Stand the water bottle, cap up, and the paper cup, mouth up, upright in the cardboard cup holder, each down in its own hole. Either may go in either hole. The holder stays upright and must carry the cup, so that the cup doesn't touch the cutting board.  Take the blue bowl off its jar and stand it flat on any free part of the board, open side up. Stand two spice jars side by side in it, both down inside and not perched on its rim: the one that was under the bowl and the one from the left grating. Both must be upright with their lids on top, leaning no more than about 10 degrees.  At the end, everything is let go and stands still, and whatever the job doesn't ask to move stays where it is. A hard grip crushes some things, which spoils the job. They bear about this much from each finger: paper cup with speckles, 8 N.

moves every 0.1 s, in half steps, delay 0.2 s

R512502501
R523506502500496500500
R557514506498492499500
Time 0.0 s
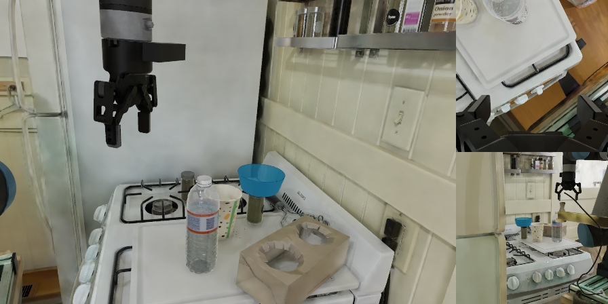C520 R460544377499600501473501404085

R587522508498486499500
R621532513498482499500
R647538514498478499500
R649540515498478499500
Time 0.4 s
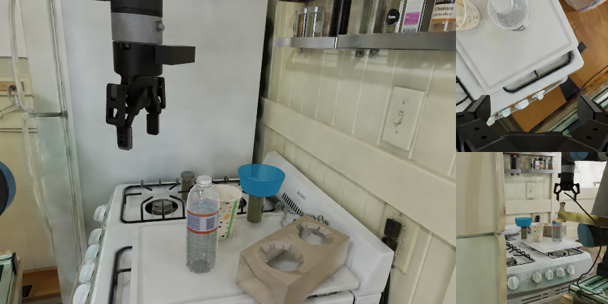C520 R468545377499600501476501403085

R642538515498478499500
R612532511498484499500
R586524510498486499500
R554516507498492499500
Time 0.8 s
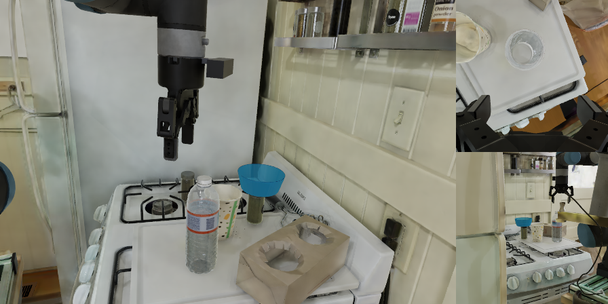C520 R485550379500600500485500401085

R532510503
R516508502
R508504503
R503504502
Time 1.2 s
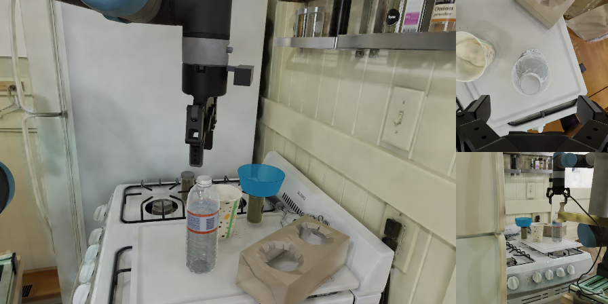C520 R492551379501600500488500401085

hold
hold
hold
hold
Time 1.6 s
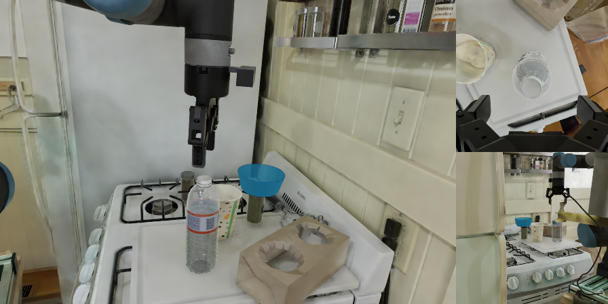C520 R492552380500600500489500401085

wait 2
R500514500500500500460
R502528501500500500460
R500556503500500500460
R501580506
R499582504500500500473
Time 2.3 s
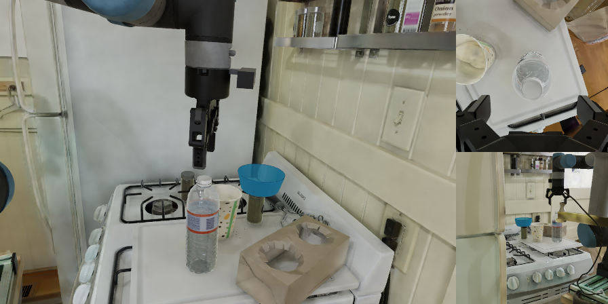C520 R493553380501600500489500401072

R499576502500500500488
R499554502500500500460
R497536500500500503460
R497516500500500503460
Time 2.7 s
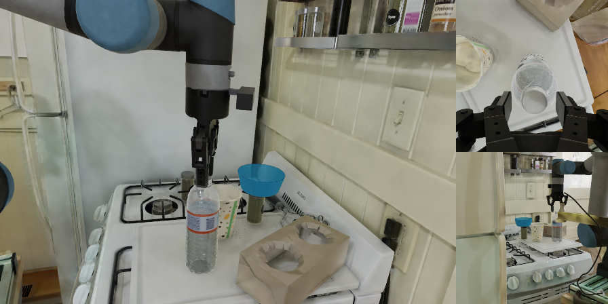C520 R493562380501600500489500401045

R497504500
R497500500500500500469
R496500499500500500475
R496502499500500500475
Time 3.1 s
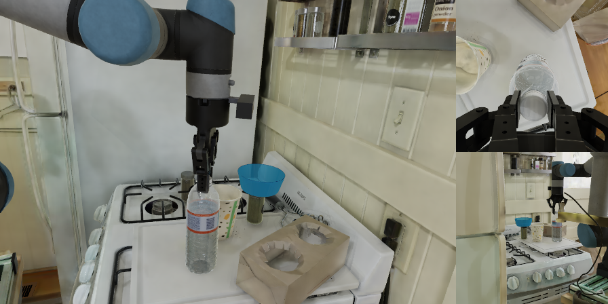C520 R493564380501600500489500401026

R496502499500500500475
R496502499
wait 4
R500488500
R500474500
R503432500
R507392500
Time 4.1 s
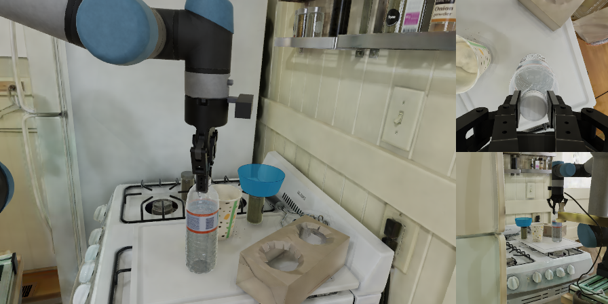C520 R492564380501600500489500401025

R534364504500498500490
R561346507500494500490
R607364512500490500490
R645388518500486500490
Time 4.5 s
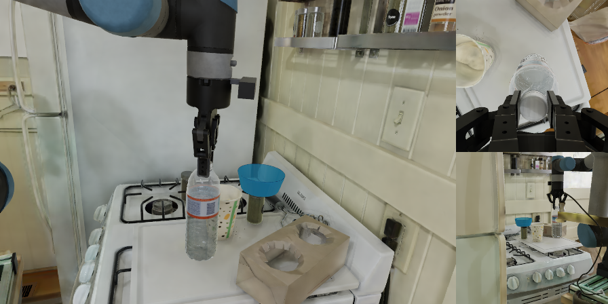C520 R494551381500600500489500401025

R679422522500482500490
R700448523500480500490
R711466525500480500490
R713478525500480500490
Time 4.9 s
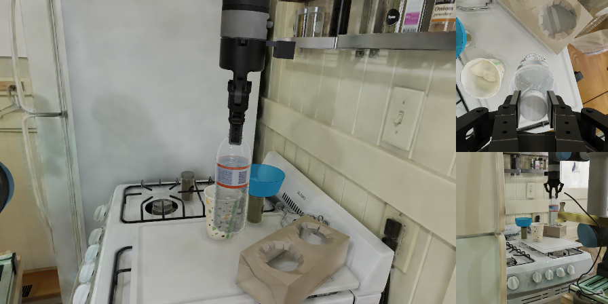C520 R512539383500600500495500400025

R697488523500482500490
R680496520500482500490
R636504516501486498490
R601512511501490498490
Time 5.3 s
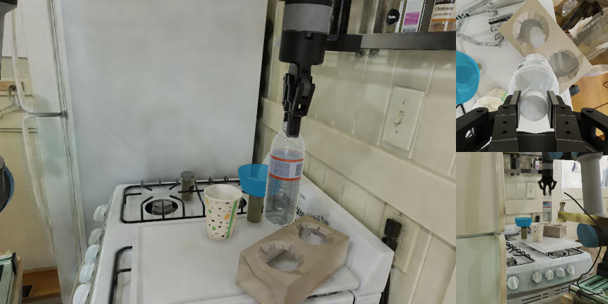C520 R536536385500600500504500400025

R563512508500494500490
R538508505
R520504502
R512502501
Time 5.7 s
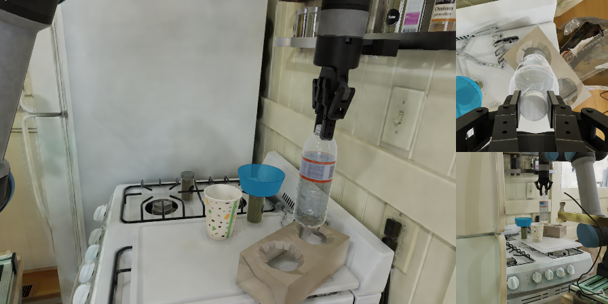C520 R547537387500600500508500400025

R507500500
R504500501
R504500501
hold
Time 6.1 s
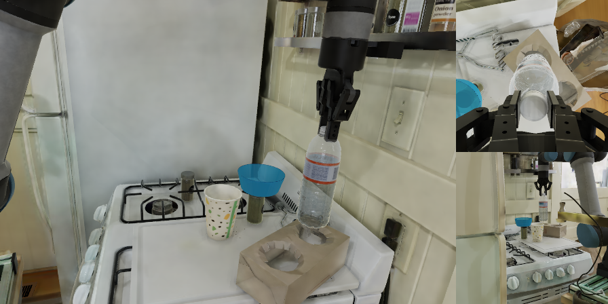C520 R549538387500600500508500400025

hold
hold
hold
hold
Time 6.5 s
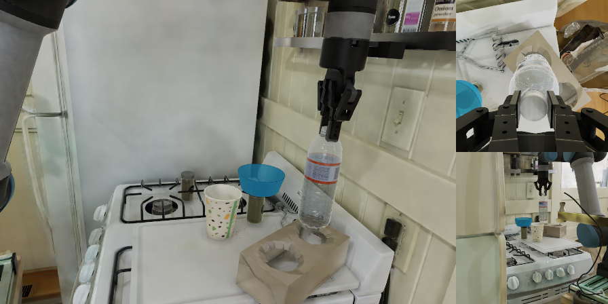C520 R549538387500600500508500400025

R502512501
R505524503
R505554503
R506582502
R503606502
R502620501
R500614500
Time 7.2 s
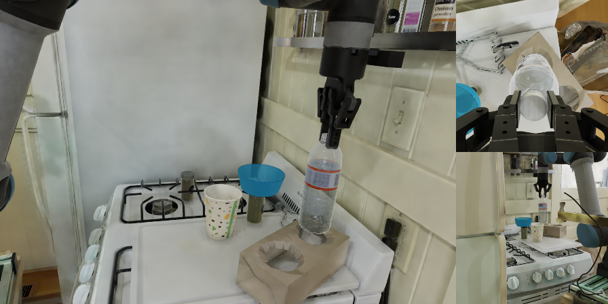C520 R550544387500600500508500400025

R500602500
R498582499
R498566499
R498546499
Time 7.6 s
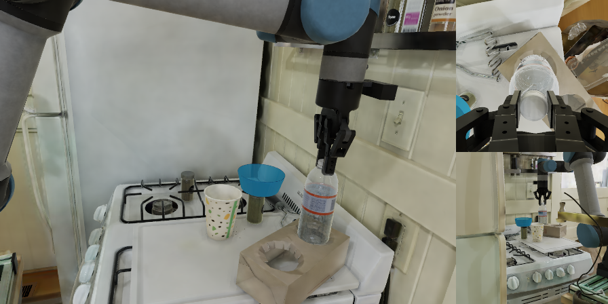C520 R550557387500600500508500400025

R498530499
R498518499
R498512499
R498508499
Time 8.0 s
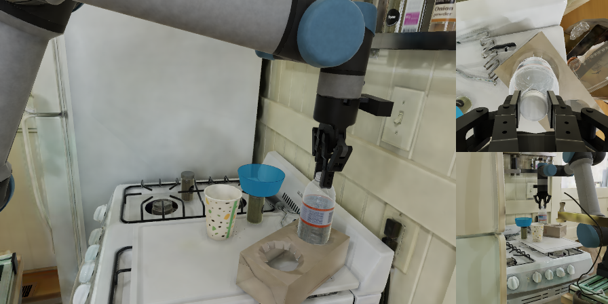C520 R550562387500600500508500400025

R498504499
hold
hold
hold
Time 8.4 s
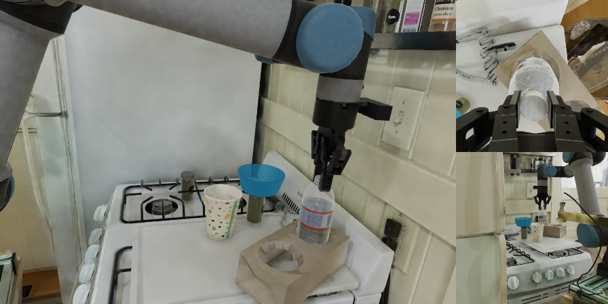C520 R550563387500600500508500400025

R498498499500500500531
R498496499500500500531
R498496499500500500531
R498496499500500500531
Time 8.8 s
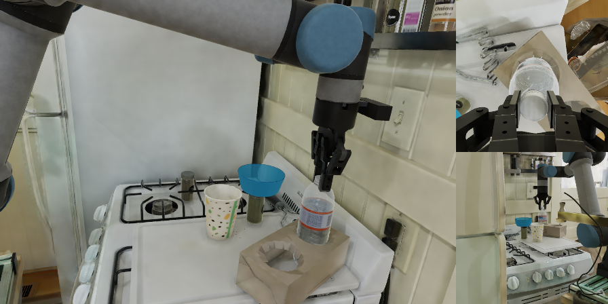C520 R550563387500600500508500400025

R498496499500500500525
R500496500500500500510
R500496500
R500496500
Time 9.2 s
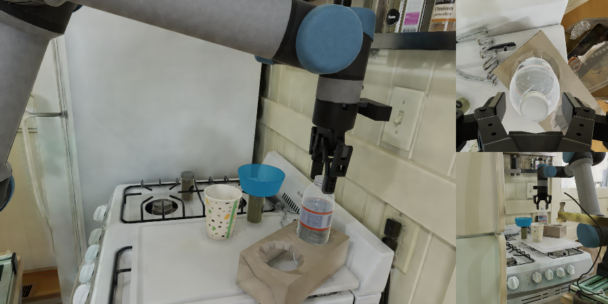C520 R550563387500600500508500400056

R501496498
R501496498
R501494498
R503496500
R502496501
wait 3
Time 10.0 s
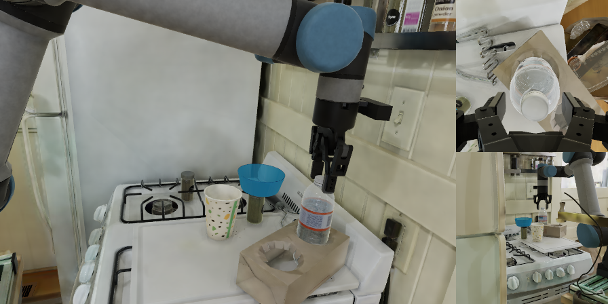C520 R550563387500600500508500400056

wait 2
R500488500
R500476500
R488464503501500496528
R475456507501500491528
R447476516502498480528
R420498526504498471528
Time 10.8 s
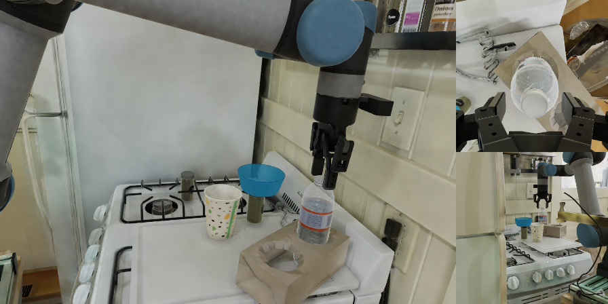C520 R550559387501600500508500400056

R390524534505498459516
R365542541505498452500
R350554545507498446500
R339560547506498443500
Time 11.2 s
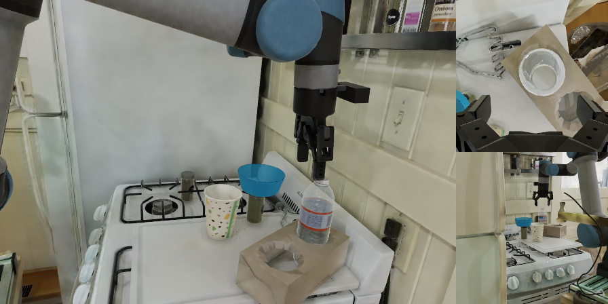C520 R540559390514599501509500400084

R335562549507498441500
R332564549506496440500
R330564548507496439500
R330564548507496439500
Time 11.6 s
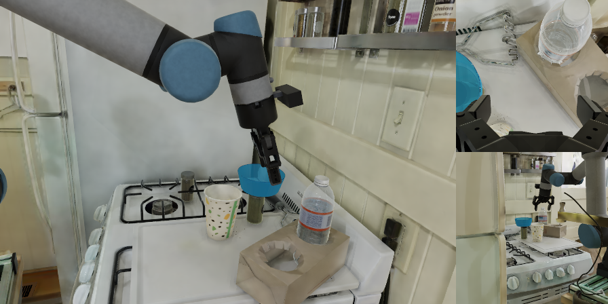C520 R522566396538593504510500400085

R331562547507498441500
R333560545507498441500
R349552539507498449500
R365546534505498455500
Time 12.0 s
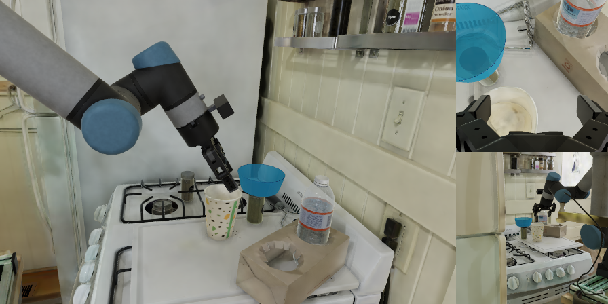C520 R502573402560580507512500401085

R394536525504498466500
R418530518503498475500
R446522510502500484500
R467516506501500491500
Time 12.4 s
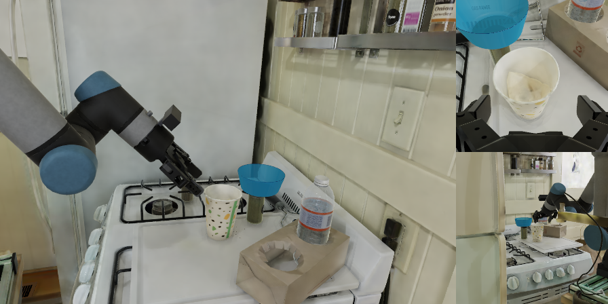C520 R488577407574567509512500401085

R480512503
R490510500
R493510500
R496510499
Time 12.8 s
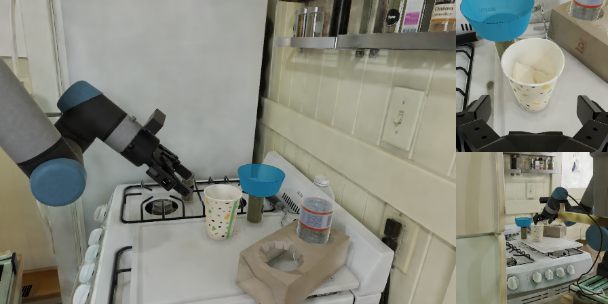C520 R484578407577564510513500401085

R496508499
R498506499
hold
hold
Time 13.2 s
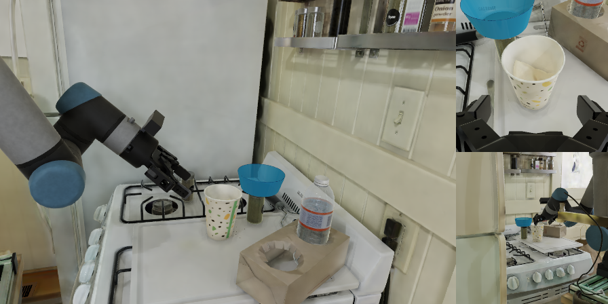C520 R484579407576564510512500401085

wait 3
R509506501
R518512503
R538530505
R556542508
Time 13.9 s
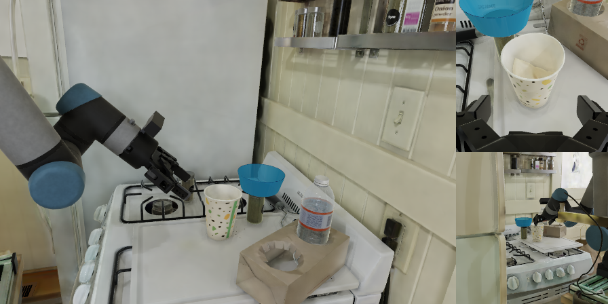C520 R484580407576564509512500401085

R571554511
R581562511
R582564512
R583566511
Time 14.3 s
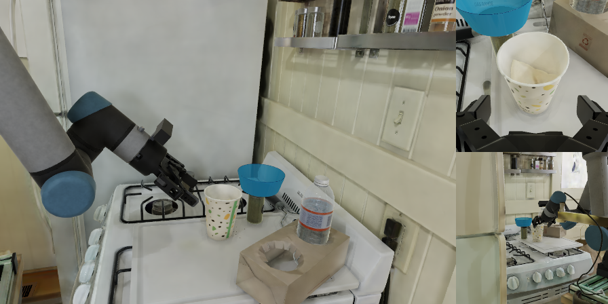C520 R490585408576564509512500401085

R570554508
R559544507
R540528506500500500494
R527516504500500500494
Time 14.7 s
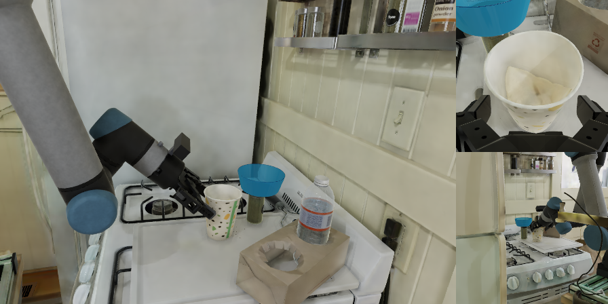C520 R499593409576564509512500401085

R515506503498500499494
R509502501
R506500502
R503498502
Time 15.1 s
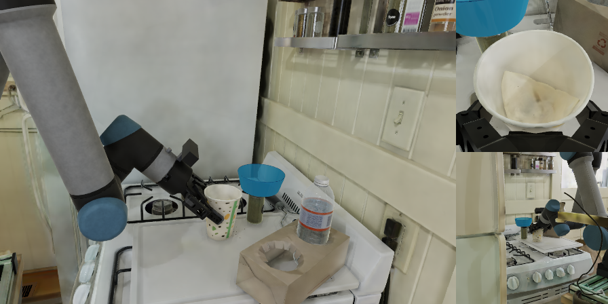C520 R502595410576565509512500401079

hold
hold
hold
hold
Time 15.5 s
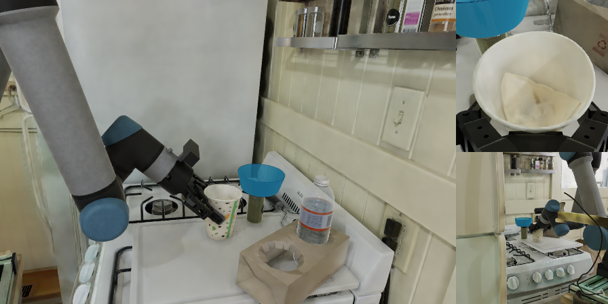C520 R502595410576564509512499401079

R500490500
R498480499
R498462499
R500448500
R500426500
R500410500
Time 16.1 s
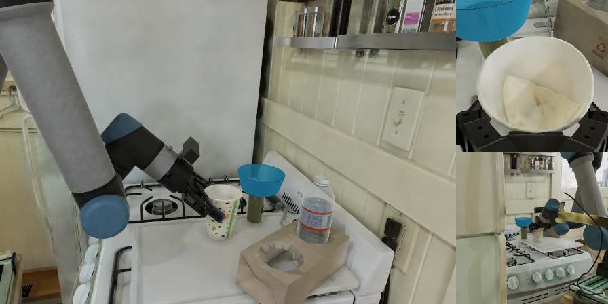C520 R502592410576564509512499401079

R500398500
R498392499
R498406499
R498424499
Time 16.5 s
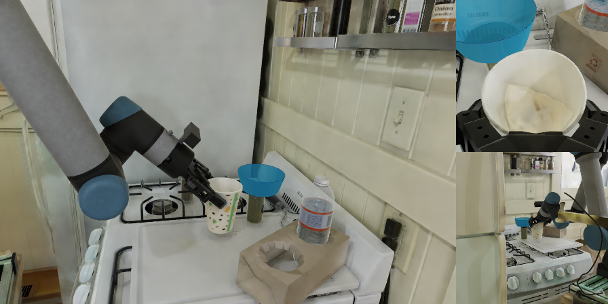C520 R503582410576564509512499401079

R498448499
R498468499
R498480499
R498488499
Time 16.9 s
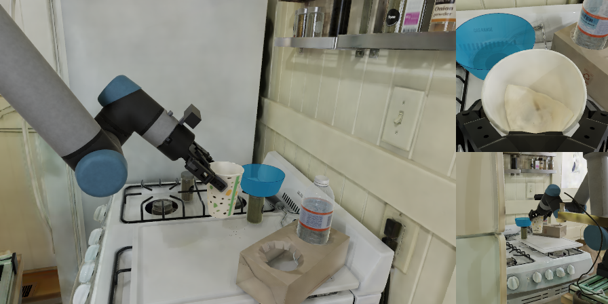C520 R502574410576564509512499401079

R501492498
R501496498
hold
hold
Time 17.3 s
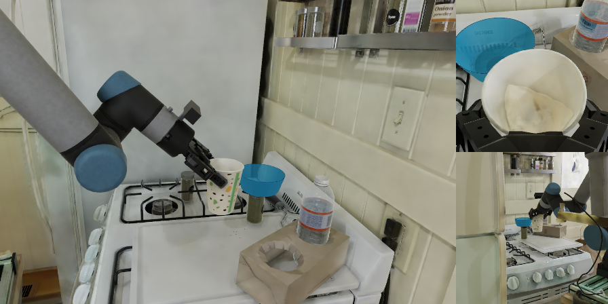C520 R502572410576564509512499401079

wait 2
R500492500
R500482500
R507470487
R515462476
R534464446
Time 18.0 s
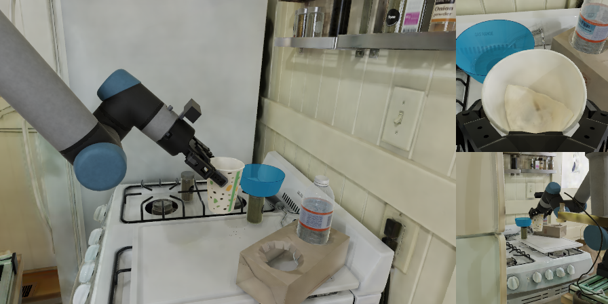C520 R503571410576564509512499401079

R551470421
R568476394
R581478376
R589480362
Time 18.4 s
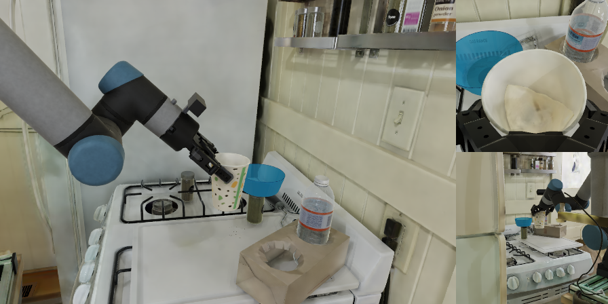C520 R507567403576564509512499401079

R594482355
R592482354
R591484356
R581490373
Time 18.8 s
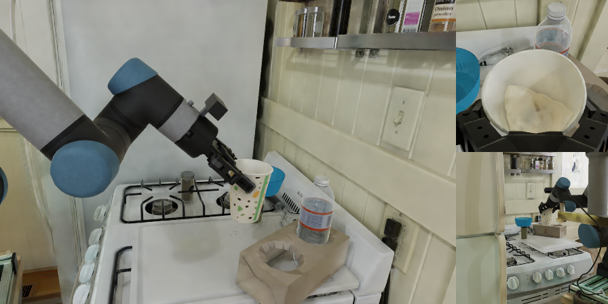C520 R518565386576564509512499401079

R570496388
R552506417
R537512441
R524514463
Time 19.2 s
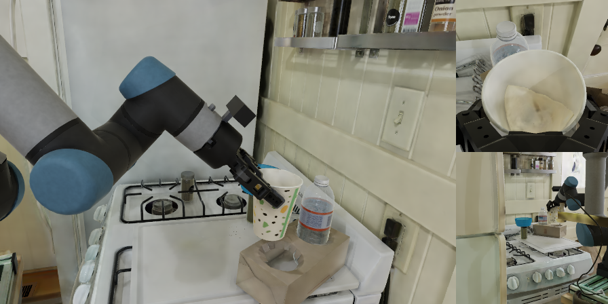C520 R527563372576564509512499401079

R514512480
R507508490
R503506495
R501506498
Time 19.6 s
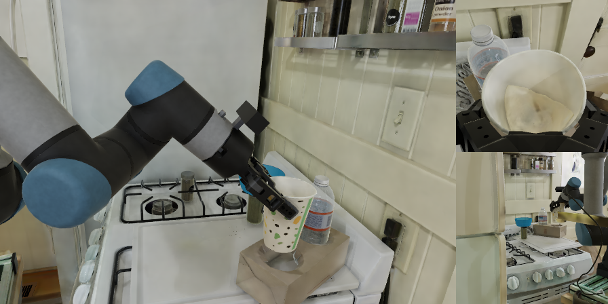C520 R530564367576564509512499401079

R501504498
R500504500
hold
hold
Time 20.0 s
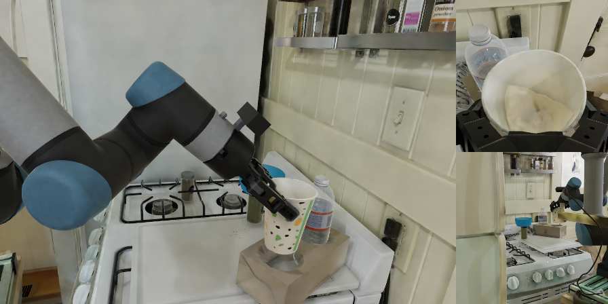C520 R530565367576564509512499401079

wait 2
R500512500
R499524502
R499552502
R499578502
R497596500
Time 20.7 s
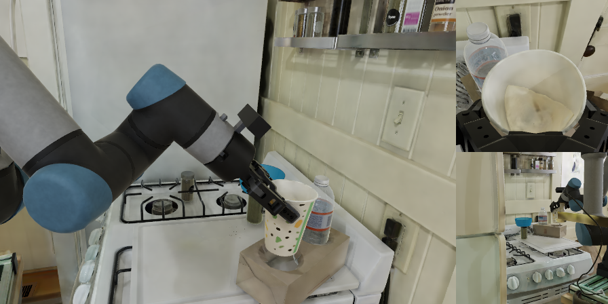C520 R530566367576564509512499401079

R496608502
R496600502
R496588502
R496572502
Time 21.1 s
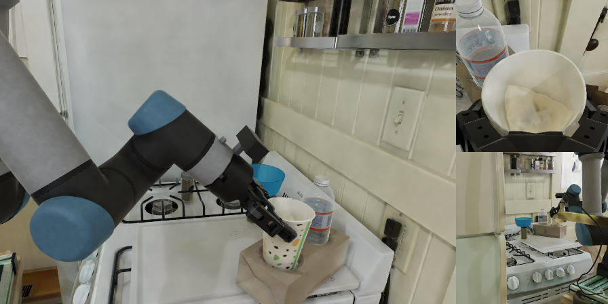C520 R531577367576564509512499401079

R496558502
R496540502
R497526500
R497514500
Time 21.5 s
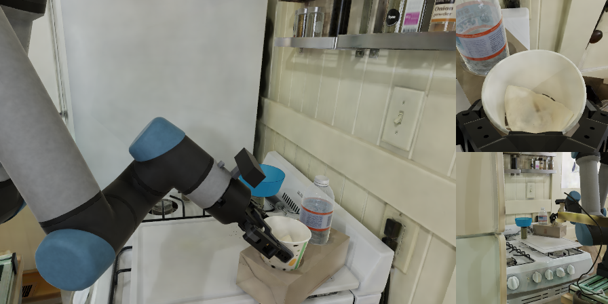C520 R531586367576564509512499401079

R497508500
R497504500
R497504500
R497502500
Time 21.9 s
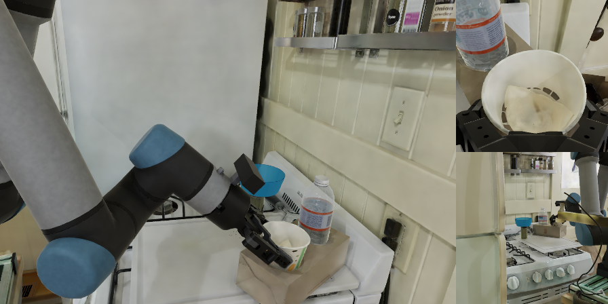C520 R530587367576564509512499401079

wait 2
R499500502502500501506
R500500500502500501506
R500498500500500500506
R500498500501500498506
hold
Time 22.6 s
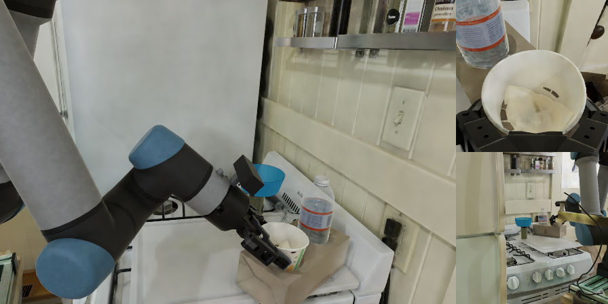C520 R530588367576565509512500401084

hold
hold
hold
hold
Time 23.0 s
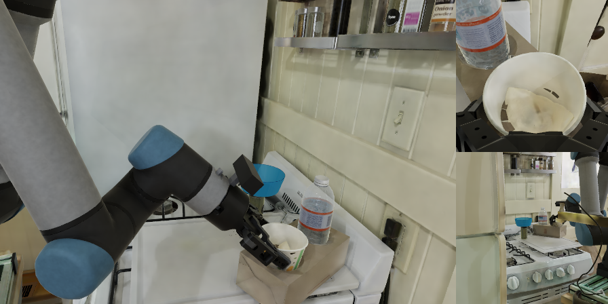C520 R530587367576564509512500401085

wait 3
R488498499
R477494498
R446482493
R421470490
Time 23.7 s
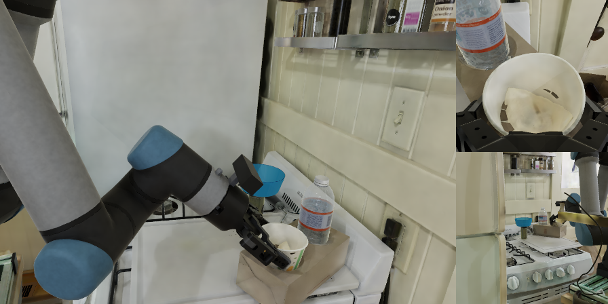C520 R529587367576564509512500401085

R421442490
R428418490
R451402507497498505460
R469394522494498508460
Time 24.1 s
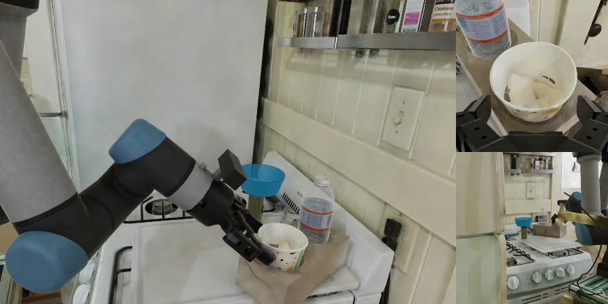C520 R521583366576564509512500401085

R483412564489498519460
R494428601483498530490
R498450636478498538469
R501464660475496546484
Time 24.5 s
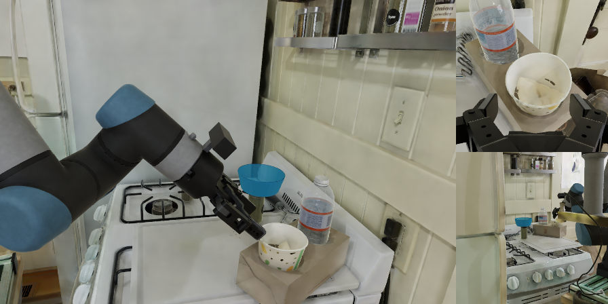C520 R518572370573568508513498401056

R502474676472496549495
R502480683471496551495
R501484688470496552500
R500488689470496552500
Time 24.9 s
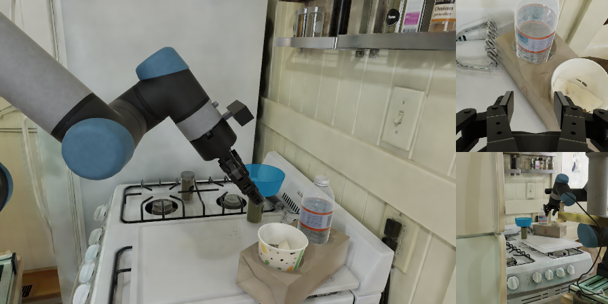C520 R518569389558582502515491402040

R500488689469496554500
R500488689469496554500
R499490686470496552500
R501490685470496552500
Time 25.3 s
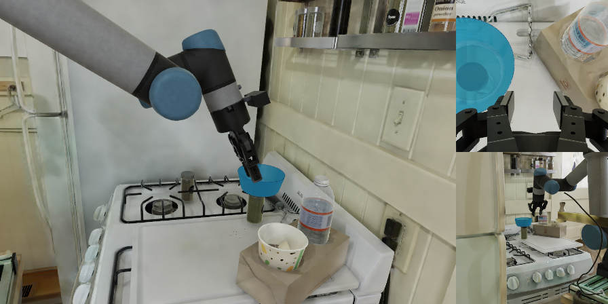C520 R519568411538592492519483403040

R499490666472496546500
R499490649475496541500
R499492615482496532500
R497494586485498524500
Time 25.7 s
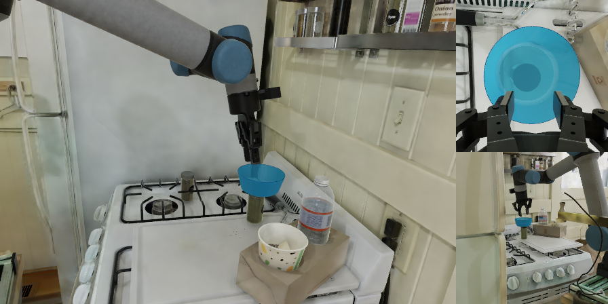C520 R519568432518597481525477406040

R498496555491498516500
R498496533494498508500
R499496519
R499496512
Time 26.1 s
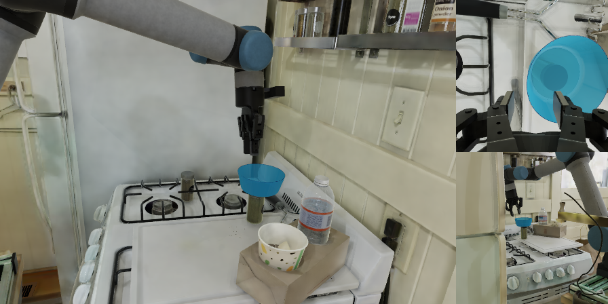C520 R519567442509597476528474408040

R500498507
R499498504
hold
hold
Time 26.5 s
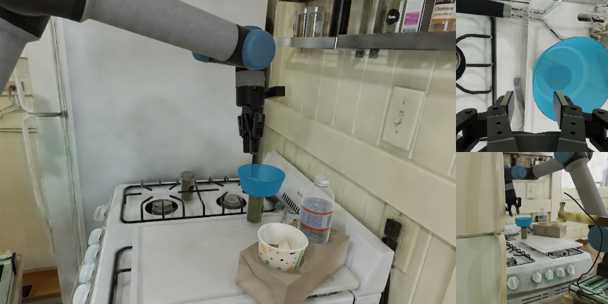C520 R519567443508597475529474408040

hold
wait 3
R505514496500502500482
R509528491500502500482
R513554485500502500482
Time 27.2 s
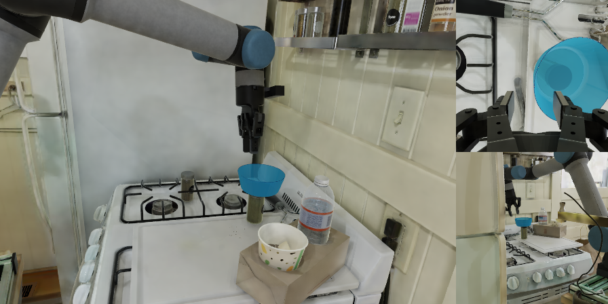C520 R519567443508596475529474408040

R518578478
R516582477500500500495
R512576479
R507556483499500502478
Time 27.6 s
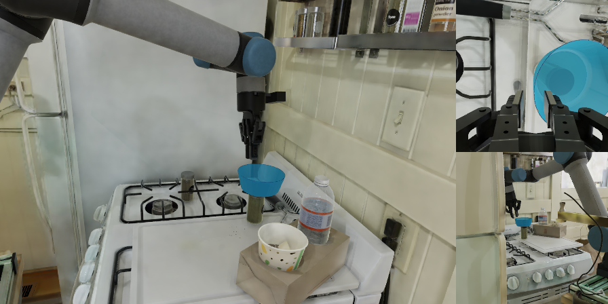C520 R521573442509596475528474408022

R504536488499500502478
R500518493500500503478
R501506496
R500502497502500501491
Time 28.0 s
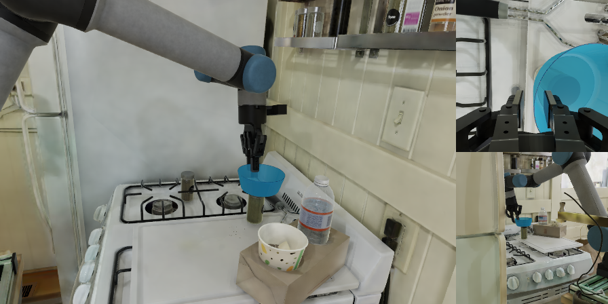C520 R522579440508596475529474408009

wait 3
R498490496
R498478496
R485468487
R472460477
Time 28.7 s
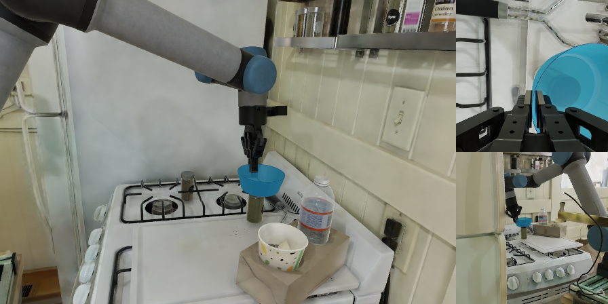C520 R522579440508597475529474408004

R443468452
R415480430
R390502409
R374520398
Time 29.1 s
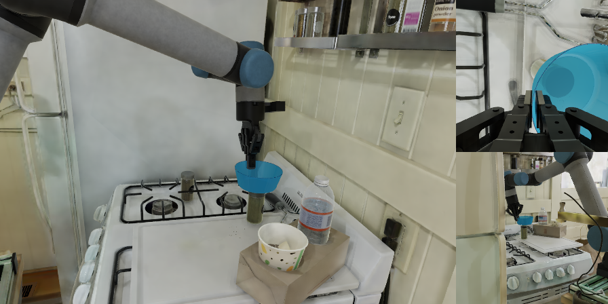C520 R517575437508597475529474408004

R386552409
R402578420
R432604444
R457622464
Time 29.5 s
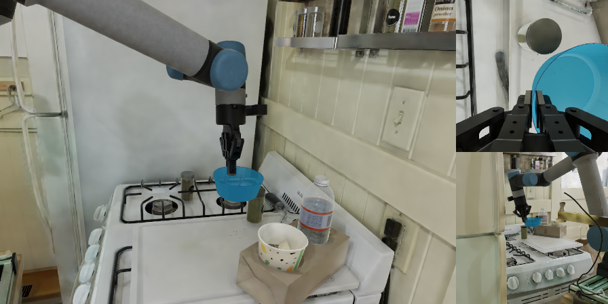C520 R504579426508597475529474408004

R475616480
R488606489
R493586493
R496568495
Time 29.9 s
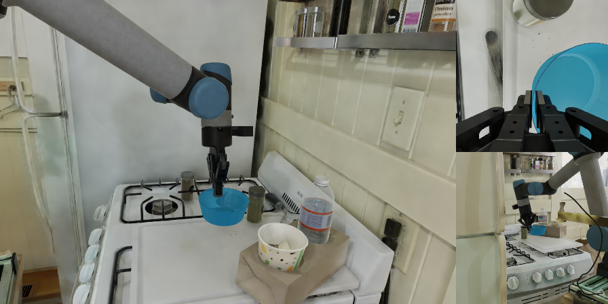C520 R499593422508597476529474408004

R498546496
R498528496
R498516496
R498510496
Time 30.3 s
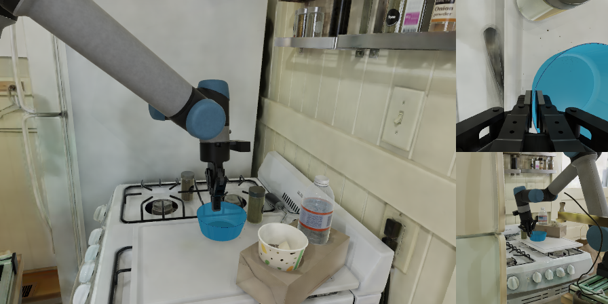C520 R499600422508597476529474408004

R500506497
R500504497
R500504497
hold
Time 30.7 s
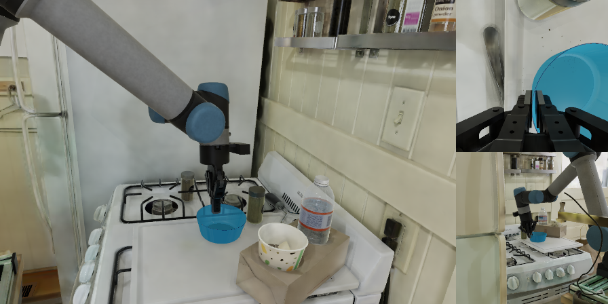C520 R499601422508597476529474408004

hold
hold
hold
R500500500500500500524
R500498500500500500524
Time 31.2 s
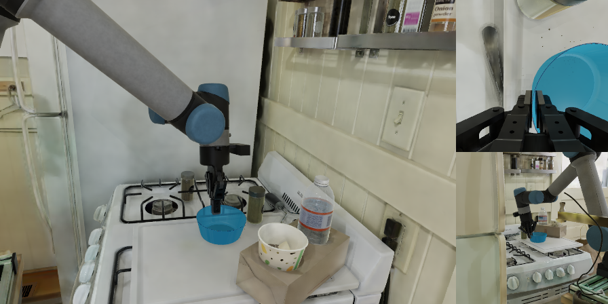C520 R498601421508597476529474408004

R500498500500500500524
R500498500500500500524
R499498502500500500513
R499498502
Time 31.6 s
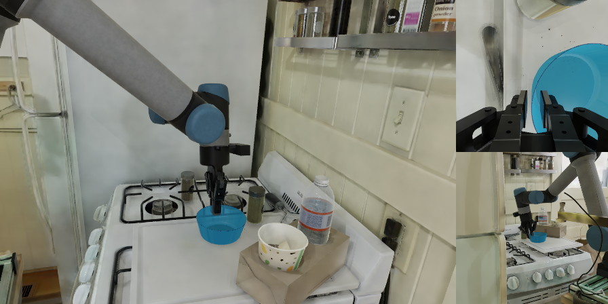C520 R499601421508597476529474408028

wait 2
R499484504
R497470508
R498438513
R498408516
R523400516504500501540
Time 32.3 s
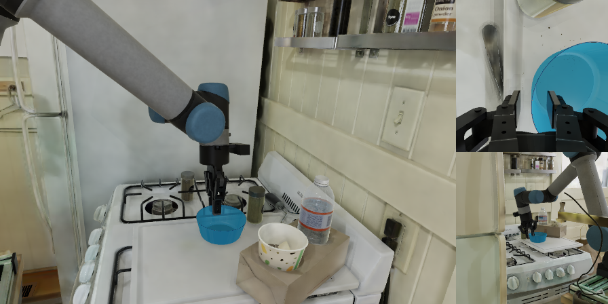C520 R498599422507597475529474408028

R544402517510500503540
R591416521523500506540
R630430521533500509540
R646442523537500510531
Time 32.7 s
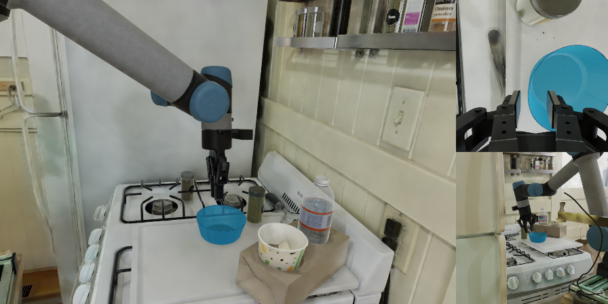C520 R501589424506597478529477407041

R650454521539500511516
R624466515531500508500
R598476511525500506500
R566484508517500504500
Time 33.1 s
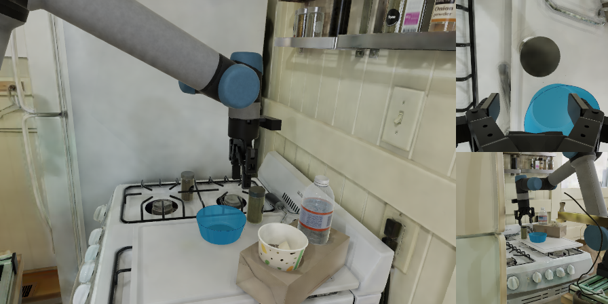C520 R517582426502600493530492405071

R541490505510500503500
R523494502
R512498501
R507500500
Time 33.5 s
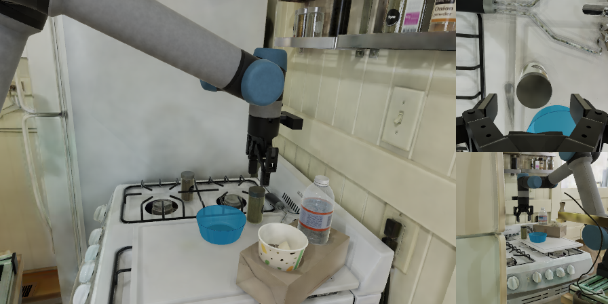C520 R525580427500600499530499405072

R506500499
R504500501
hold
hold
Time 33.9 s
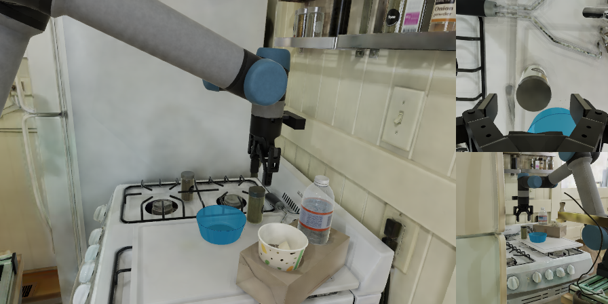C520 R525580427500600500530500405072

hold
hold
hold
R497510498500500500486
R494518498500500500486
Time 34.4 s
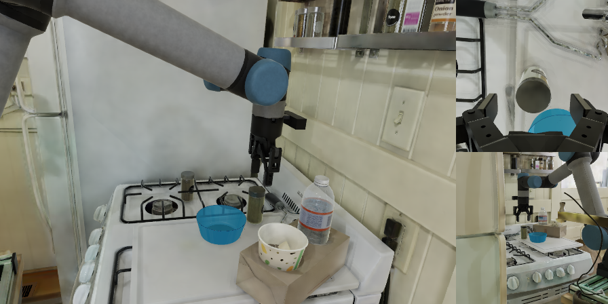C520 R526580427500600500530500405072

R492542497500500500486
R488562496
R490576497
R492584497
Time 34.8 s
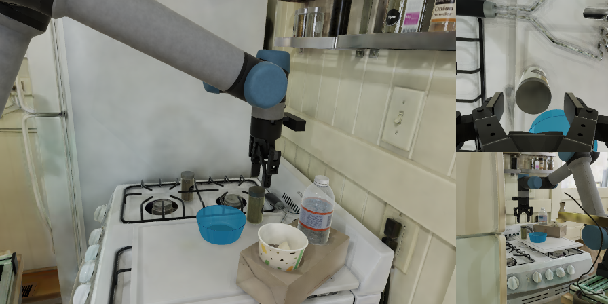C520 R525583427500600500530500405058

R494574498
R496562499
R496542499500500500460
R496528499500500500460
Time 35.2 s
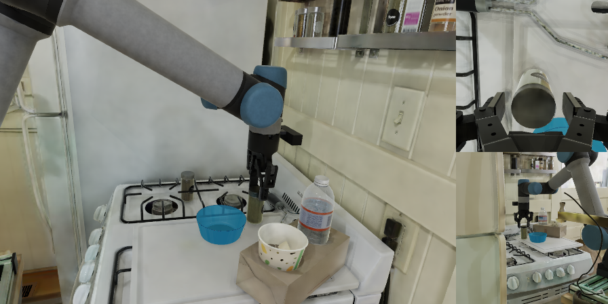C520 R525592427500600500530500405058

R496512499500500500460
R496502499
R496500499499500502460
R496500499499500502460
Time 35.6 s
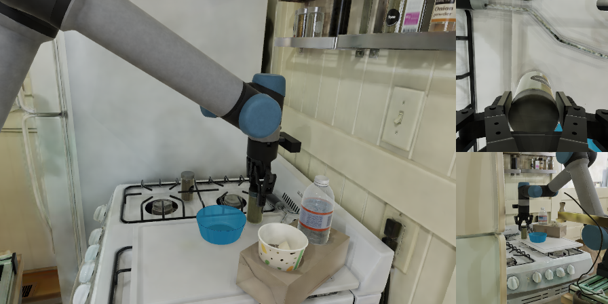C520 R525594427501600500530500405040

R496500499499500502460
R497500500500500500460
hold
hold
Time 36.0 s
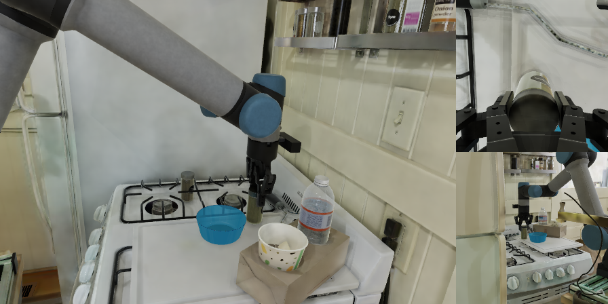C520 R524594427500600500530500405040

R498488499
R498476499
R497442498
R497410498
R484390484
R472378470
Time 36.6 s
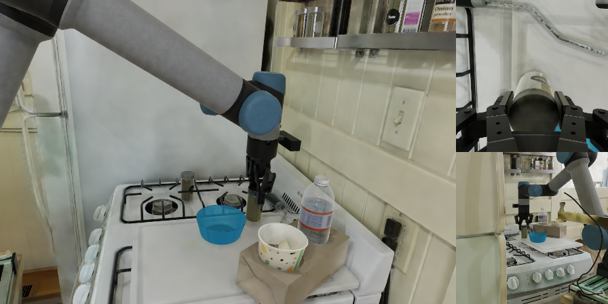C520 R524591427500600500530500405040

R446400444
R426422425
R416454415
R412480413
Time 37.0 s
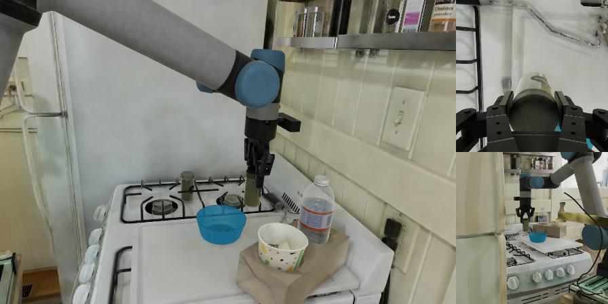C520 R520579423500600500530500405040

R429498427
R446508444
R467508464
R481506479
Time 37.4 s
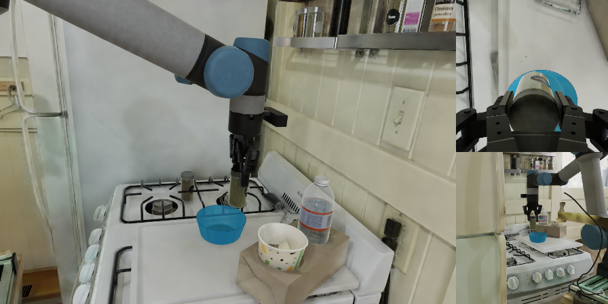C520 R510577413500600500530500405040

R491502489
R496500495
R500498497
R500496497
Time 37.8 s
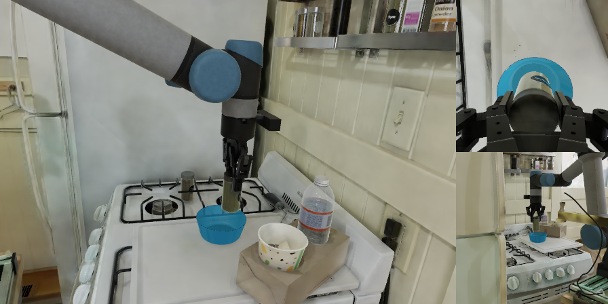C520 R508578411500600500530500405040

R501496498
hold
hold
hold
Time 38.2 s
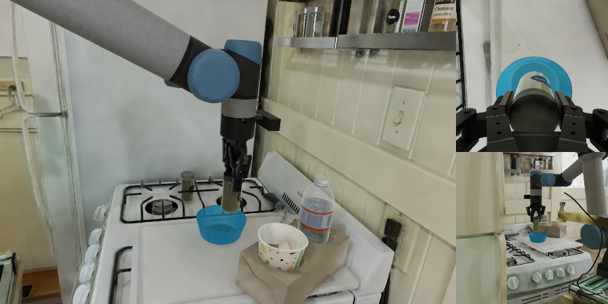C520 R508577411500600500530500405040

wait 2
R502512501
R503524502
R503548502
R503570502
R502576501
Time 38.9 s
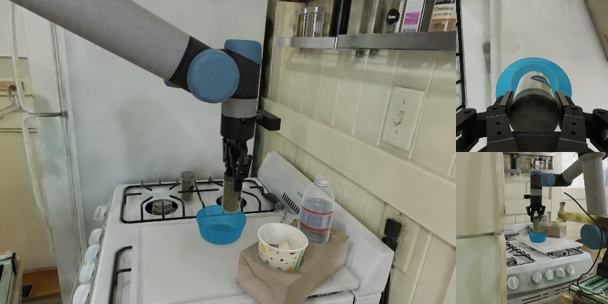C520 R508578411501600500530500405040

R500576500
R500566500
R498558499
R498542499
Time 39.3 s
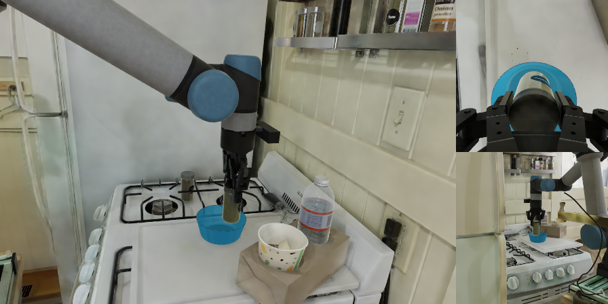C520 R509586411501600500530500405040

R498530499
R497520500
R499514502
R499508502
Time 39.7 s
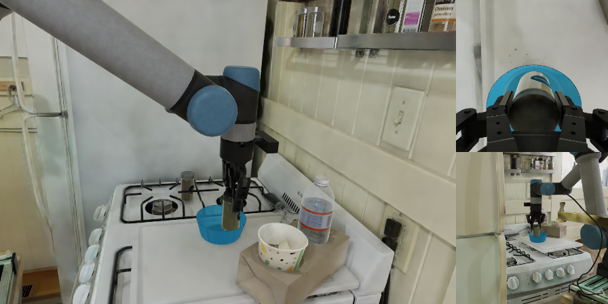C520 R509591411501600500530500405040

R500504500
hold
hold
hold
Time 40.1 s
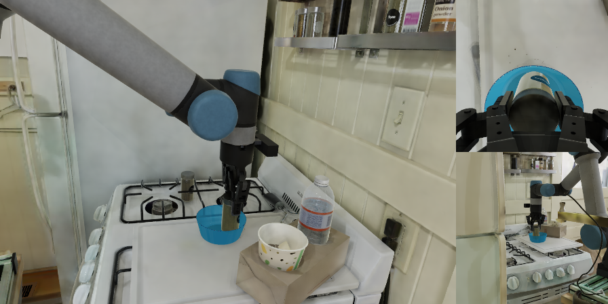C520 R508592411500600500530500405040

R500496500500500500522
R500496500500500500522
R500496500500500500522
R502496501500500500522
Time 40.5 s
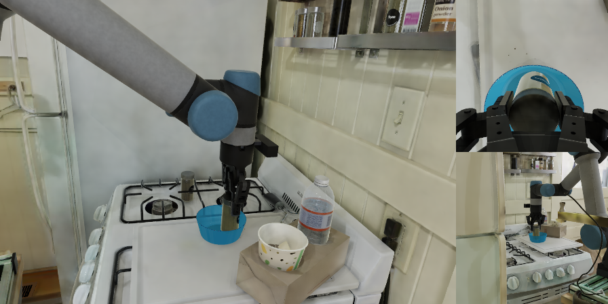C520 R508592410500600500530500405040

R502496501500500500519
R502496501
hold
hold
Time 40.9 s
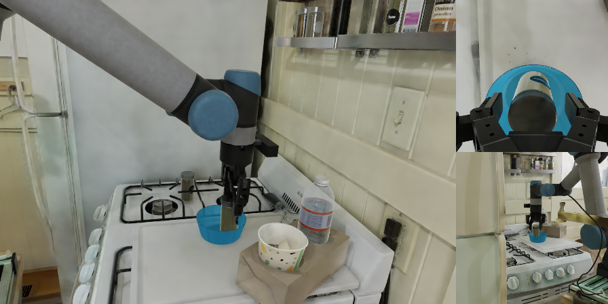C520 R508592411500600500530500405062

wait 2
R500488500
R500476500
R497444505
R496414509
R485410531500500500509
R473414552500500500509
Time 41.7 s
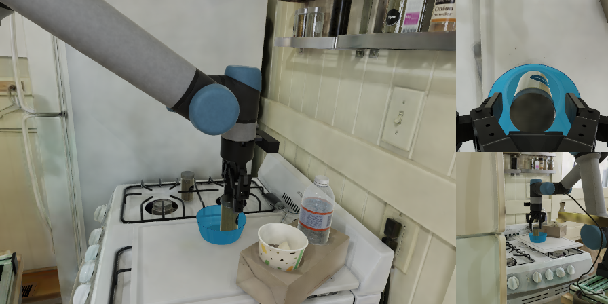C520 R508588411500600500530500405062

R454448588500500500509
R439480619500500500509
R425512646
R418532663
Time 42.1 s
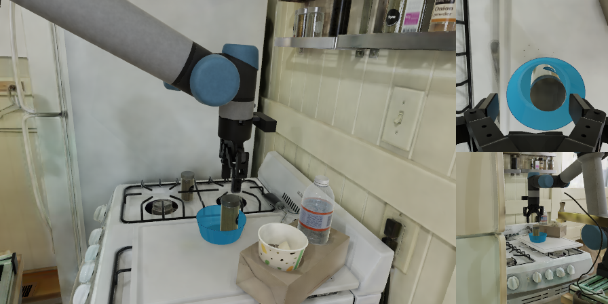C520 R505579418500600500530500405071

R413548674
R409556679
R410560681
R409562683
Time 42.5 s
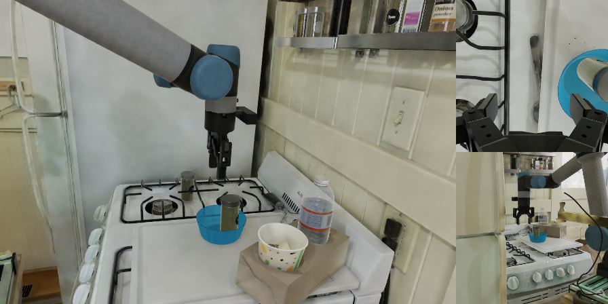C520 R495582438500600500530500405071

R408560680
R409560679
R418556660
R428550642
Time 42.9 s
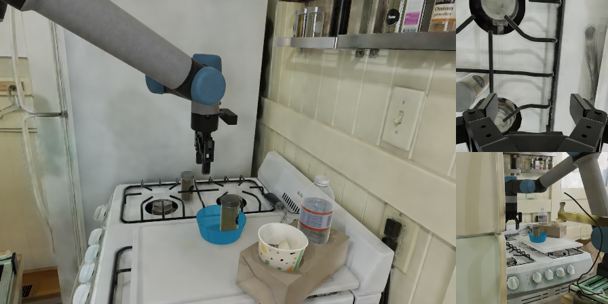C520 R484588459500600500530500405071

R444542610
R456532582
R473524552
R483518530
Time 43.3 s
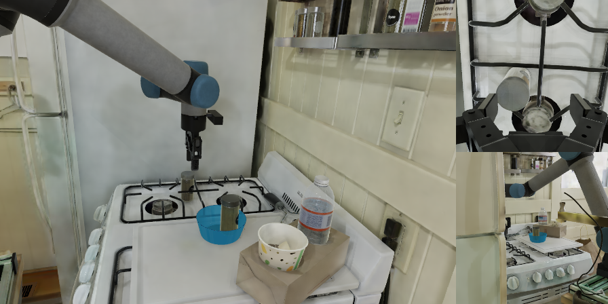C520 R476593476500600500530500405071

R491512516
R496510509
R498508503
R499508502
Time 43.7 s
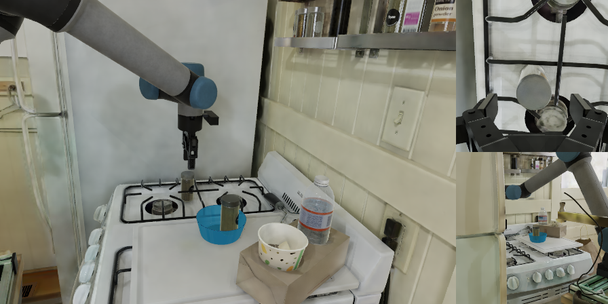C520 R474594479500600500530500405071

R500506500
hold
hold
hold
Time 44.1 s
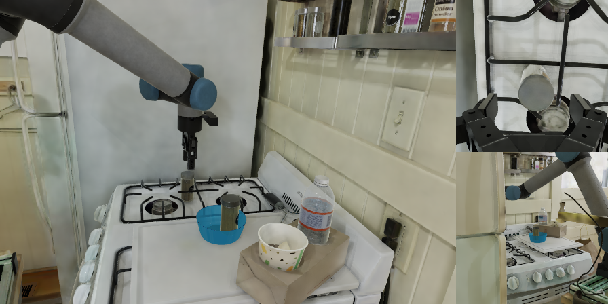C520 R474595480500600500530500405071

hold
hold
R500508497500500500486
R498518496500500500486
R497540493500500500486
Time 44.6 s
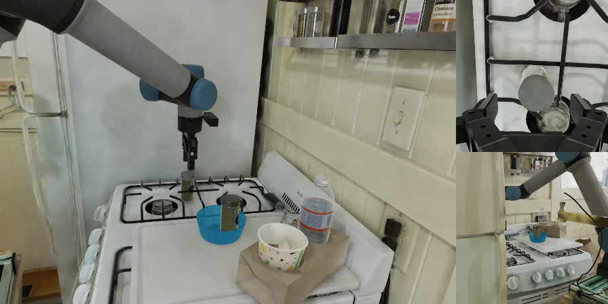C520 R474595480500600500530500405071

R496560492
R496574492
R497582493
R497572493
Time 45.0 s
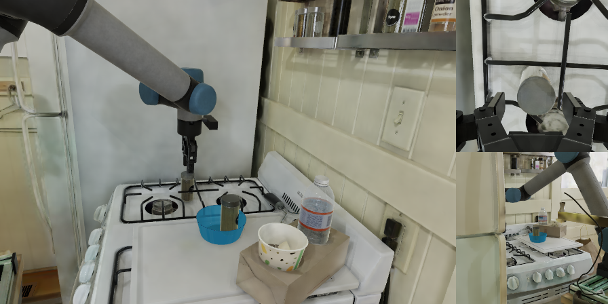C520 R474600479500600500530500405058

R499562494
R498542496498500499460
R500526497498500499460
R500512497500500500460
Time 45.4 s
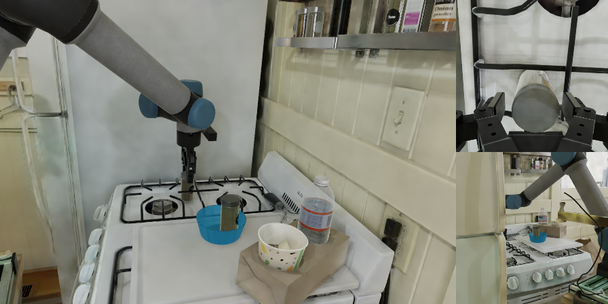C520 R474608479500600500530500405058

R500502497
R498500496500500500460
R498500496499500502460
R498500496499500502460
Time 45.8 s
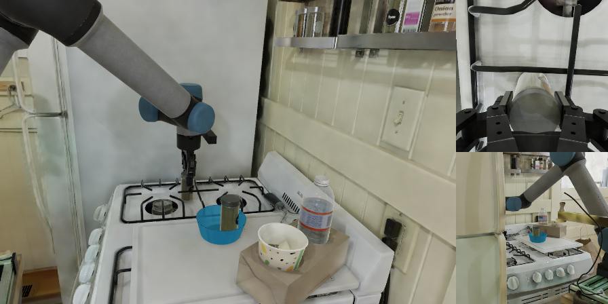C520 R474609479501600500530500405041

R498500496499500502460
R498500496
hold
hold
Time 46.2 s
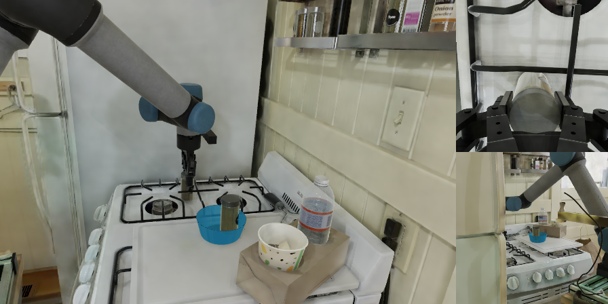C520 R474609479500600500530500405041

hold
R498486496
R498472496
R500434497
R500400500
R506384482
R511380464
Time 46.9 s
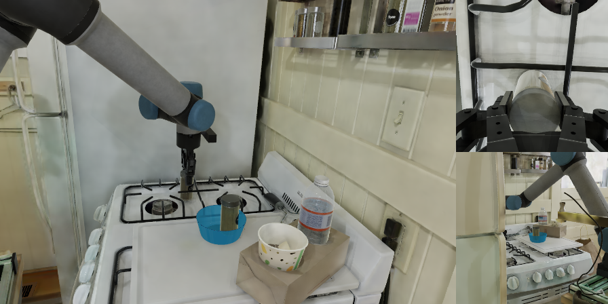C520 R473605478500600500530500404041

R522392415
R534404374
R540416337
R546424312
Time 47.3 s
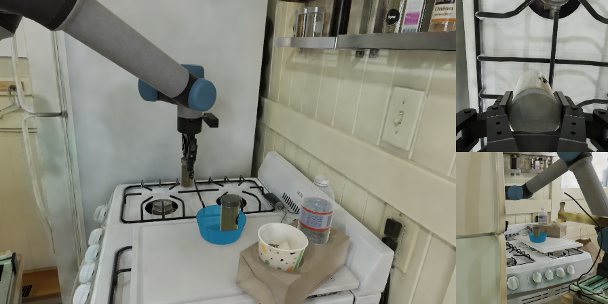C520 R475592473500600500530500404041

R548428298
R548432291
R548432288
R546434287
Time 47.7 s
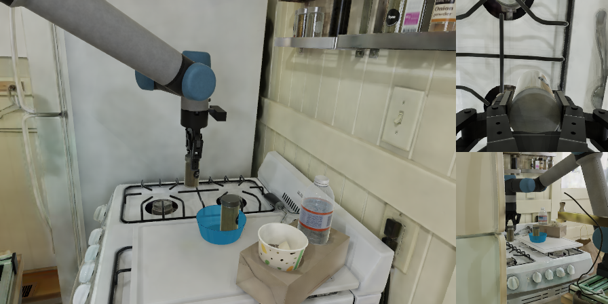C520 R481583450500600500530500404041

R547438290
R548444296
R549466321
R549486348
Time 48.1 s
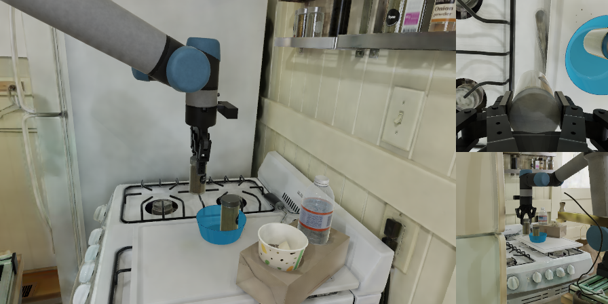C520 R488576425500600500530500404041

R542506393
R534520431
R522520462
R514516480
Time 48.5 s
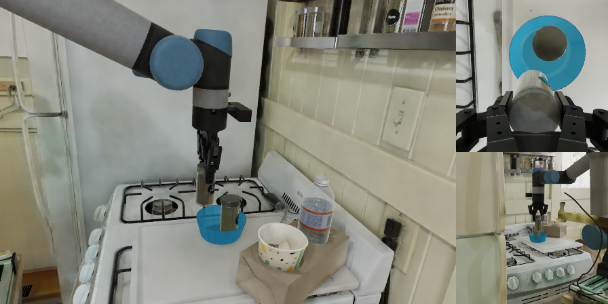C520 R493574409500600500530500404041

R505510489
R502506494
R501504496
R500502497
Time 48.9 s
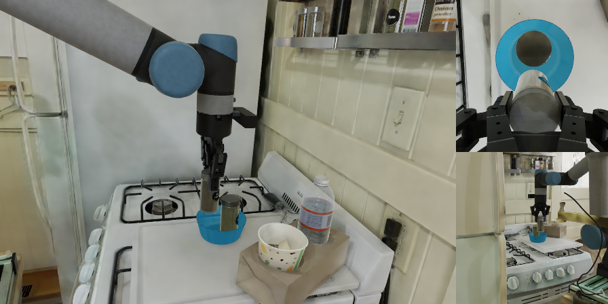C520 R495576407500600500530500404041

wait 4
R501512498
R502524497
R505550496
R505572496
R508576499
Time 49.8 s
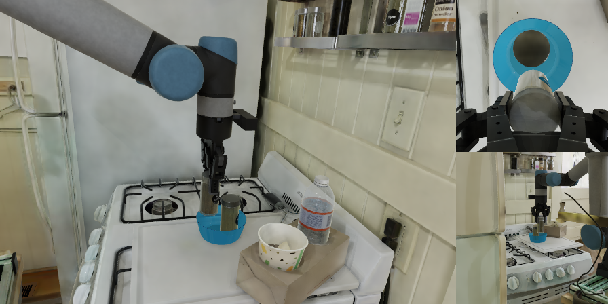C520 R495578406500600500530500405041

R509574501
R510562503
R510552503
R508536503
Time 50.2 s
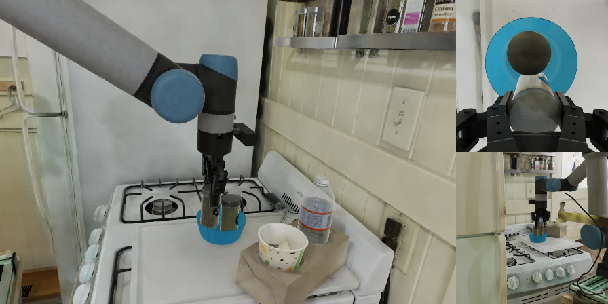C520 R496587406500600500530500405041

R506522502
R503512502
R502506501
hold
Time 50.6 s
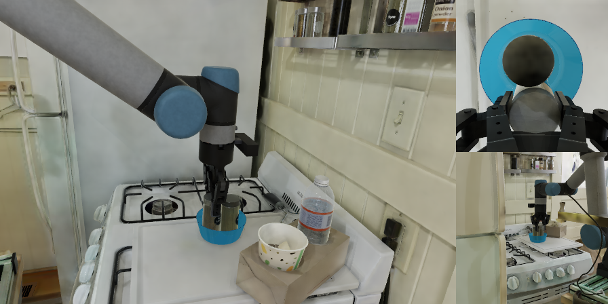C520 R497591406500600500530500405041

hold
hold
R500500500500500500522
R500500500500500500522
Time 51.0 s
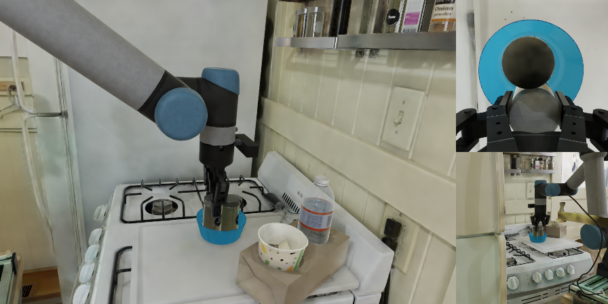C520 R497591406500600500530500405041

R500500500500500500522
R500500500500500500522
R500500500500500500519
hold
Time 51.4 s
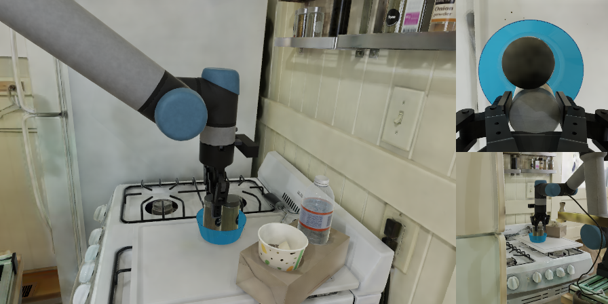C520 R497592406500600500530500405059

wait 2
R500486500
R500474500
R500438500
R502402501
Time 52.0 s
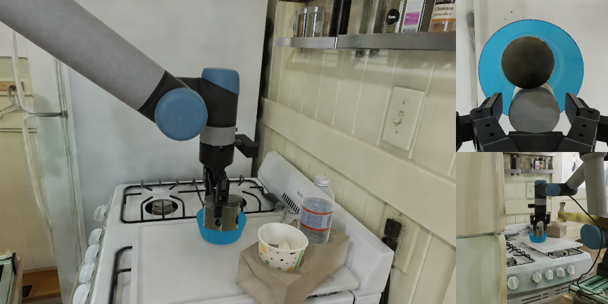C520 R497591406500600500530500405062

R502380501
R502368501
R502384501
R502404501
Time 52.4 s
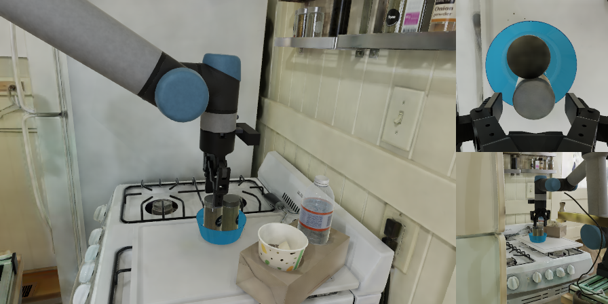C520 R497581406499600500530500405062

R502432501
R502456501
R502472501
R502482501
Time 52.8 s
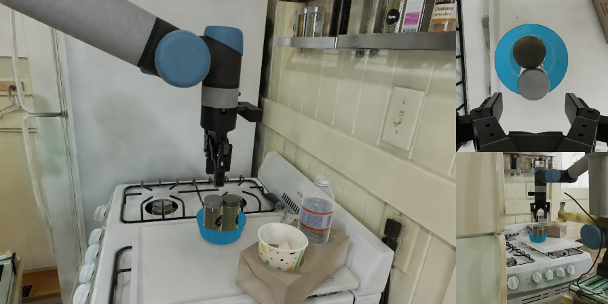C520 R497571406499600500530500405062

R502488501
R502490501
R502490501
R502492501
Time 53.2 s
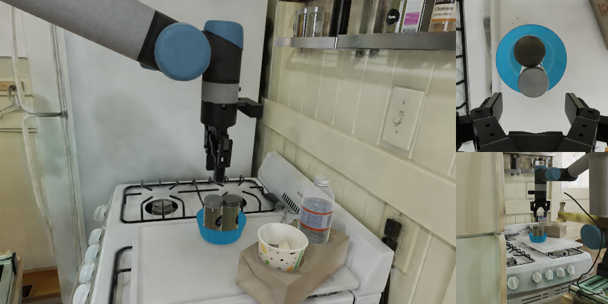C520 R497570406499600500530500405062

R502496501
hold
hold
hold
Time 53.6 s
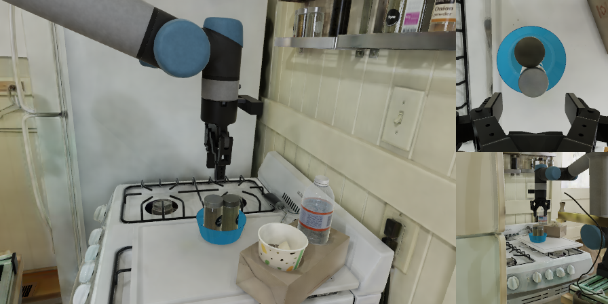C520 R497569406500600500530500405062

hold
hold
hold
hold
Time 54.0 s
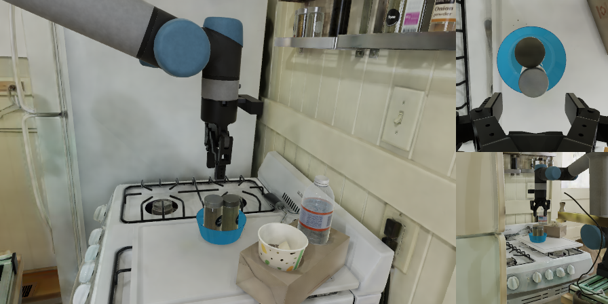C520 R497569406500600500530500405062

hold
hold
hold
hold
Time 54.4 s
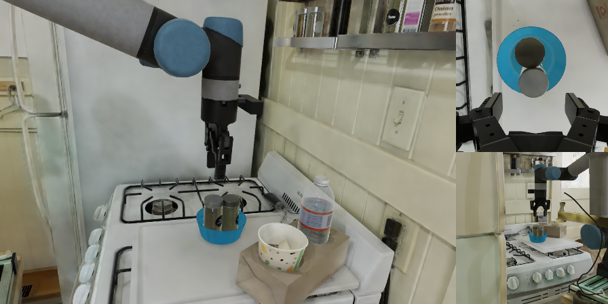C520 R497569406500600500530500405062

hold
hold
hold
hold
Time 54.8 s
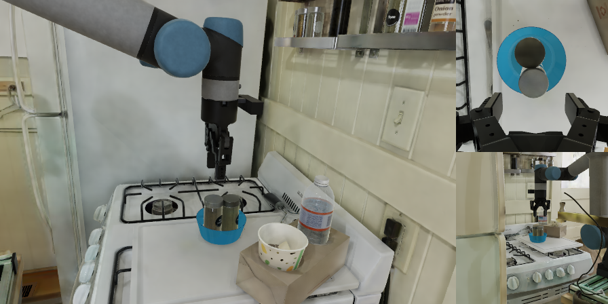C520 R497569406500600500530500405062

done
